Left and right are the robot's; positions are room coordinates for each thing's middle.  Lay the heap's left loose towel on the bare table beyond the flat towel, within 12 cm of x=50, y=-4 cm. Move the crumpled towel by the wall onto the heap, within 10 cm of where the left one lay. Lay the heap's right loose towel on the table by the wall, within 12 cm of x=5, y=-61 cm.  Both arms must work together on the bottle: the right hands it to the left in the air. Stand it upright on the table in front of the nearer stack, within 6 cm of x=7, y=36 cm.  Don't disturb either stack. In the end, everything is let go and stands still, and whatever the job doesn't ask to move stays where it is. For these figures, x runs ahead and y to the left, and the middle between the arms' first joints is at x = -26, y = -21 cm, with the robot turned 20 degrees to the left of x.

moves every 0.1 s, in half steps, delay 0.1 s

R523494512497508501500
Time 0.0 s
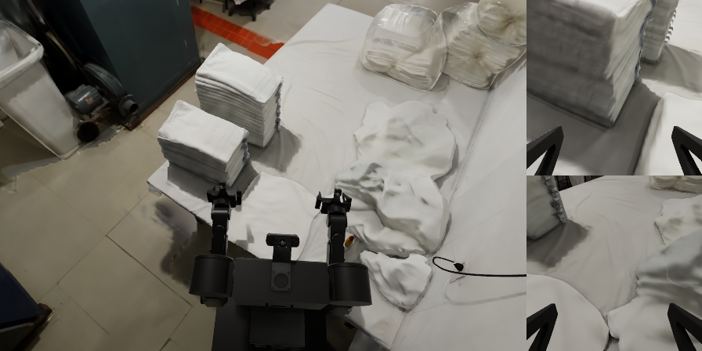C560 R576793399506537593600499494099e580817290 L459794407503538592600500497099e444817297

R546486524496514500500
R584472546493526500481
R608466558490532501481
R623466568488536504460
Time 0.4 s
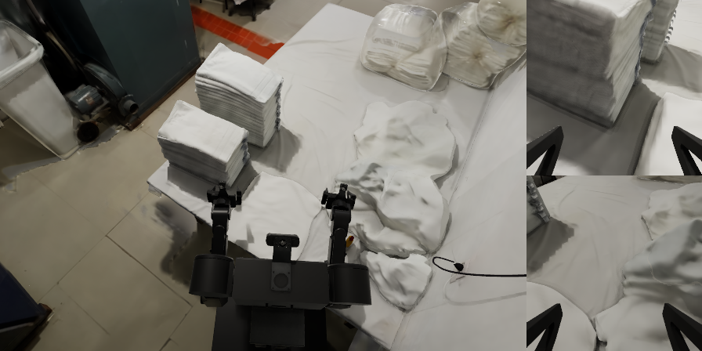C560 R588791405518544588598501480078e582816300 L459794407503538592600500497099e444817297

R632474569483538504472
R626482570480536506469
R622486569478532509488
R605494561478528509494
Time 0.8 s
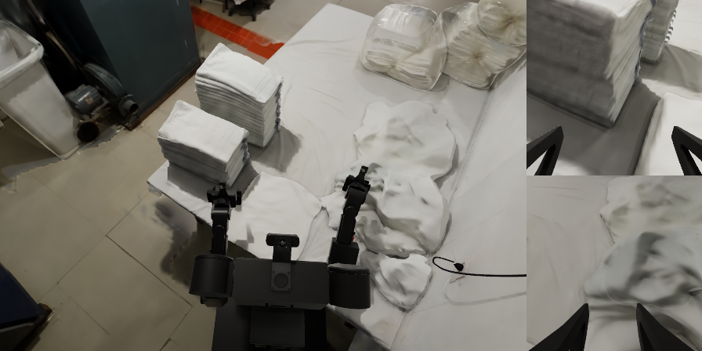C560 R611787418534557575591501458035e587809320 L459794407503538592600500497099e444817297

R593498551480524509500
R565506536483516508500
R551506525487512506500
R530502512493508503500
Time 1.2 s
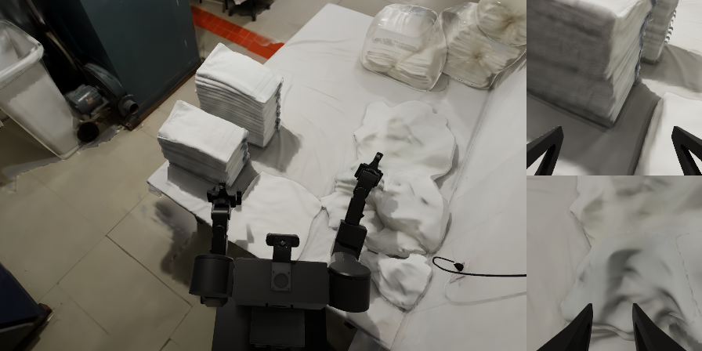C560 R623788426539567564585501448035e592802332 L459794407503538592600500497099e444817297

R518498504
R510494499
R510492499
R510492499
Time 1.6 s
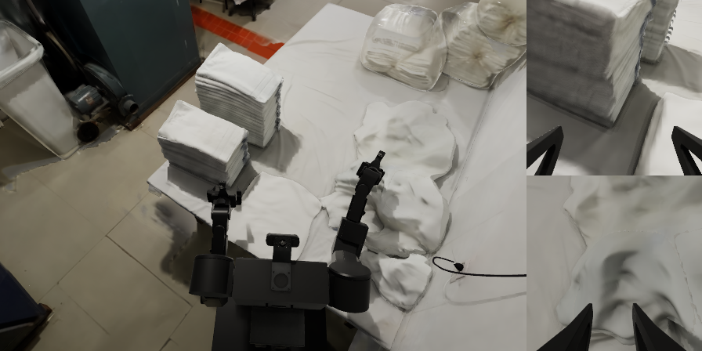C560 R625788427539568562585501447035e593801334 L459794407503538592600500497099e444817297

R510492499
R509492501
R507494500
hold
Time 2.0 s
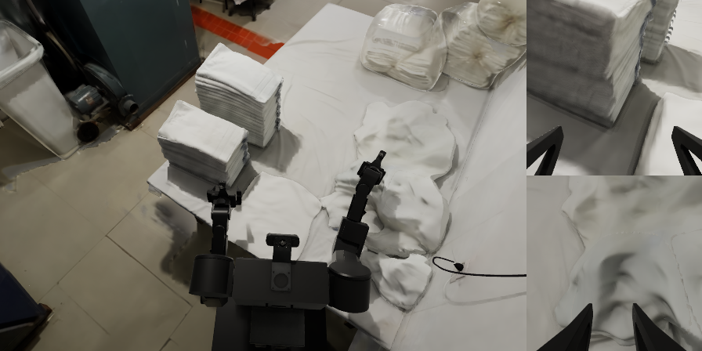C560 R626787427540567562584500446035e593800334 L459794407503538592600500497099e444817297

hold
hold
R510518514
R519534526497500501500
R529558540493500503500
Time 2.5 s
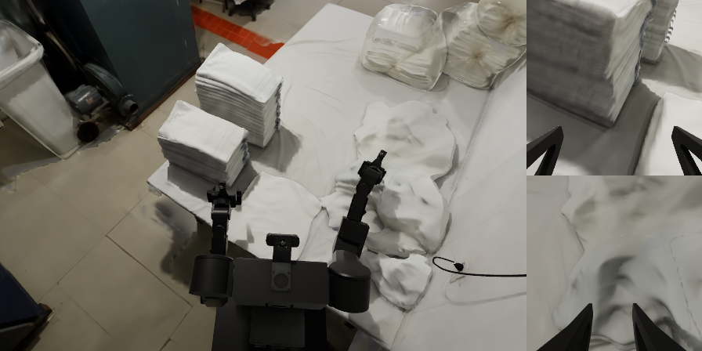C560 R628790429541567562584500445035e594799335 L459794407503538592600500497099e444817297

R533566549495498504500
R527568543492498505500
R522564533492500505500
R515552526
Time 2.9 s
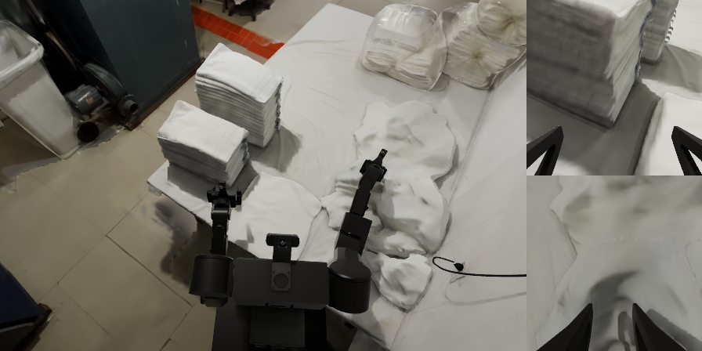C560 R634800438540568561584499445035e596796338 L459794407503538592600500497099e444817297

R509548520
R504554512495498504500
R504562509494498506500
R501562503491498506465
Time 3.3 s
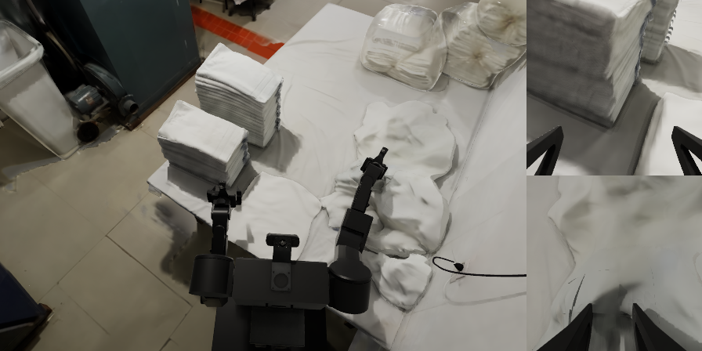C560 R636800442541565564584501445035e596794340 L459794407503538592600500497099e444817297

R496564495489500507465
R491562492489498507478
R489558491490498505490
R489556491489498507490
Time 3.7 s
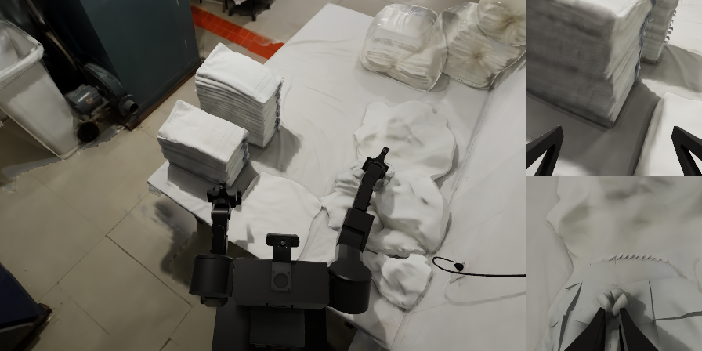C560 R638801442541565564584500445011e597794340 L459794407503538592600500497099e444817297

R489558491489498507490
R489556491490498505490
R486556491489498507490
R486558491489498507490
R488556493490498505490
R488556493490498505490
R489556491489498507490
R489558491489498507490
R488556493490498505490
R481530493490496505490
R476504492491496504490
R467468500496492502490
R460432508503488499491
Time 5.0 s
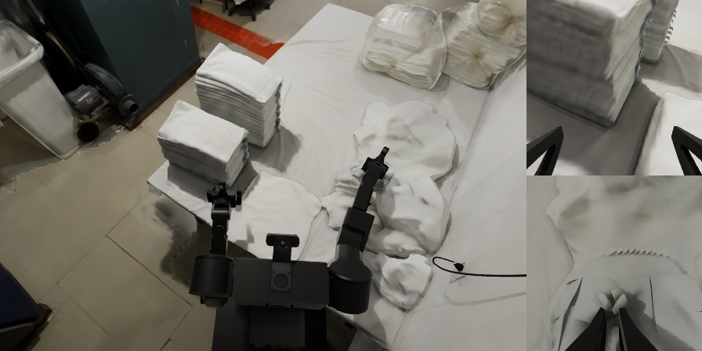C560 R636801440539569561584500446010e597793341 L459794407503538592600500497099e444817297

R426408527508480495491
R400390543513476494491
R366416560515470495491
R341454565511466497491
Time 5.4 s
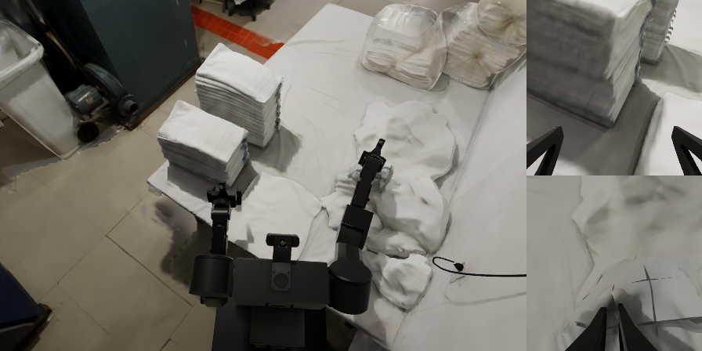C560 R623785446533566568590499457010e594791345 L459794407503538592600500497099e444817297

R337496563506466499491
R342510564506468499491
R347520562504470500491
R346528561503470502491
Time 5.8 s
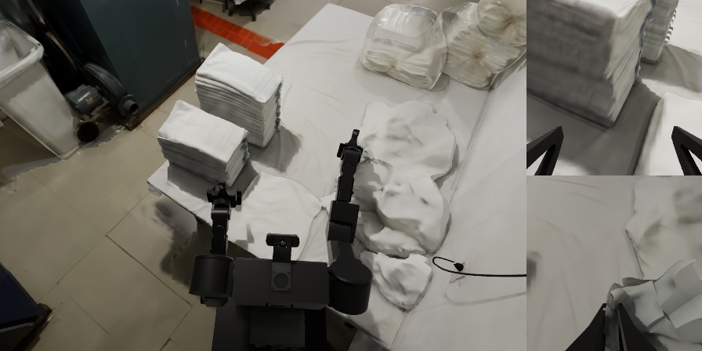C560 R596786458520562576597499475010e584790351 L459794407503538592600500497099e444817297

R345538559503472502491
R348546558502472501491
R358566553502474501491
R375576549502478501491
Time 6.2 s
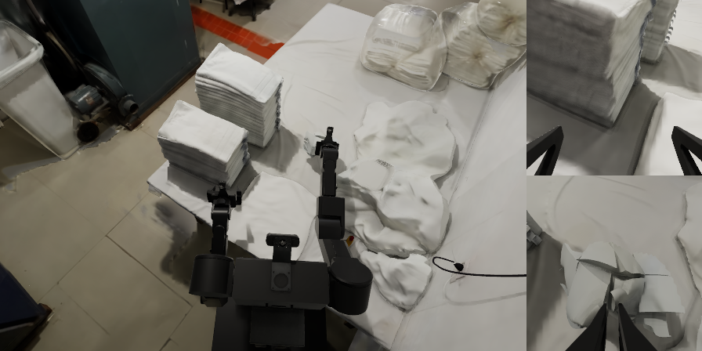C560 R570794469507559580600499492010e575788355 L459794407503538592600500497099e444817297

R404588532497484501491
R425592521496488502491
R448578515499492502491
R458564511499494502491
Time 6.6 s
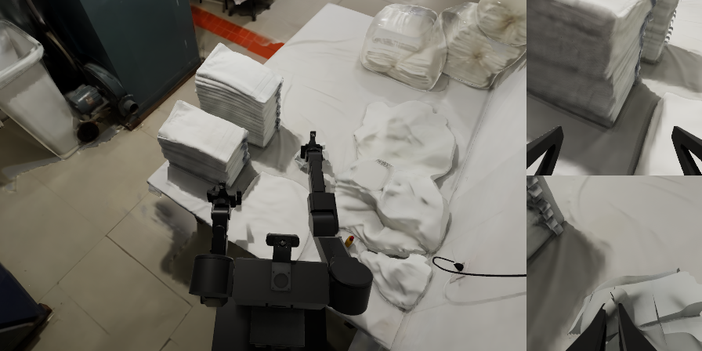C560 R558811475501558581600500499010e570784359 L459794407503538592600500497099e444817297

R460554508497494501491e494478517
R458556499496494502491e495480516
R468540494494494499491
R483534489494496499491
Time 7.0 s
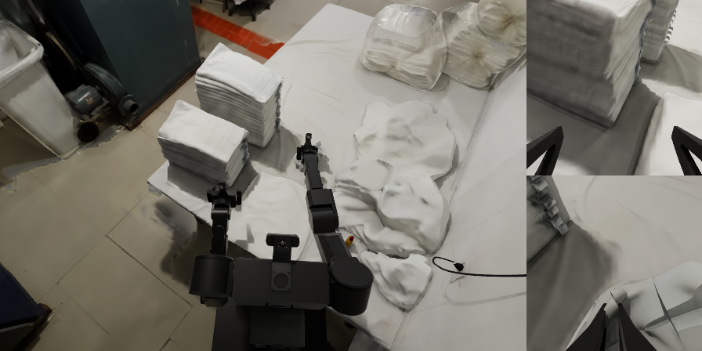C560 R554815477500556583600500500010e569781362 L459794407503538592600500497099e444817297

R486530489493498500491
R486528489493498500491
R486526489494496501491
R486526489494496501491
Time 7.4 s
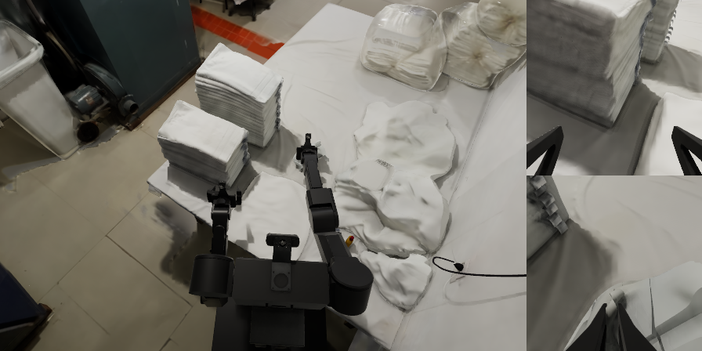C560 R554815478500556583600500500010e569780362 L459794407503538592600500497099e444817297

R489526488
R490524489
R491520492
R491516492
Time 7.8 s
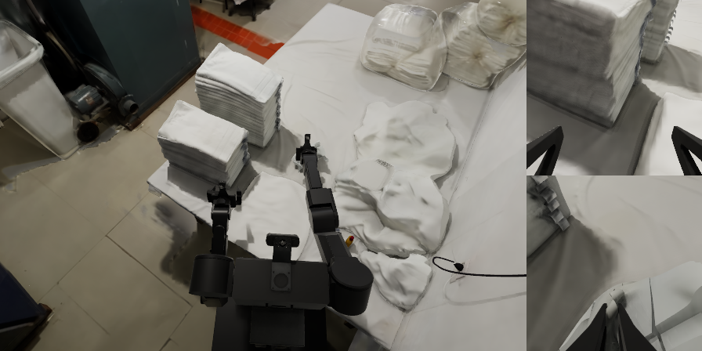C560 R554817477499558582600500501010e569780362 L459794407503538592600500497099e444817297

R492512495
R490508496
R493500500
R493498500
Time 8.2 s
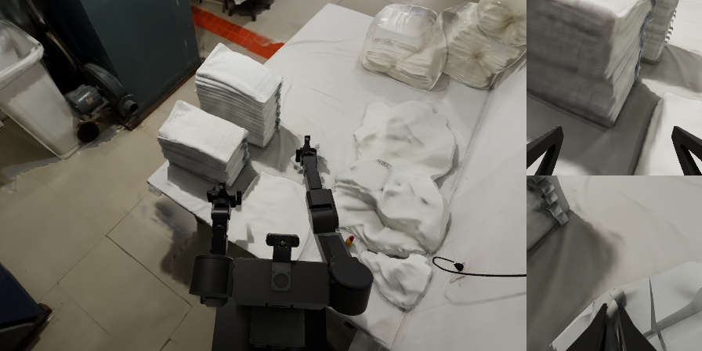C560 R554818476499559581600500501010e569781362 L459794407503538592600500497099e444817297

R494498501
hold
hold
hold
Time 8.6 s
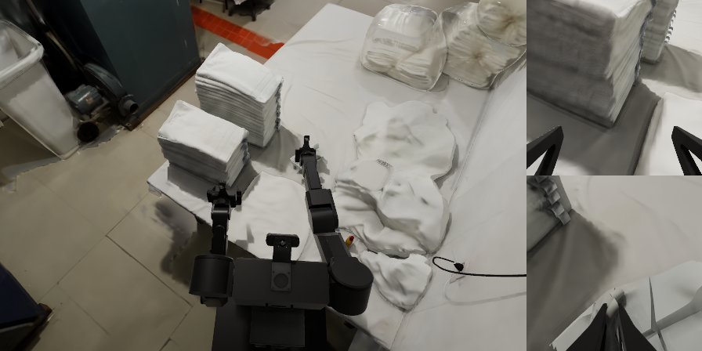C560 R553819476498559581600501501009e569781362 L459794407503538592600500497099e444817297

hold
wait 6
R500496500501500498527
R500496500501500498527
R502496501500500500521
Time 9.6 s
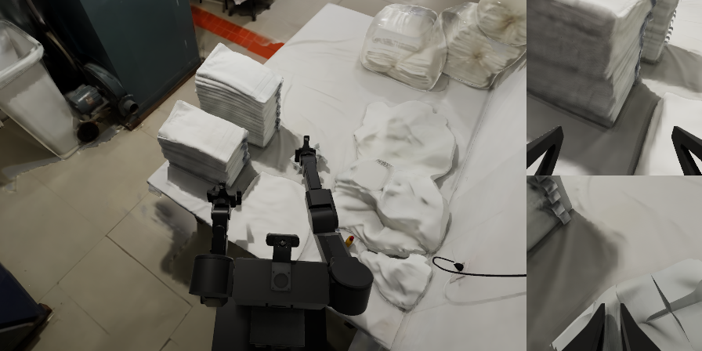C560 R552820475498559580600501502033e569781362 L459794407503538592600500497099e444817297

R505492503
R510486506
R510486506
R510486506
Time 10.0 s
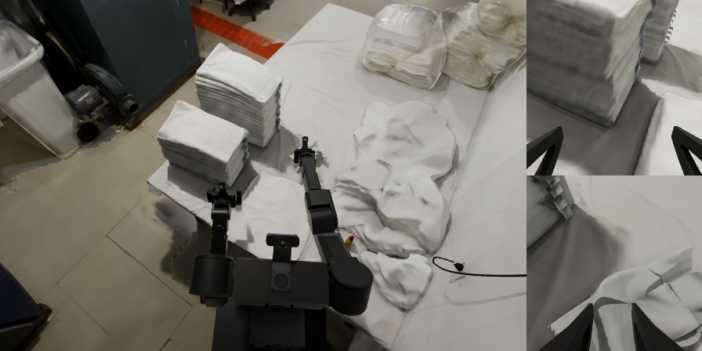C560 R551820475498560580600501502034e568781362 L459794407503538592600500497099e444817297

R508488505
R507490504
R503492502
R501494503
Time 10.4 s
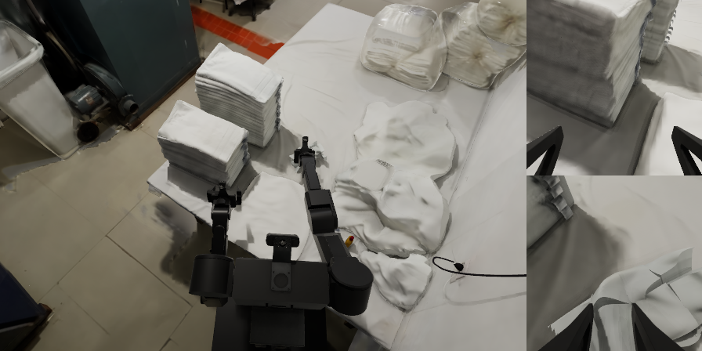C560 R551820475498560580600501502034e568781362 L459794407503538592600500497099e444817297

R501496503
hold
hold
R507480481503502499500
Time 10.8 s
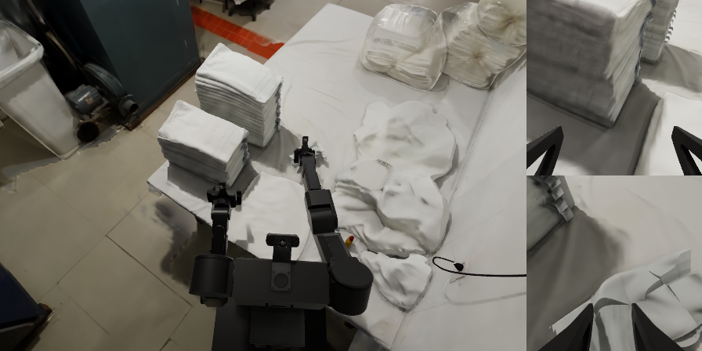C560 R551820475498559580600501502034e569783360 L459794407503538592600500497099e444817297

R512462462504504500500
R525444431511504502500
R540450407509502501500
R552446386513502501500
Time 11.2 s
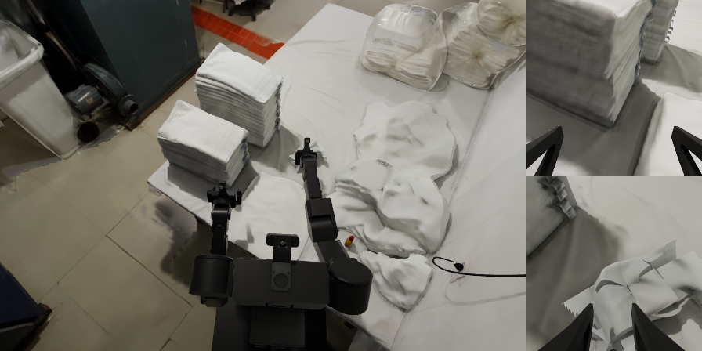C560 R554813464498560580600503500034e571794349 L459794407503538592600500497099e444817297

R553446378512500503500
R547454369511498505500e553566385
R551464367511498505500e556554381
R557474364510498499500
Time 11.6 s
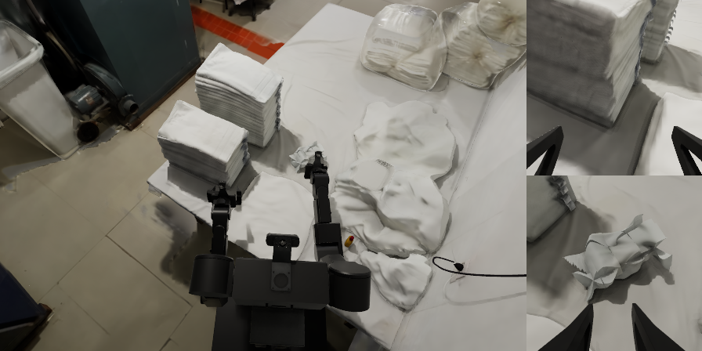C560 R564806439496556583600505501034e579807328 L459794407503538592600500497099e444817297

R547482362508496503500
R548486360507498504500
R554486361
R555490360504500500500
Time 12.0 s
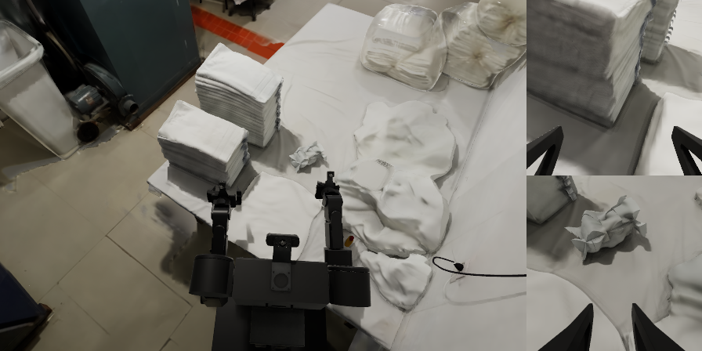C560 R573805413493554584600508503034e587814303 L459794407503538592600500497099e444817297

R549490361504502500500
R553494359504506498500
R548494360504506498500
R548494360505510496500
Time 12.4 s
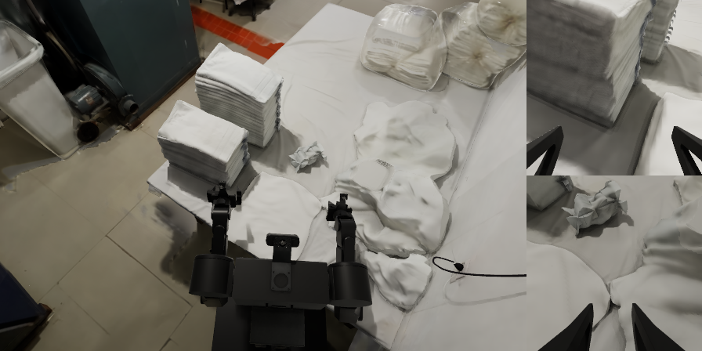C560 R582805386494552585600510501034e591812275 L459794407503538592600500497099e444817297

R548496360503512495500
R544502362503516495500
R546506366503518492500
R539514385501520491500
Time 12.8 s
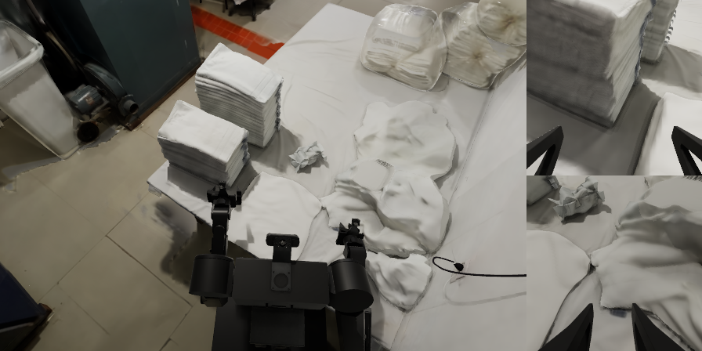C560 R593805358507548587599505489034e588802243 L459794407503538592600500497099e444817297

R533520403501522491500
R523518434501520494500
R517520450499516494500e442478454
R509510475499508497500
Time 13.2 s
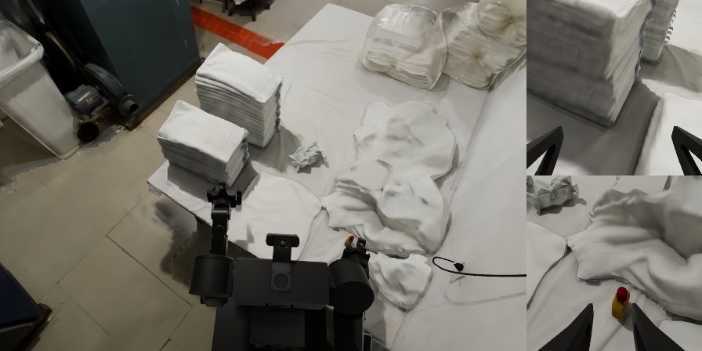C560 R597808347519546587598500478034e581795229 L459794407503538592600500497099e444817297

R504508486
R503504492
R501504494
R501504494
R501504494
R501504494
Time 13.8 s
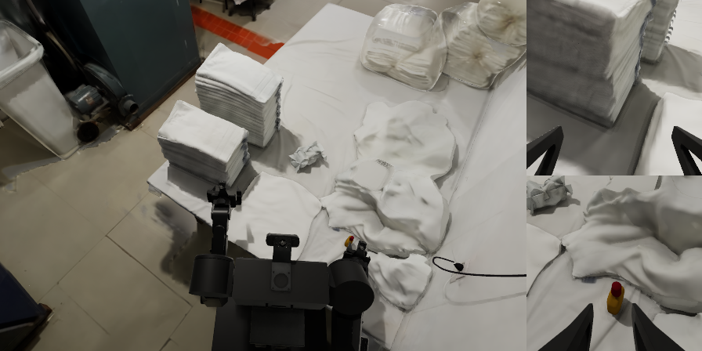C560 R597808346520546586597500477034e578795228 L459794407503538592600500497099e444817297

R502502497
hold
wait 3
R503518514
R509536527
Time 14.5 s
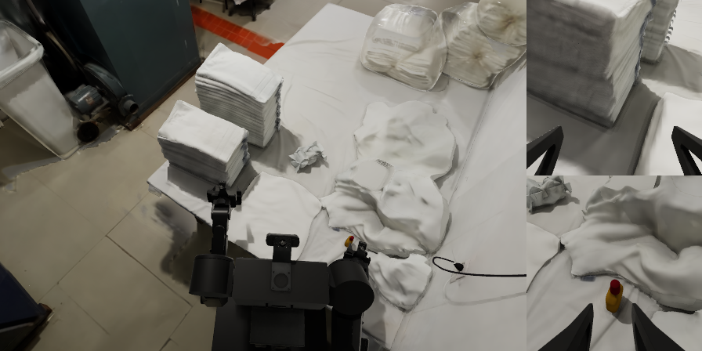C560 R597809345520547586597500477034e578796229 L459794407503538592600500497099e444817297

R515558545500504500500
R514568556
R509562557
R511554550
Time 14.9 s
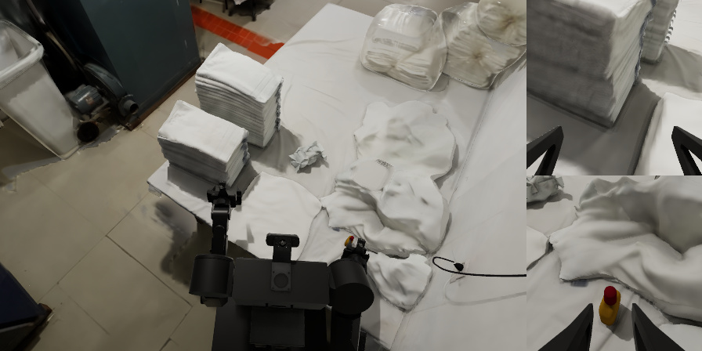C560 R601820353523547586597500475034e579800235 L459794407503538592600500497099e444817297

R508534543
R506522539
R503510525
R499504516
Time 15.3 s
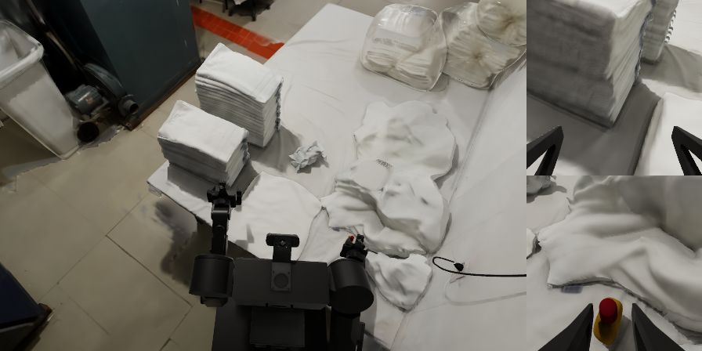C560 R602825358523547585597501474034e580804240 L459794407503538592600500497099e444817297

R498500511500498500466
R498498511500498500466
R498498511500498500480
R499498509500500500484
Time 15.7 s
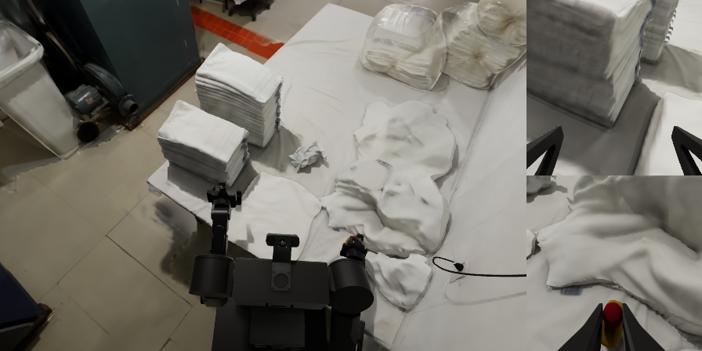C560 R602825359522547585597500475017e580805241 L459794407503538592600500497099e444817297

R499498506502500501484
R501498503500500500484
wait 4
R493478500501498498490 L513502491500508500500
R483458501503496499490 L525506483500518500500
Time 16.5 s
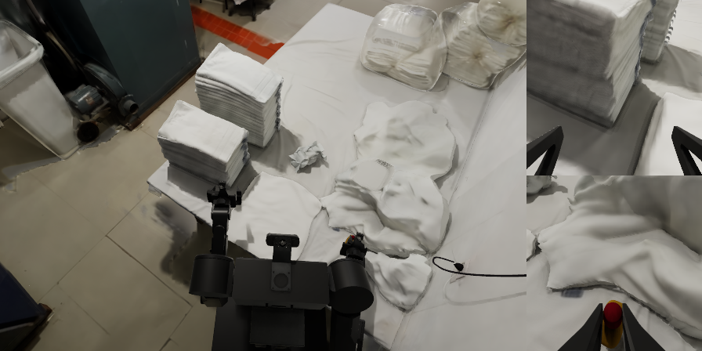C560 R602825360522548585597500475017e580805242 L460794407505538592600499495099e443817296

R459442505503490499490 L538510470500528500495
R441436510506484499490 L545514458501536503495
R408436522506472499490 L557514451502542504492
R387440530503464499490 L561516448502544504495
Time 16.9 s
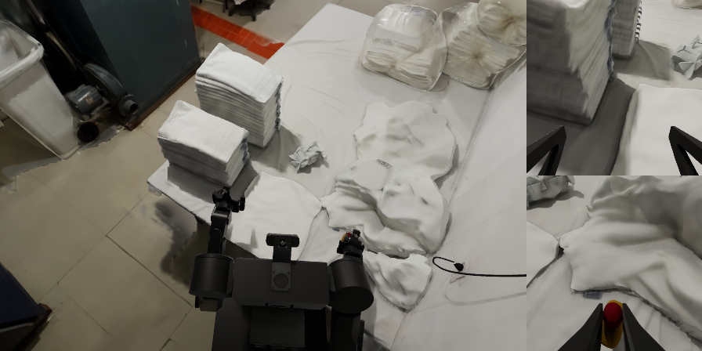C560 R592816361513549586599500485017e581806244 L470796401528537589596498471092e437815293

R371442540506458499490 L562518447501546503492
R368448540507456500490 L562518449501546503495
R367456539504454500490 L560520450501544503492
R370458539504454500490 L562524449499546502495
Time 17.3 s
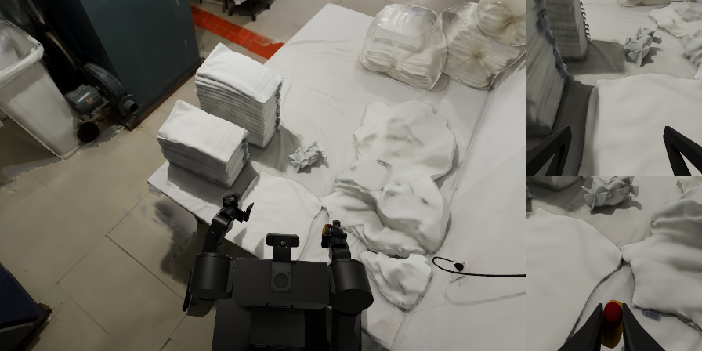C560 R566809369486549586599501516017e583810255 L484797391555534576581500441082e427812290

R370458539506454501490 L561530448496546502492
R368462537503454502490 L558534453496544502495
R372472535502458501490 L553528460499540502493
R375480537501460503490 L551522468499538502500
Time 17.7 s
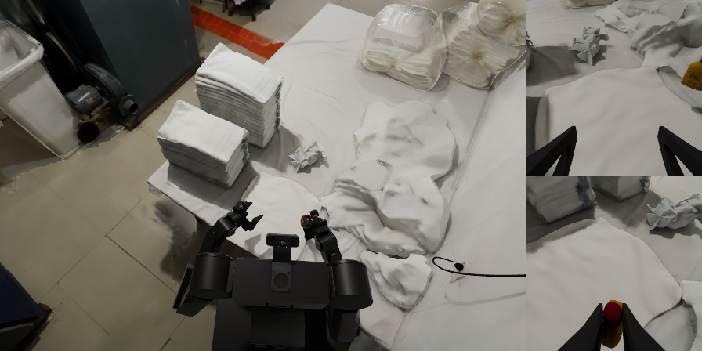C560 R541801377461547579589498546017e584815273 L498802380576534555558499419072e421809293

R389488527500466504490 L540516478501532503495
R402488524500474504490 L530514483501524503500
R429496515498482503490 L520512487499518502500
R445496513500486504490 L518510490499516502500
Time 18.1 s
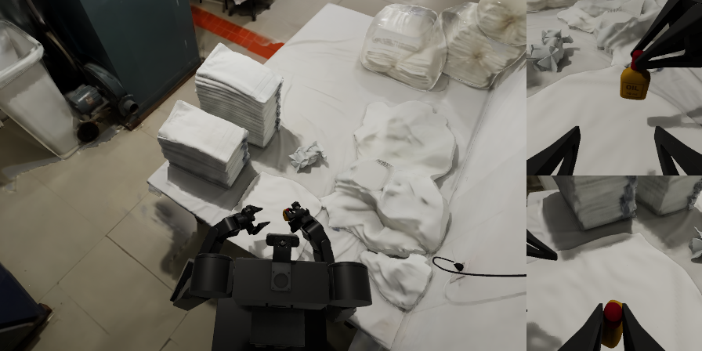C560 R523799381446547570579499562017e581817288 L505803375585534539542500409067e419808298

R471498505499492502490 L507508500499508502500
R486500500 L499506506
R491496499 L495506504
R491496499 L495504504
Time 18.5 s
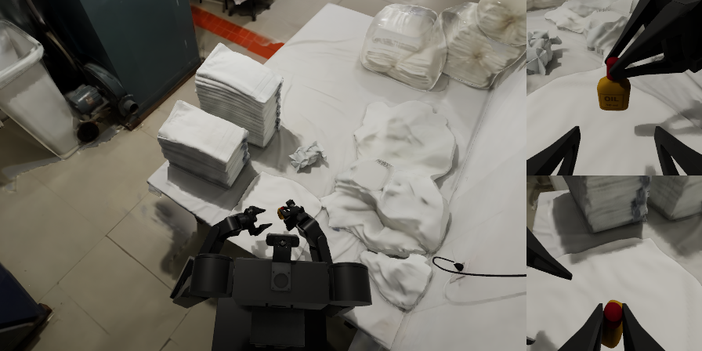C560 R520799382444547568577499564017e580817291 L507804374587534536539500408067e418808300

R491498499 L495504504
R491498499 L495504504
R494498499 L498502503
R496498500
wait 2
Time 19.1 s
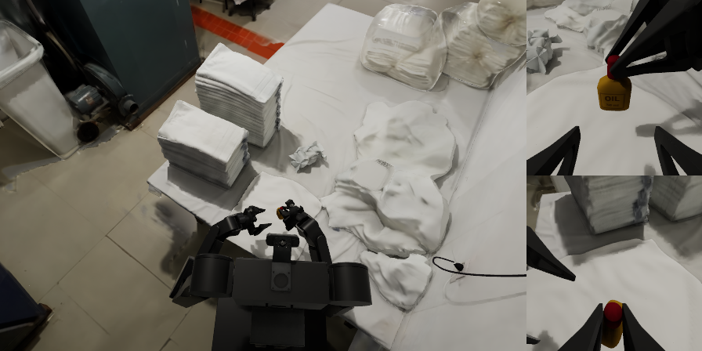C560 R519798382443547568576500565017e579818291 L506804375587535536539500408067e418807300

hold
hold
L523508512
L547518527
L566522534
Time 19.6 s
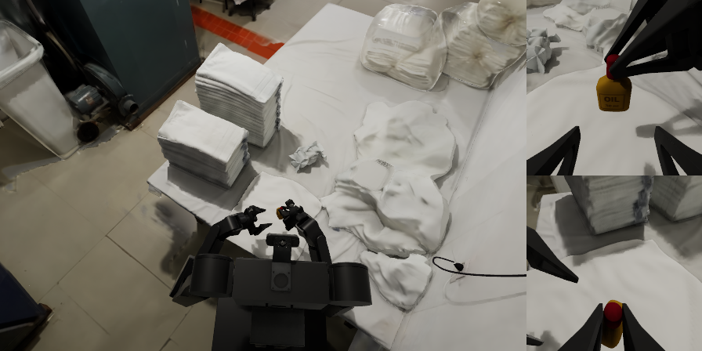C560 R519798382443547568576500565017e579818292 L510807378586536536538501408067e422809303

L578518530
L565516520
L552514519
L531506510
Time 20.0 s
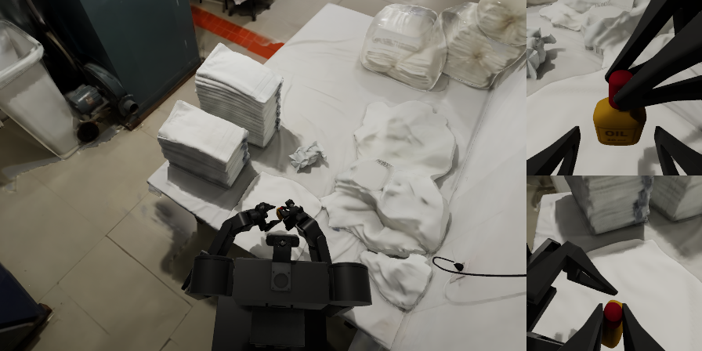C560 R519798382443547568576500565017e579818292 L520810382586536536538500408067e429811308

L518500504
L510496499502500497460
L510496499502500497460
L510498499501500498460
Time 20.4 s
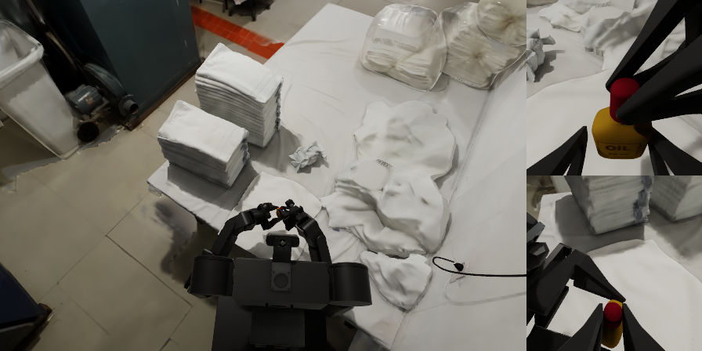C560 R519798382443547568576500565017e579818292 L521810382587535535537501407043e430812309

L506498501500498500460
L506498501499498497460
L507496500499500497460
L506500499
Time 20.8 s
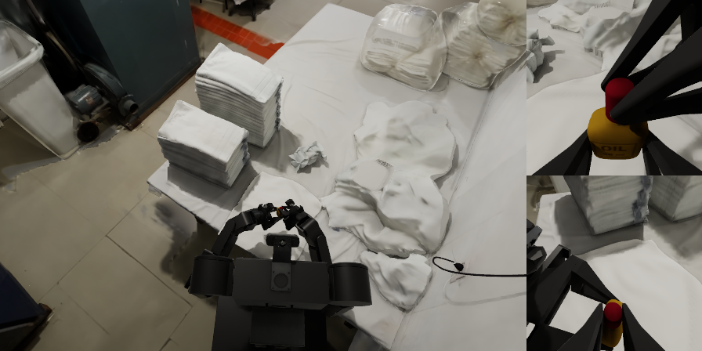C560 R520798382443547568577500564017e579818292 L521810382587535536538501407042e431812309

L506498499
L504498500
L504498500
R498502496 L504498500
L503498499
R498502496 L503498499
R498502496 L503498499
R498500496500500500514 L504498498
R498502496500500500514 L503498499
R498502496500500500513 L504498498
hold
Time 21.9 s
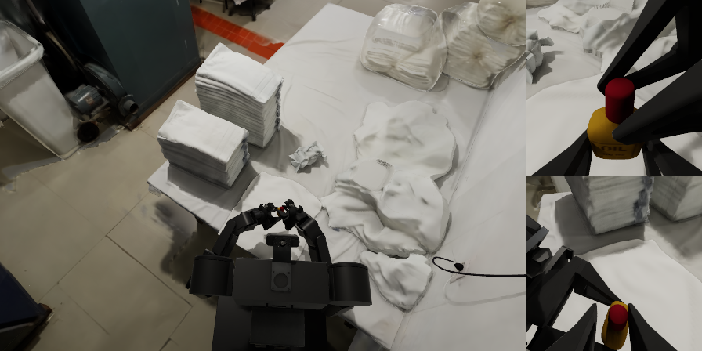C560 R519798382443547568576500565029e579818292 L522810382587534535538500407042e431812309

hold
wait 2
R516488486
R530478471
R535456463502500501507 L477500521
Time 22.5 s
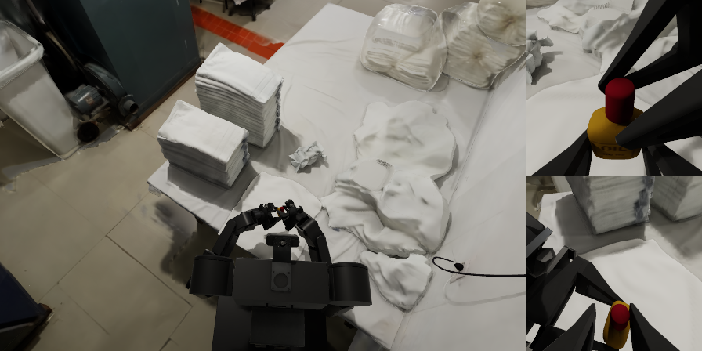C560 R520797380442547567576501565030e579818291 L522810382587534535537500407042e431812309

R537442464503500499506 L457502542500498500490
R529446476506502499508 L411508567501480503490
R523456486506502499505 L371514575502466504490
R515476495 L353518561500456504490
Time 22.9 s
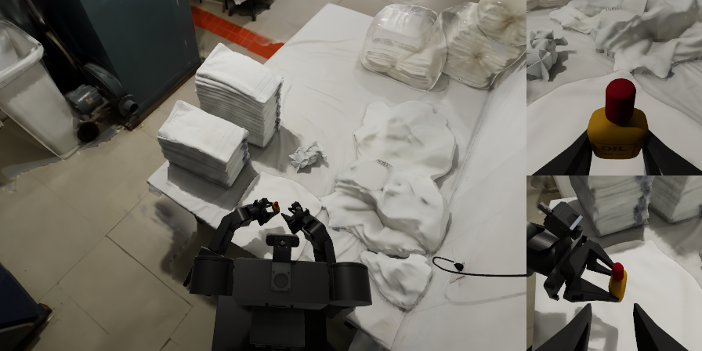C560 R524788374442546567576502565039e581817290 L506809394582532548551501414042e426810307

R511486502 L350530547495452504490
R510492504 L352526540498452503490
R510494504 L352520544498452503490
R510494504e522494509 L349516545498452503490
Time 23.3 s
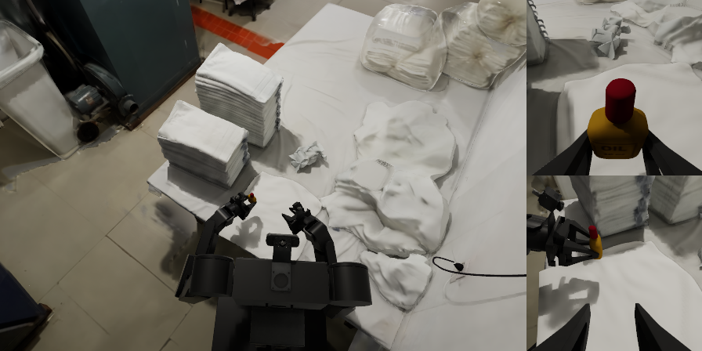C560 R524788374442546567576502565040e582817290 L482812403564533569574499433042e421809300

R510494504e524494510 L350518543500454504490
R506496501 L347524544498452503490
R496496500 L347526544496452502490
R496498500 L349524545496452502490
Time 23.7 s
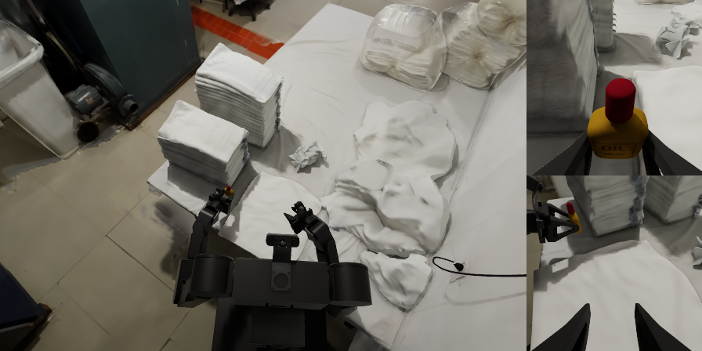C560 R527787374443547568577501564040e584816291 L454814413538533587592499460042e420809296

L351524546496452502490
L354522548499452502490
L361514552502454501490
L392542541500466500490
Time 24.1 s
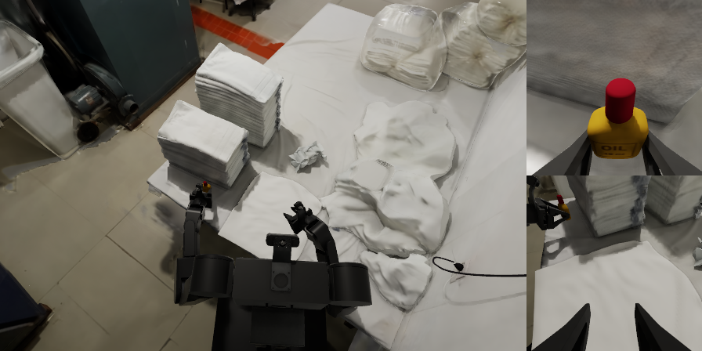C560 R526787374443546568577501564040e584816291 L423819422504533594600501495042e420809299

L421572531498478499490
Re514496504 L457590516495488497490
Re516496505 L476586508495494497490
L495558504
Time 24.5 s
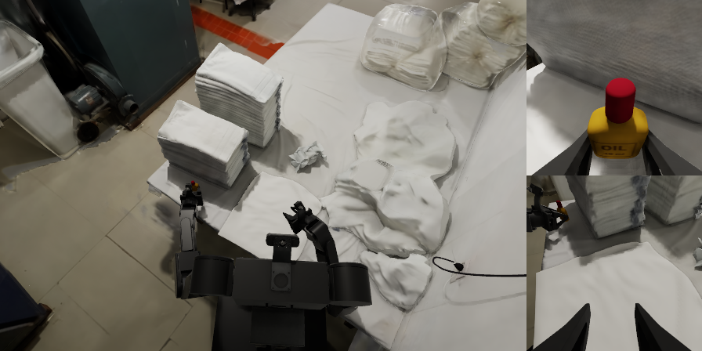C560 R526787374443546568577501564040e585816291 L414831425497533594600500503042e420809302

L502540504
L508524505
L509522508
L509514508
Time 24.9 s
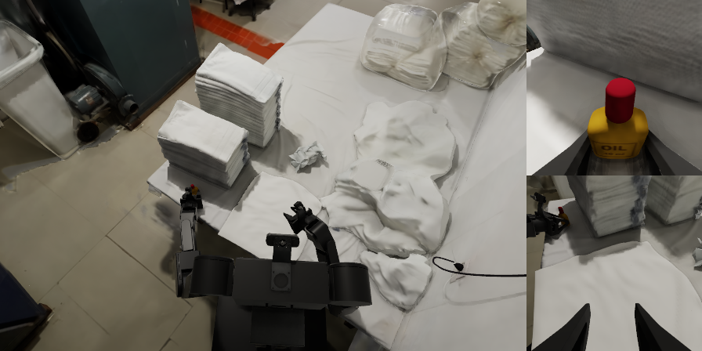C560 R526787374443546568577501564040e586816291 L413837425496533594600500504042e421809303

L508510505
L509510501
L509510501
L509510501
L509510501
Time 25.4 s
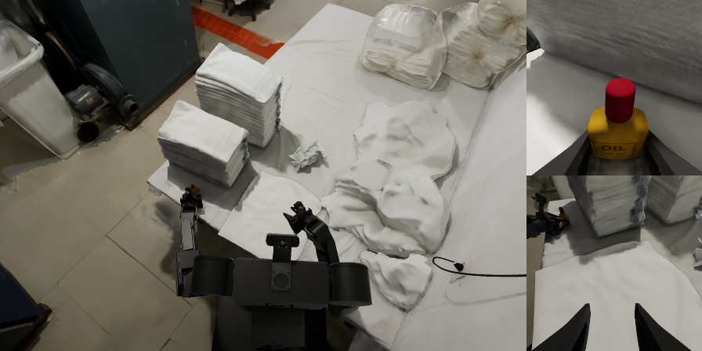C560 R526787374443546568577501564040e586816292 L413837425496533594600500504042e421809304

L509508501
L507508500
L506508499
L506508499
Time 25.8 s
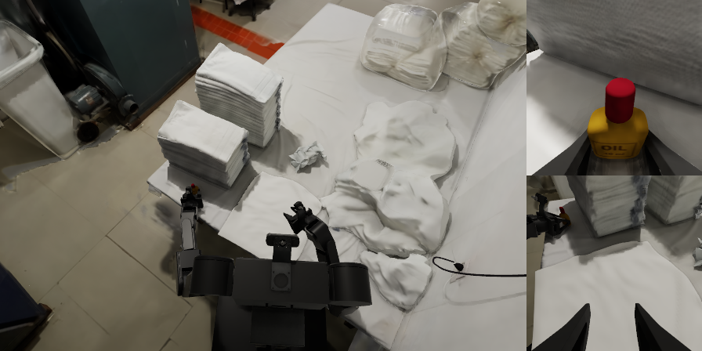C560 R526787374443546568577501564040e586816292 L414837426497533594600500503042e421809304

L506508499
L501506498497502501526
L498504499497500501526
L497502498499500502524
L493490500502500501506
L492480476
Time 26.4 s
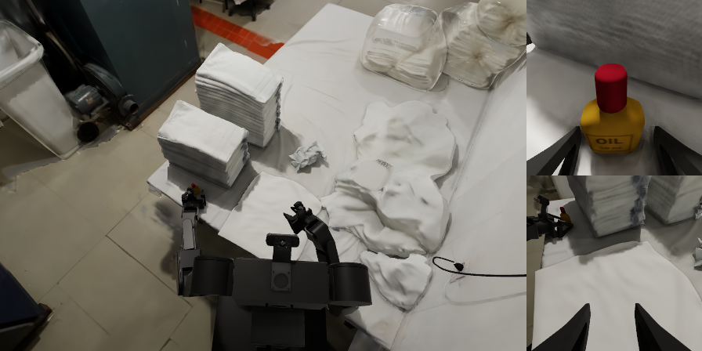C560 R526787374443546568577501564040e586816292 L415839426498535594600500502066e421809302

L492468452
L492448419506498501500
L491430405506498501500
L495414414508498503500
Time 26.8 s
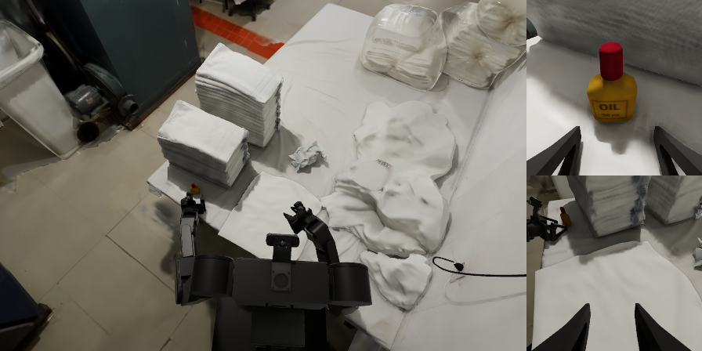C560 R526787374443546568577501564040e586816292 L415836413498539592600500502066e421809293

L499406431511500502500
L498420451511500502500
L496438462510500504500
L494460480506500501500
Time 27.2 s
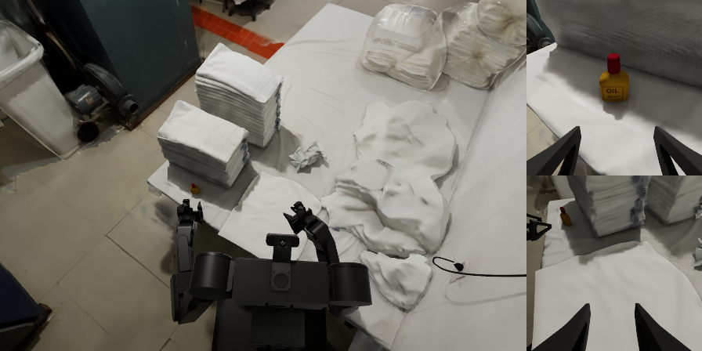C560 R526787374443546568577501564040e586816292 L415826402498536593600500502066e421808281

L493470489
L493476496
L492476495
L493478496
L492478495
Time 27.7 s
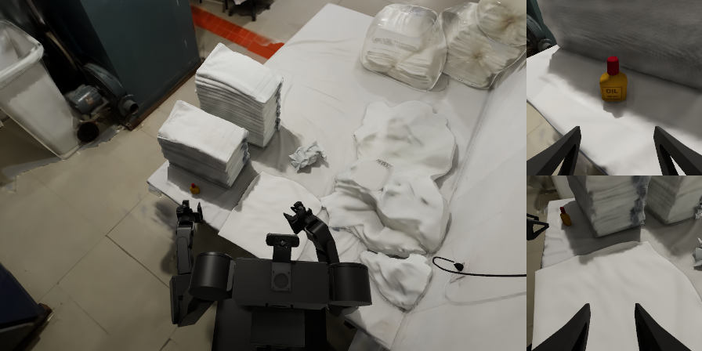C560 R526787374443546568577501564040e586816292 L416824402498536593600500502066e421808279

L492484497
L494490499
L496494500
L498496499
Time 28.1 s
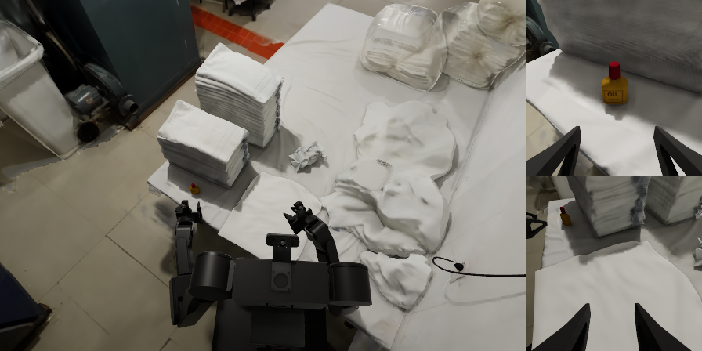C560 R526787374443546568577501564040e586816292 L415823401498535594600500502066e421808278

hold
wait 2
R505502503500504500500e499500497
R521508508497512501500e499500490
R543518515492524502500e497502479
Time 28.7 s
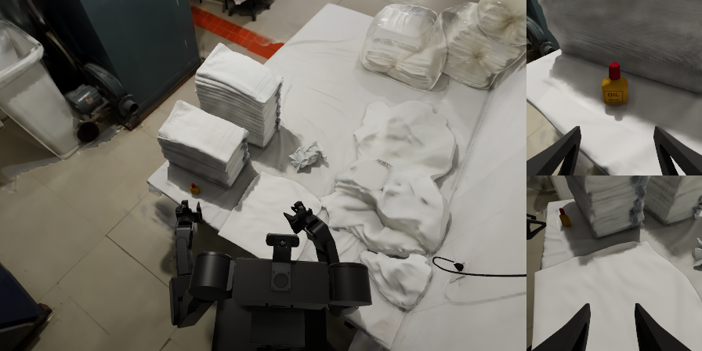C560 R528787376446546570580502560040e586816290 L415823401498534594600500502066e420808278

R569528518486538503500e495502466
R594542516483550504500e493502451
R611548508482558505500e491502440
R630552496482566505500e489500434
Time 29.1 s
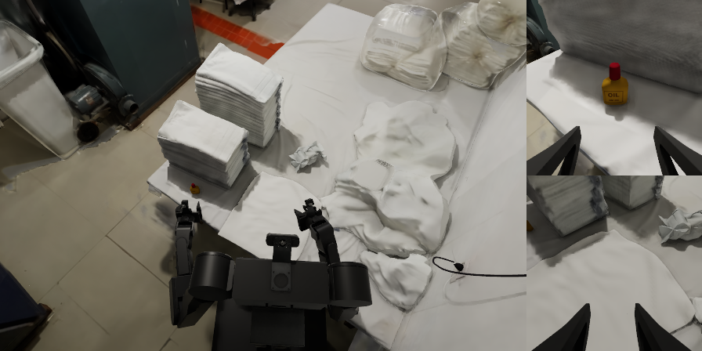C560 R545793380469552579594508532040e586816284 L415823401498534594600500502066e420808278

R648554482483572504500e487498430
R658554462483576504500e485496427
R665550441485582502500e483492426
R663544418488582500500e480490423
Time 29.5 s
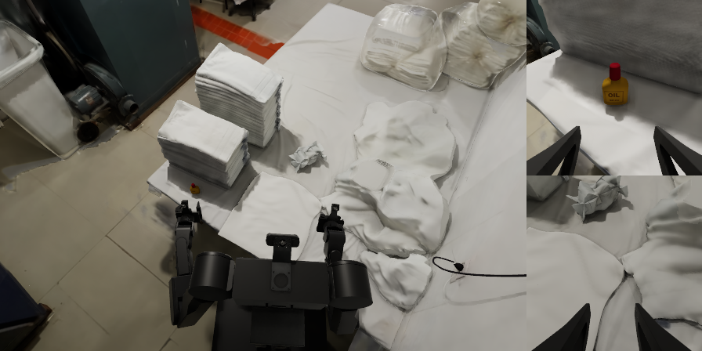C560 R578802374514559579597509476040e585815272 L415823401498534594600500502066e420808278

R654536398492580497500e481486422
R649526379494580494500e481484422
R631514370496576491500e479482428
R617504363499572487500e479480432
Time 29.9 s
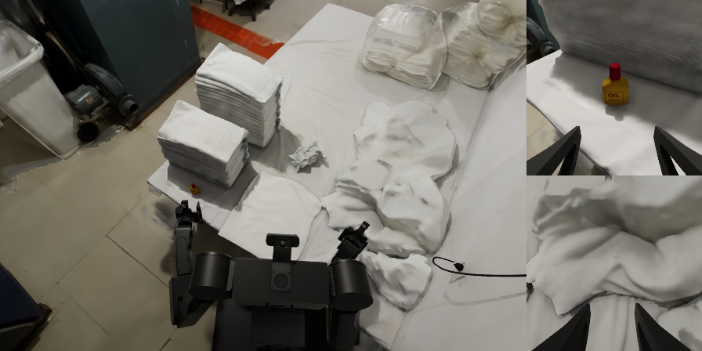C560 R609805352558558557568503427040e583812259 L415823401498534594600500502066e420808278

R594496365501564487500e479480435
R578490372502556485500e481478441
R558488385502548485500e483480449
R543488402501540487500e483484459
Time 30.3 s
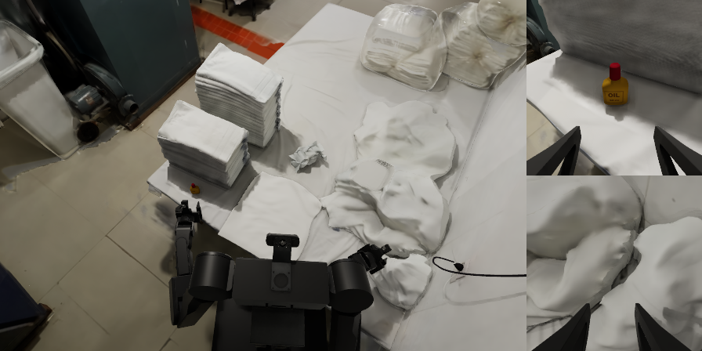C560 R626802328583548530534501406040e581808249 L415823401498534594600500502066e420808278

R525492426500528493500e486488470
R514498452498518496500e488492478
R504504474498508499500e490496486
R500508486
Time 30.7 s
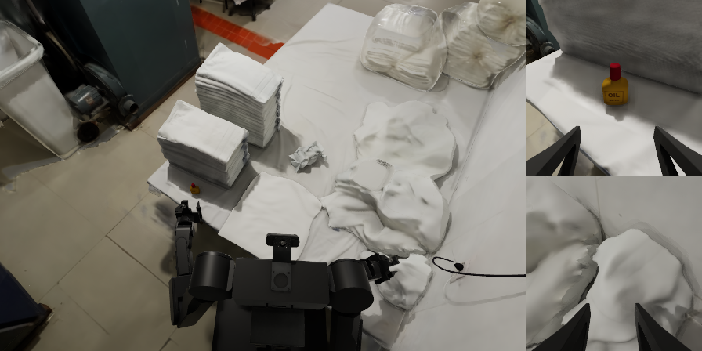C560 R630799320588543520522501402040e580807245 L415823401498534594600500502066e420808278

R497510486
R496510488
R497510489
R498506492
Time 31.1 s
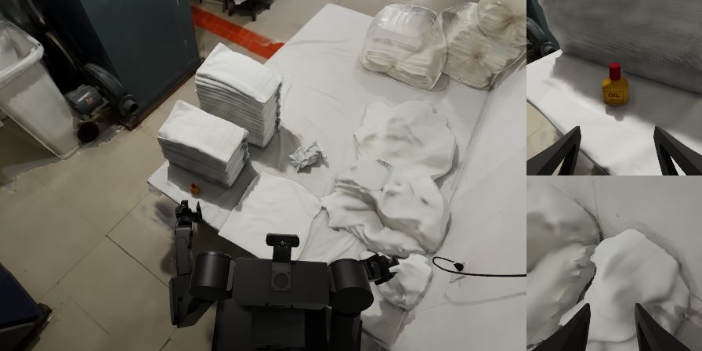C560 R630800319588543519521500402040e580806245 L415823401498534594600500502066e420808278

R500504496
R499504497
hold
hold
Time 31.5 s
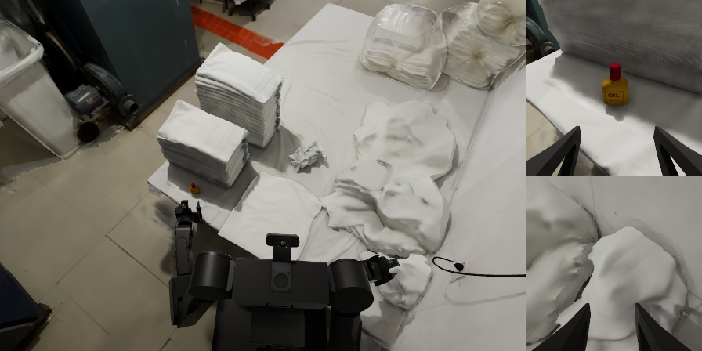C560 R630800318588544519521500402040e580807245 L415823401498534594600500502066e420808278

hold
R521516504497506508495
R542532508497512517495
R565542517496518518500
R576542526497518517500
R564542522499512509500e520516548
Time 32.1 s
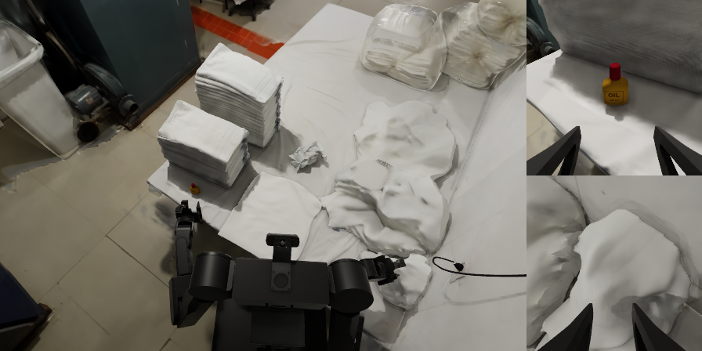C560 R639809319582557508510500401035e581808249 L415823401498534594600500502066e420808278

R549538516e507508526
R530536509
R524540508
R516536505494502506465
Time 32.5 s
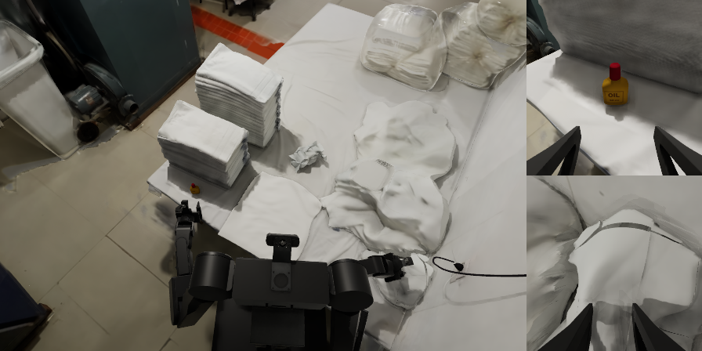C560 R645812321583554509509502400035e584810253 L415823401498534594600500502066e420808278

R509534501492502509465
R507530500491502506471
R506530499492502505472
R507530497492502505473
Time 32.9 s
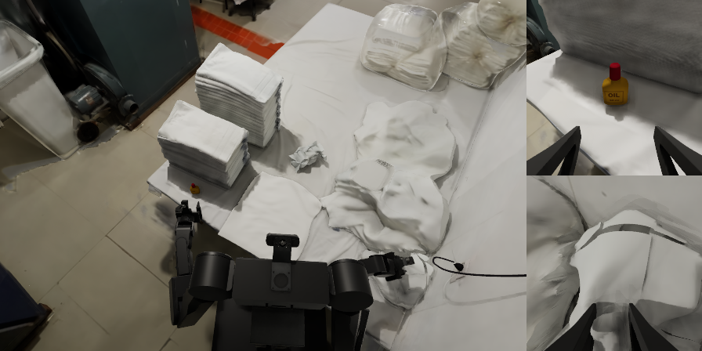C560 R646812322583555509509503400028e585810254 L415823401498534594600500502066e420808278

R506530499491502506473
R504530498491502506490
R504530498492502505490
R505530496492502505490
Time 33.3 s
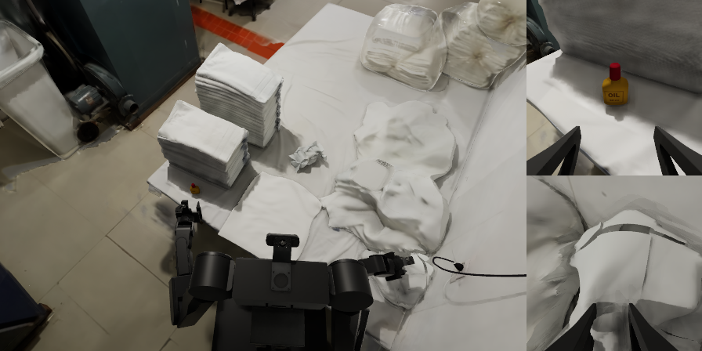C560 R646812322583555509509502400028e585810254 L415823401498534594600500502066e420808278

R504530498491502506490
R504530498493502507490
R504530498493502507490
R504530498494502506490
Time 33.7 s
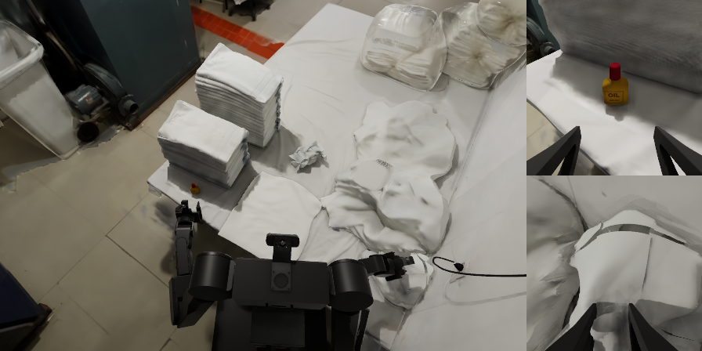C560 R646812322583555509509502400028e585810254 L415823401498534594600500502066e420808278

R504530498494502506490
R490508501494498499490
R475488506494496491490
R459462509495494485490
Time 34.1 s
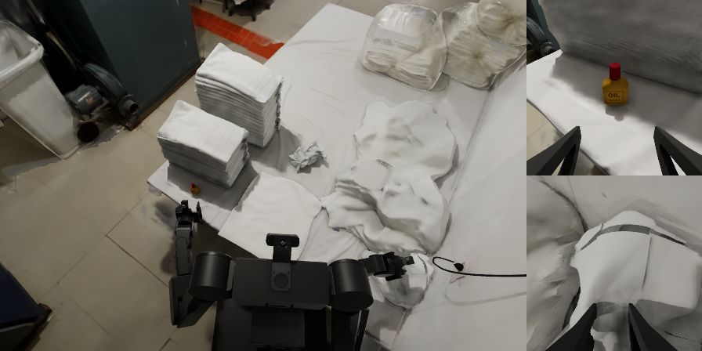C560 R645811322585552508509500400026e583810254 L415823401498534594600500502066e420808278

R450444516502492482475
R442418525507486474479
R435402532509480468482
R426390543511476467483
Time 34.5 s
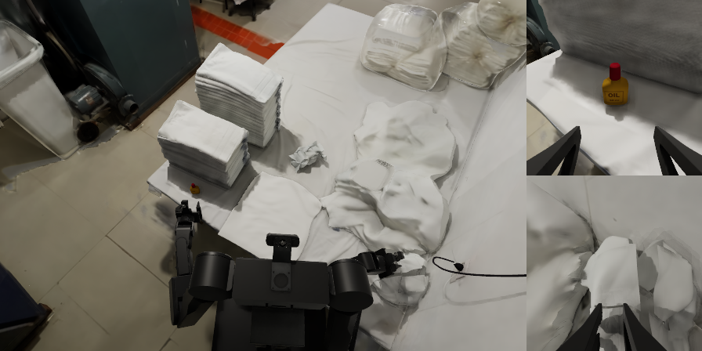C560 R635797325592537514516498401015e578812256 L415823401498534594600500502066e420808278

R422384545512474465486
R422384560516470467490
R425386571518466471491
R430392588519464477492
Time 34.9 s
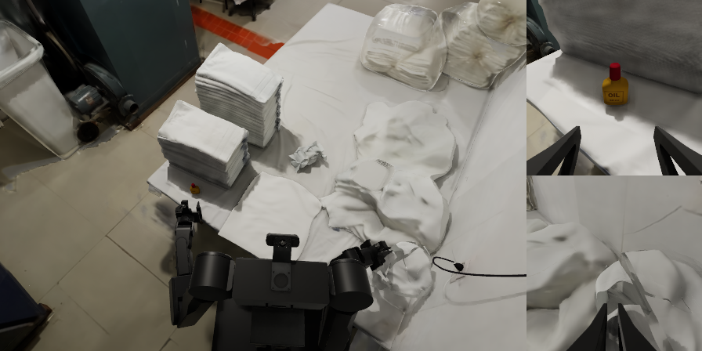C560 R620777336593515533534496406009e575814262 L415823401498534594600500502066e420808278

R434398598516464482492
R441408609515464488492e544514629
R448412616514464490492e554504640
R459418625509466489492
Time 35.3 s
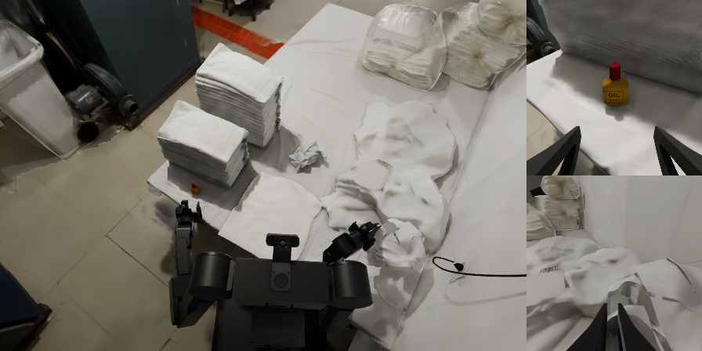C560 R608762356583506555556498417009e579817282 L415823401498534594600500502066e420808278

R466434630507468497492
R478444637500472500492
R489446637497474501492
R504450640496478502492
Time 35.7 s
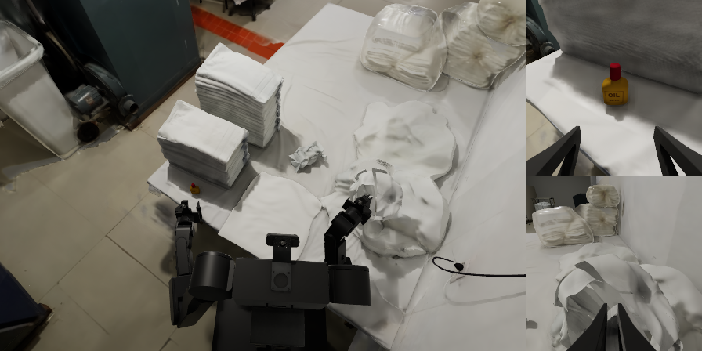C560 R602753382568509573573501432009e586813308 L415823401498534594600500502066e420808278

R520454638492482502492e525450617
R537464637488486504492e524444609
R552468632487492509492
R562480631482492510492
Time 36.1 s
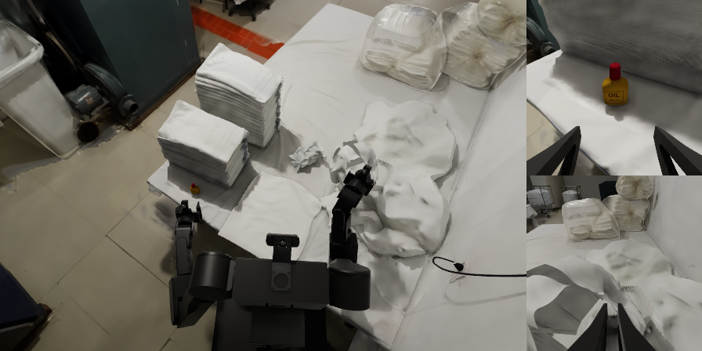C560 R605748409555519581583501444009e591803329 L415823401498534594600500502066e420808278

R576488628479496511492
R588512616476500511492
R588534612473500514492
R584566584472504515492
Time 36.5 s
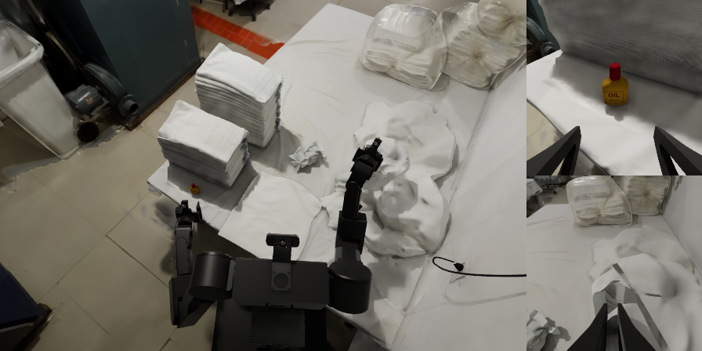C560 R617751433548537580585500448009e596793342 L415823401498534594600500502066e420808278

R577582562473504514492
R556580535479504511492
R547568520483506508492
R530552509489504507492
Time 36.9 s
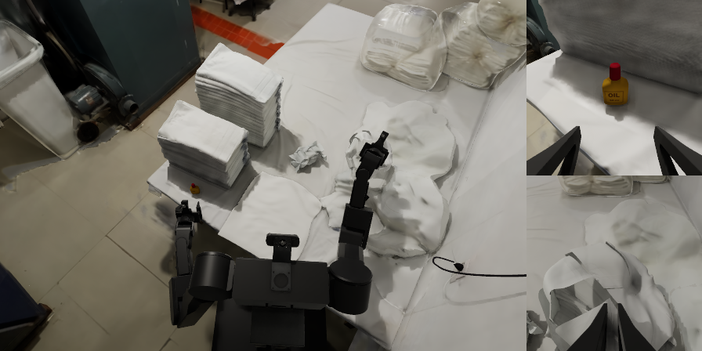C560 R627766441546551573584500446009e599789344 L415823401498534594600500502066e420808278

R524544508490502505492
R514532504491502504492
R510526504492500502492
R506520501494500501492
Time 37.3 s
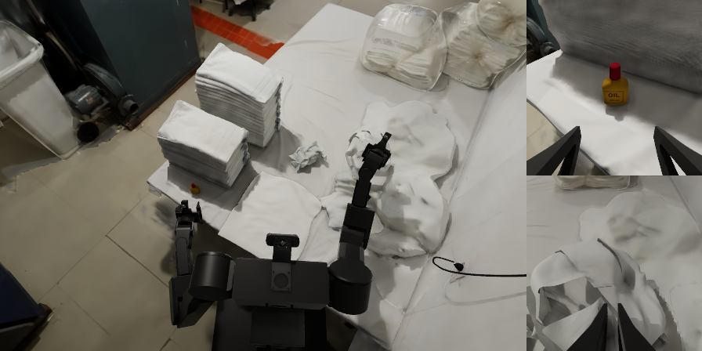C560 R630769441547552571584500445009e600789344 L415823401498534594600500502066e420808278

R503518502494500501492
R503518502494500501492
R503516502494500501492
R504514500
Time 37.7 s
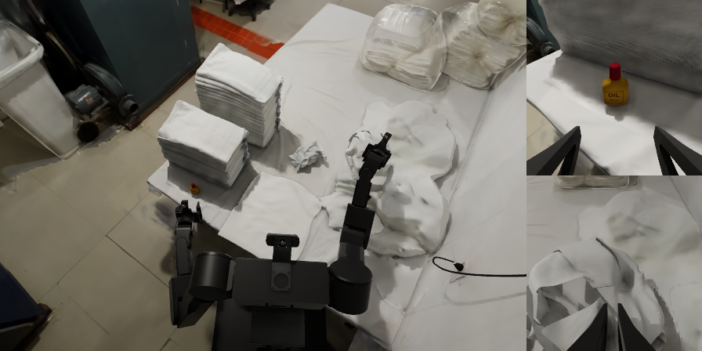C560 R630769442547552571584500445009e600789344 L415823401498534594600500502066e420808278

R502514501
R502514501
R502508501494500501528
R500502500494500501528
R500498500497500501523
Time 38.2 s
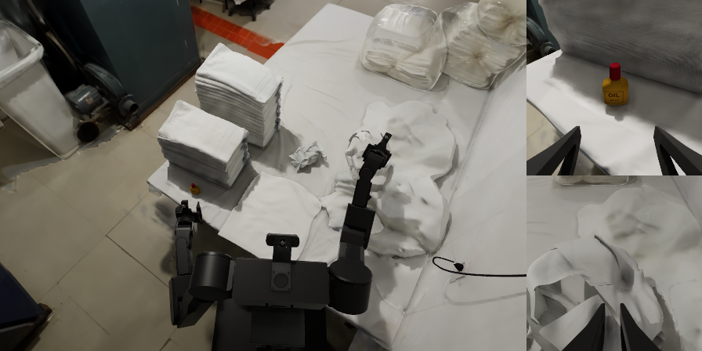C560 R631770441546554570583500445033e600788344 L415823401498534594600500502066e420808278

R500498500500500500505
hold
hold
hold
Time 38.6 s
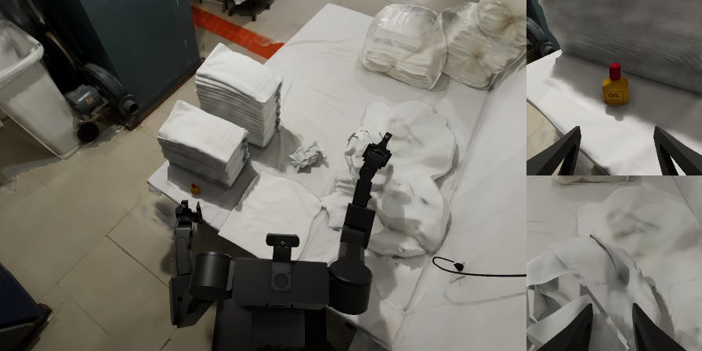C560 R631770441546555570583500445035e600788345 L415823401498534594600500502066e420808278

hold
R502474497502500497500
R503448495505500496500
R513412472510500492500
R521382452515500488500
R548388417518502486500
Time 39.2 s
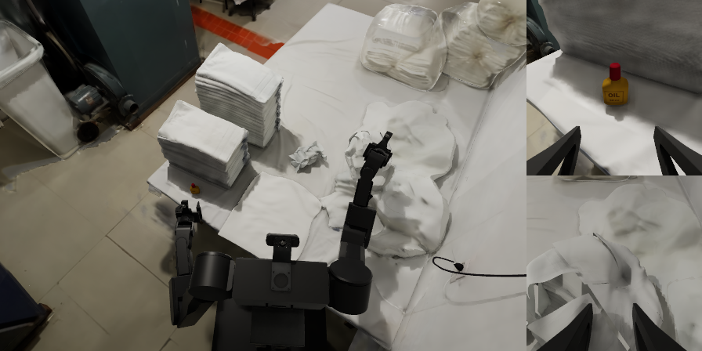C560 R631763437546555570584499446035e603788342 L415823401498534594600500502066e420808278

R563410393517504485500
R575464377511506486500
R577504378506504487500
R576530390501504491500
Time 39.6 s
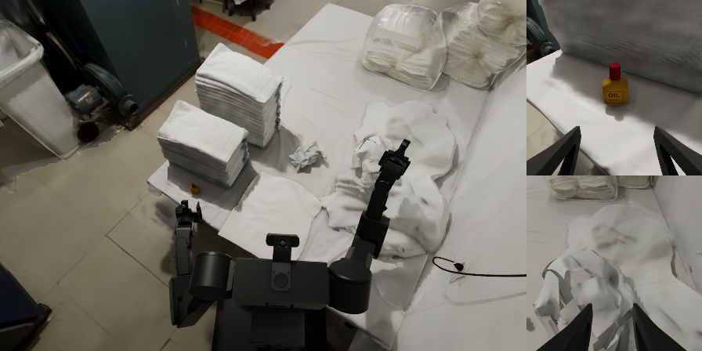C560 R643757418549549572584496446036e613790330 L415823401498534594600500502066e420808278

R578536398498506492500
R580548411495506492500
R581560421493506493500
R578570436490506496500
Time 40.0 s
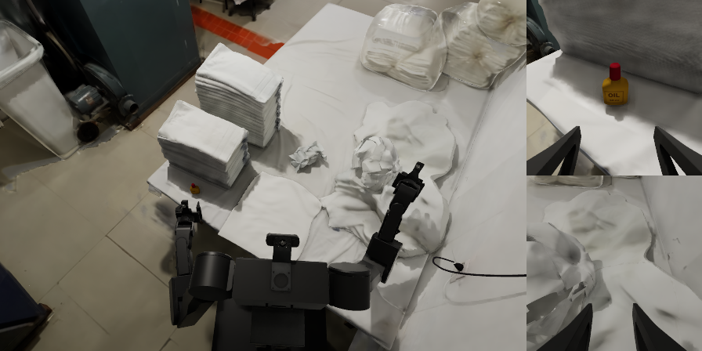C560 R658770401552550569582491444036e619795310 L415823401498534594600500502066e420808278

R580576448488506500500e528494425
R570572464487506501500e527488446
R565562472487504499500
R543538487493502500500
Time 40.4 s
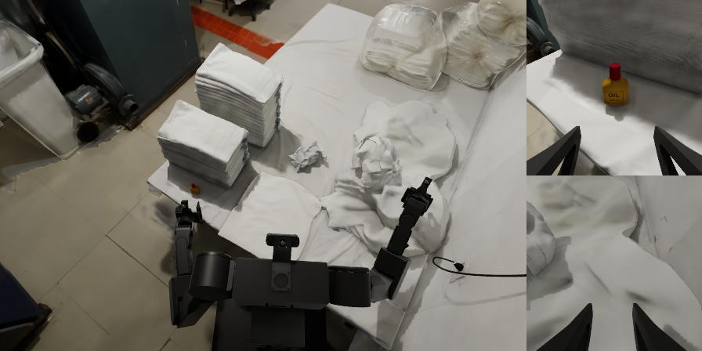C560 R671787393553557563581487443036e622796298 L415823401498534594600500502066e420808278

R532526490494504499500
R519504496
R511492497
R506484499
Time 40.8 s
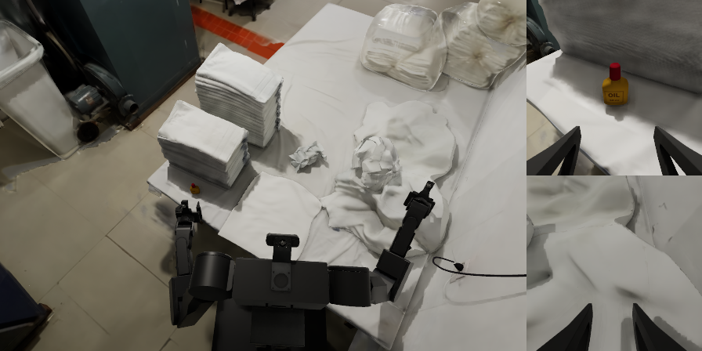C560 R673791393553559561581487443036e623795297 L415823401498534594600500502066e420808278

R506484499
R506484499
R504486498
R501490498
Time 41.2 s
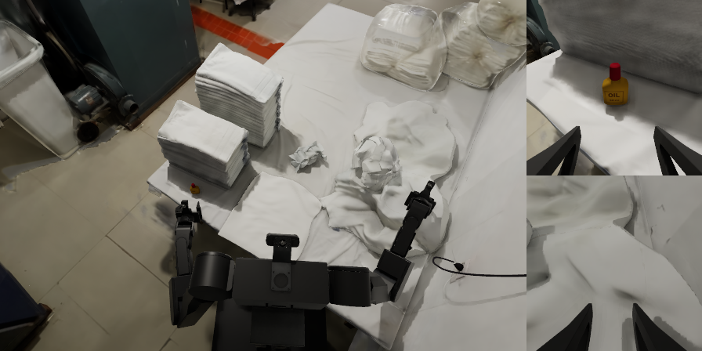C560 R674790392553559561581486443036e623795297 L415823401498534594600500502066e420808278

R500494500
R500494500
R500496500
hold
hold
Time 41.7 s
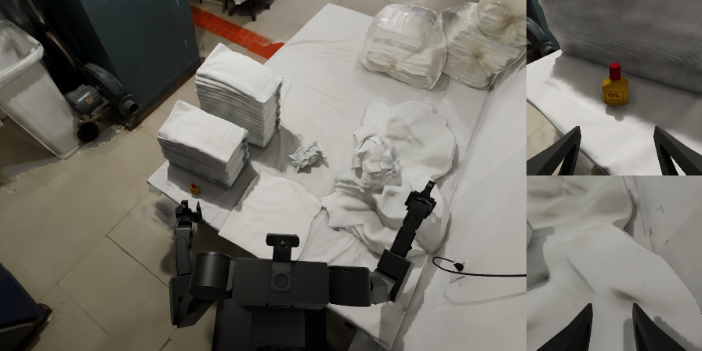C560 R674789392554558561581486443036e624795297 L415823401498534594600500502066e420808278

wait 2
R510518514498500503500
R521540527493498507500
R532564536490500512500
R533570545490500512500
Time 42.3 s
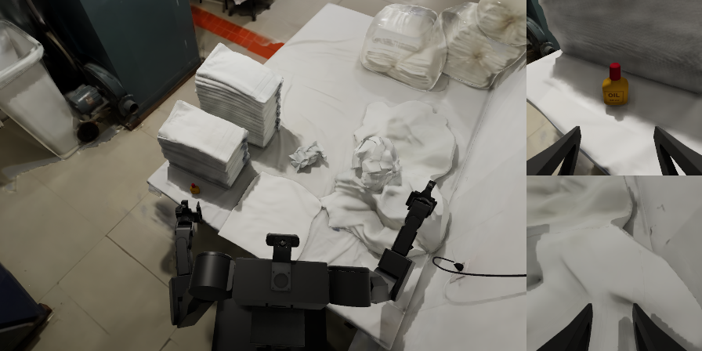C560 R679795396552561559581485444036e625793299 L415823401498534594600500502066e420808278

R523564538494500510500
R518558528496502507500
R510560518496502507500
R507562516493500507500
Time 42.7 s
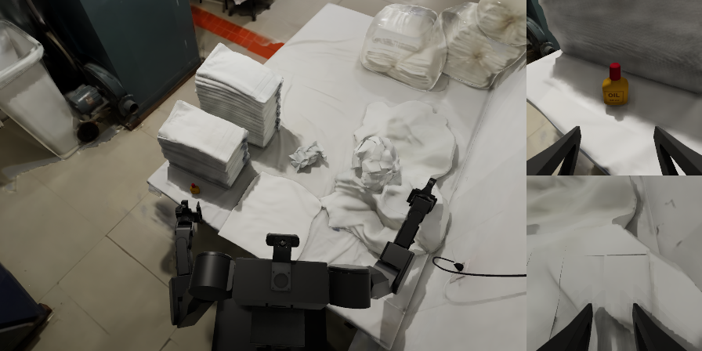C560 R683800401552560561581487443036e626792304 L415823401498534594600500502066e420808278

R503552507493500507464
R496546502492502509464
R490544501492500509478
R490542501492502509487
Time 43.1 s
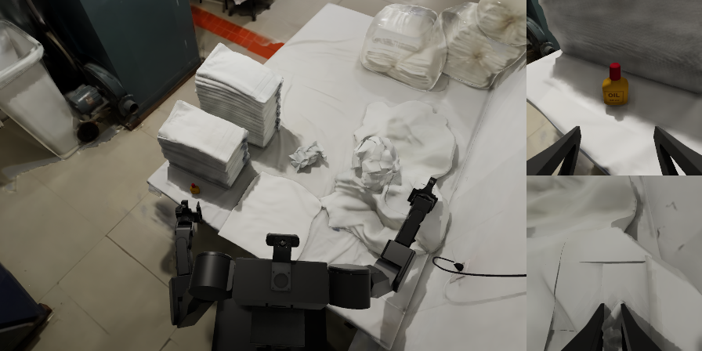C560 R684801402552560561582486444014e626791305 L415823401498534594600500502066e420808278

R490542501493502507487
R490540501493500507487
R490542501493500507490
R490540501493500507490
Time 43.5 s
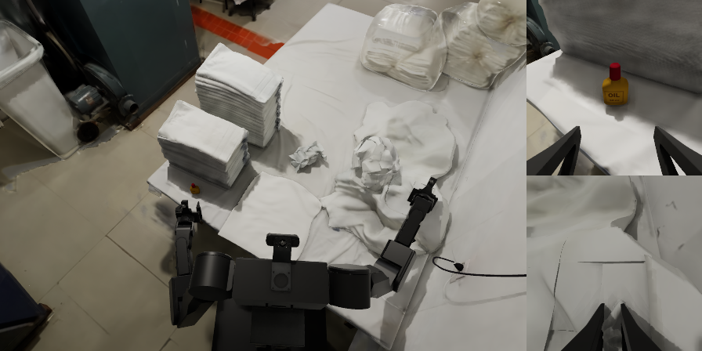C560 R684801402552560560581486444014e626791305 L415823401498534594600500502066e420808278

R490542501493502507490
R491540499493502507490
R490540501495500508490
R490540501495500508490
R493540500495502508490
R491540499493502507490
R488514497496502507490
R487488494499504506490
R485450490504506505490
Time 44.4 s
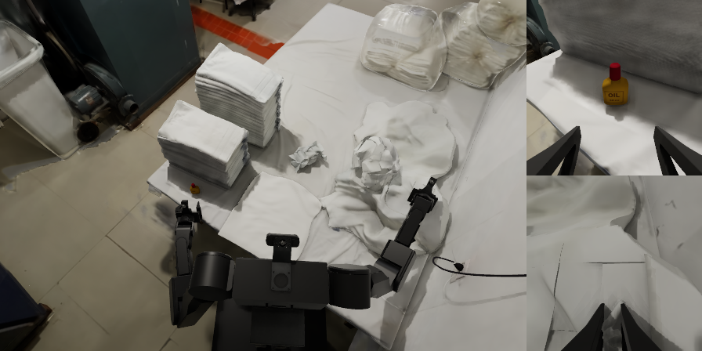C560 R683800401552562558581486443014e626791305 L415823401498534594600500502066e420808278

R482416491510506499490
R476376485517506492490
R469360478521508489490
R454358464526512485490
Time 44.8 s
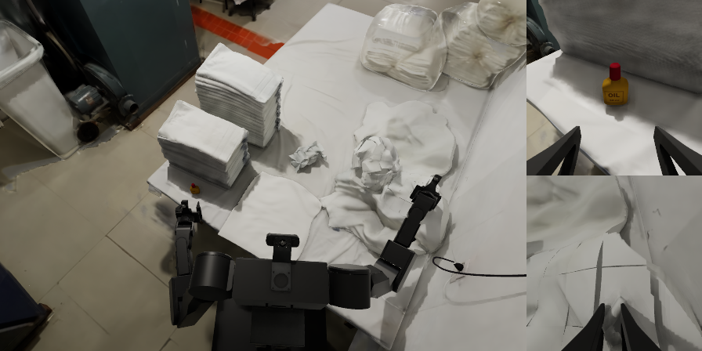C560 R680783397557558559577489437014e625791304 L415823401498534594600500502066e420808278

R444362453529516480490
R422396432531518477490
R402432419531518477490
R392478404526516481490
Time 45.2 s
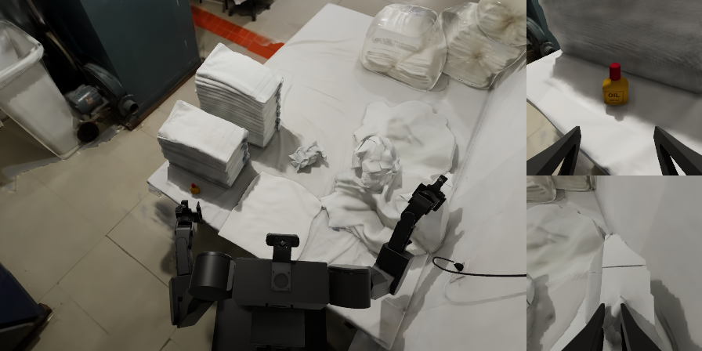C560 R668760380576533555561489422013e619798297 L415823401498534594600500502066e420808278

R397494397525514483490e427564428
R405514388520512487490e421558408
R410524387516510489490
R419534385516508493490
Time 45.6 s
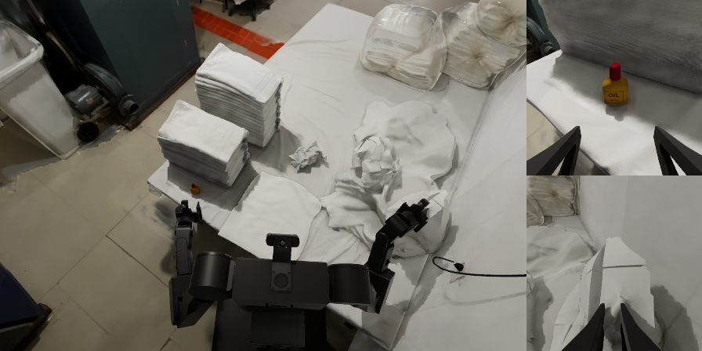C560 R653763361584520550552492415013e606807282 L415823401498534594600500502066e420808278

R425540382513504494490
R435550379508500498490
R439560379505496503490
R452578385500492507490
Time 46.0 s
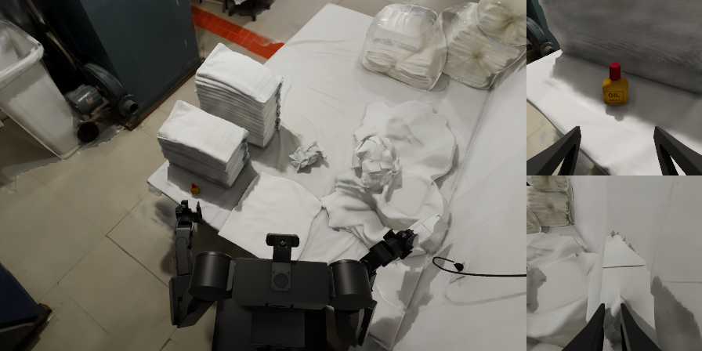C560 R639774336584512553554498416013e585804248 L415823401498534594600500502066e420808278

R460590390495488511490e417402309
R479612406488484516490e448382335
R488630424483480520490
R507636448479482522490
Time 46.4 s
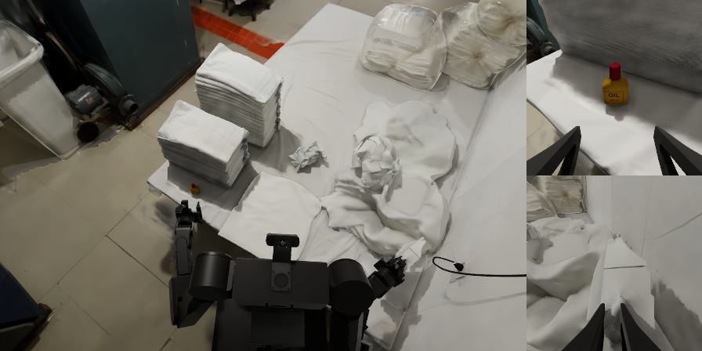C560 R634790322574520564565500424013e576790222 L415823401498534594600500502066e420808278

R517638461476484523490
R520618479479486518490
R523602486482490514490
R514578492487492513490
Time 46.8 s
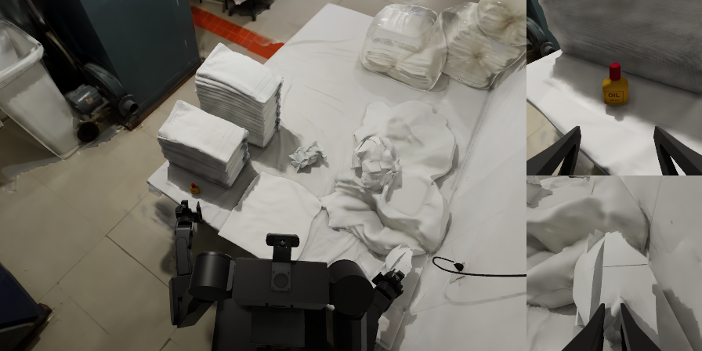C560 R636810318563535569574500432013e579780214 L415823401498534594600500502066e420808278

R512568489488494511490
R507554485489498510490
R502548485490502508490
R497542486492502509490
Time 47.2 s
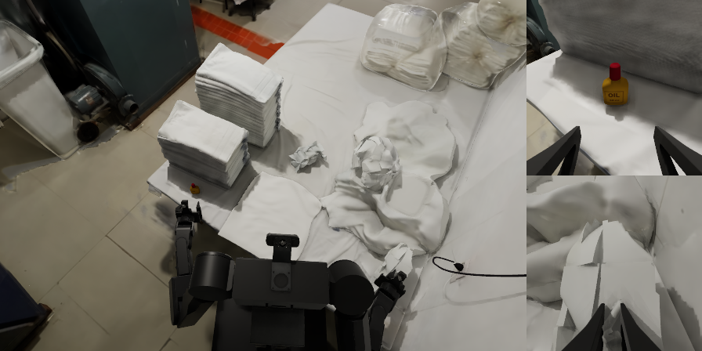C560 R638813318561537570576499435013e583779215 L415823401498534594600500502066e420808278

R496542488492502509490
R495538490493502507490
R492536490495502508490
R492536490495502508490
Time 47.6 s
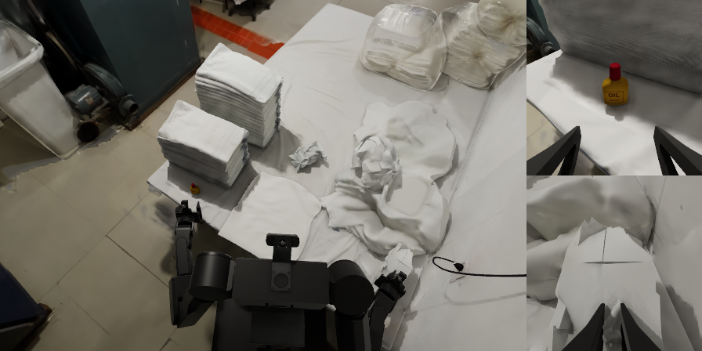C560 R639814318561538570575499434013e583779214 L415823401498534594600500502066e420808278

R494534491495502508490
R494534491495502508490
R487516483495502508490
R482500472495502508490
R469496455496504507490
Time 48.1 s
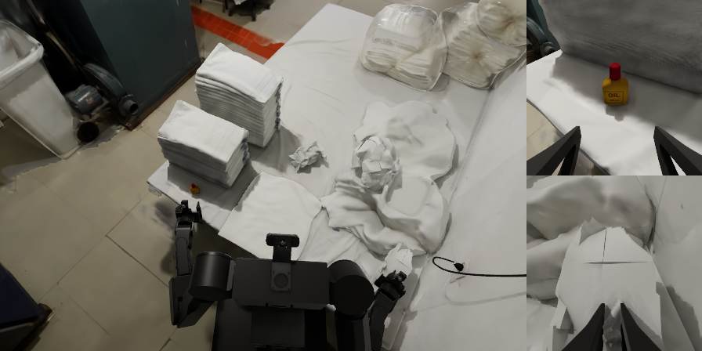C560 R637813317560539570576499435013e581777213 L415823401498534594600500502066e420808278

R465498443498508503490
R462516441500512504490
R464528444501514503490
R474546458500510504490
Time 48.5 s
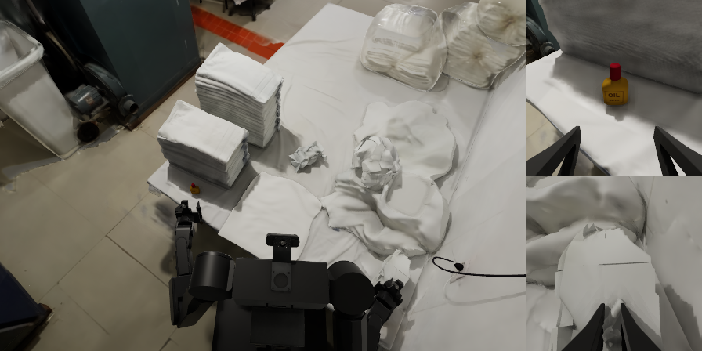C560 R632812308564537567572499431013e573772209 L415823401498534594600500502066e420808278

R479564470497506508490
R492570476493506507490
R494574475492506509490
R493568477492506509490e497508505
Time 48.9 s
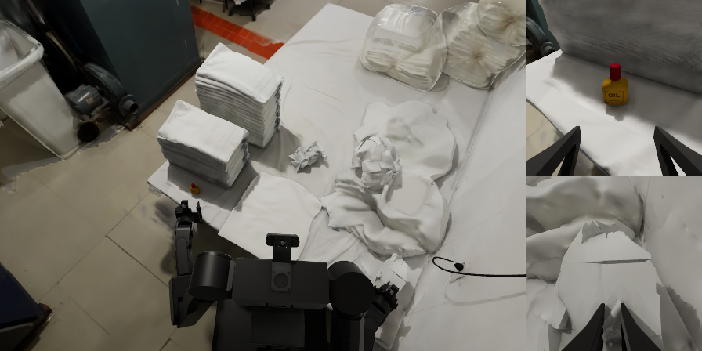C560 R630814307564534569573500432013e569772208 L415823401498534594600500502066e420808278

R495564473490508512490e496504502
R495558473488508511490
R497556475488506511490
R497556475488506511490
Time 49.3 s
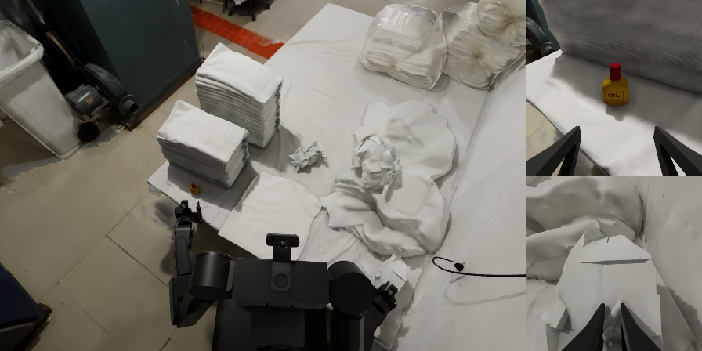C560 R630815307565533568573500431013e570773208 L415823401498534594600500502066e420808278

R497556475488506511490
R495556473491506511490
R495556473489506510490
R495556473488506511490
R495556473488506511490
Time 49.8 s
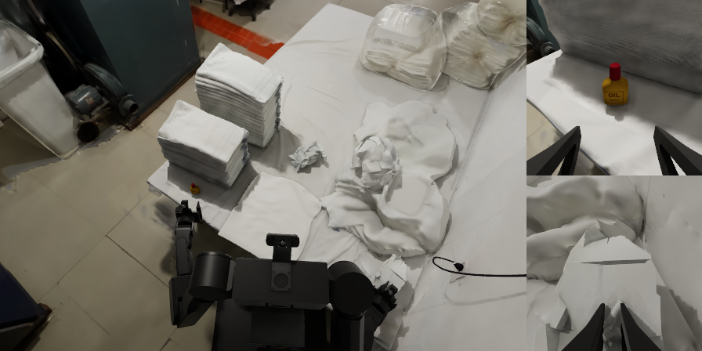C560 R630815307565533569573500431013e570773208 L415823401498534594600500502066e420808278

R495556473488506511490
R497556475490506512490
R497556475490506512490
R499532483489506510524
R500510493489506510524
R499508494492506509519
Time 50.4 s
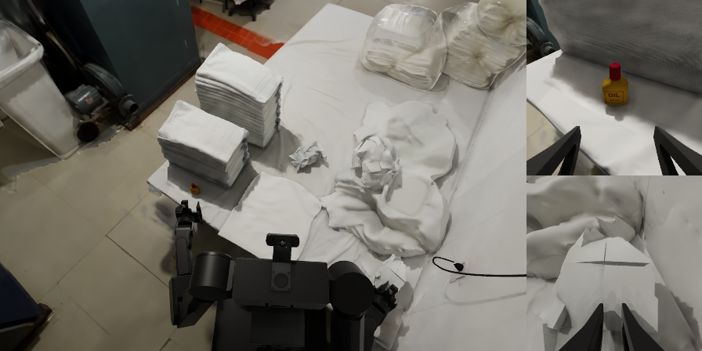C560 R630816306566538565571499429033e570773208 L415823401498534594600500502066e420808278

R494508501499502506500
R492490497501500503500
R490466496502500501500
R489432495504498498500
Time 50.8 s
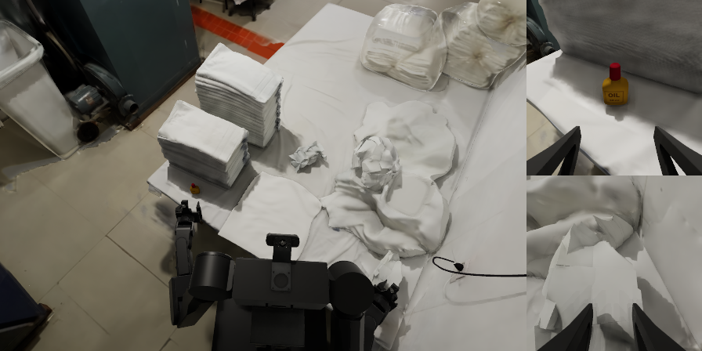C560 R629813307564539566572500430035e570771207 L415823401498534594600500502066e420808278

R489408498509496494500
R487404501509496494500
R487414501508496495500
R490436501507498497500
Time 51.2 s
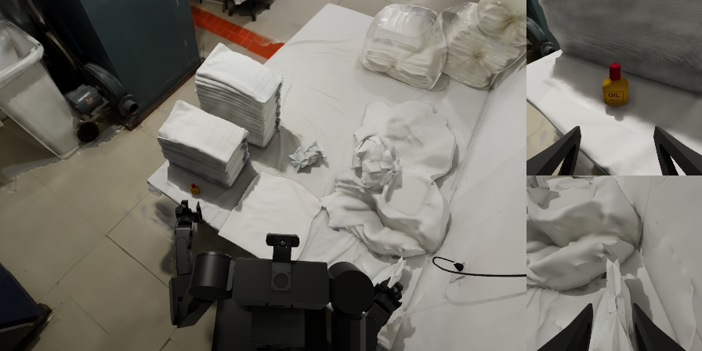C560 R627796307564533570574500433035e569764204 L415823401498534594600500502066e420808278

R494454499504498498500
R497480498
R499494497
hold
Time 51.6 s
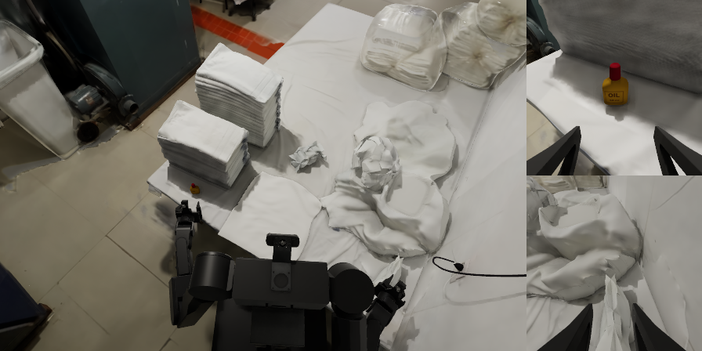C560 R627790306564531571574499433035e569760202 L415823401498534594600500502066e420808278

hold
hold
hold
hold
hold
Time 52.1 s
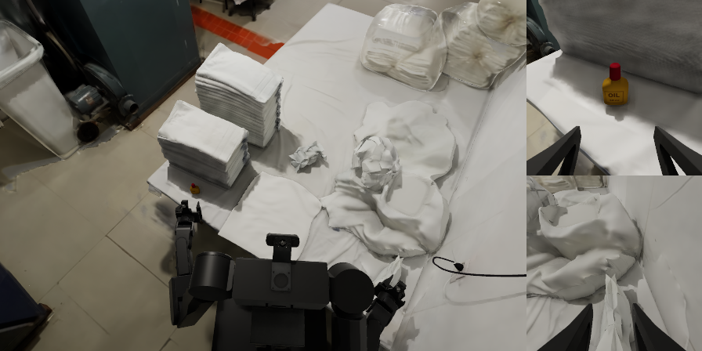C560 R627790306564531571574500433035e569760202 L415823401498534594600500502066e420808278

hold
hold
hold
hold
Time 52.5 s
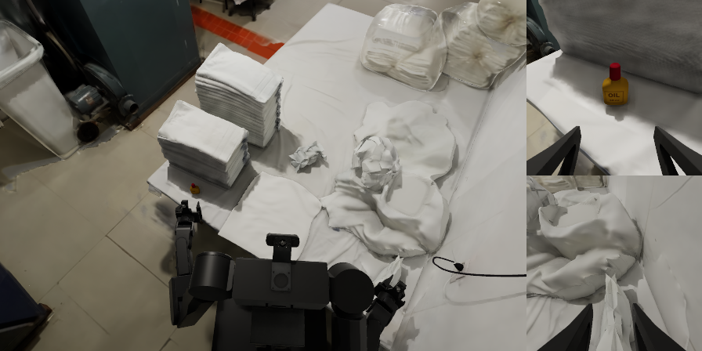C560 R626790306563531571574500433035e569760202 L415823401498534594600500502066e420808278

hold
hold
hold
hold
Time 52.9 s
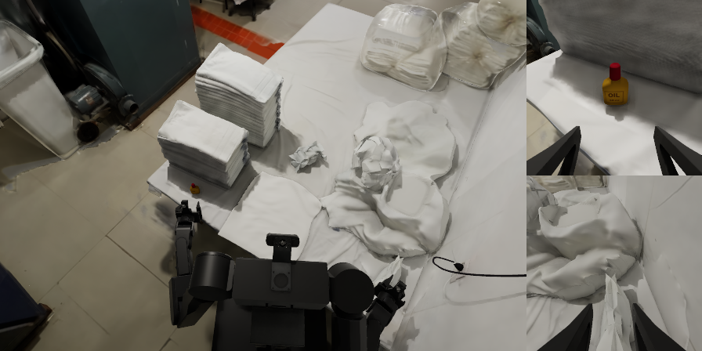C560 R626790306563531571574500433035e569760202 L415823401498534594600500502066e420808278

done
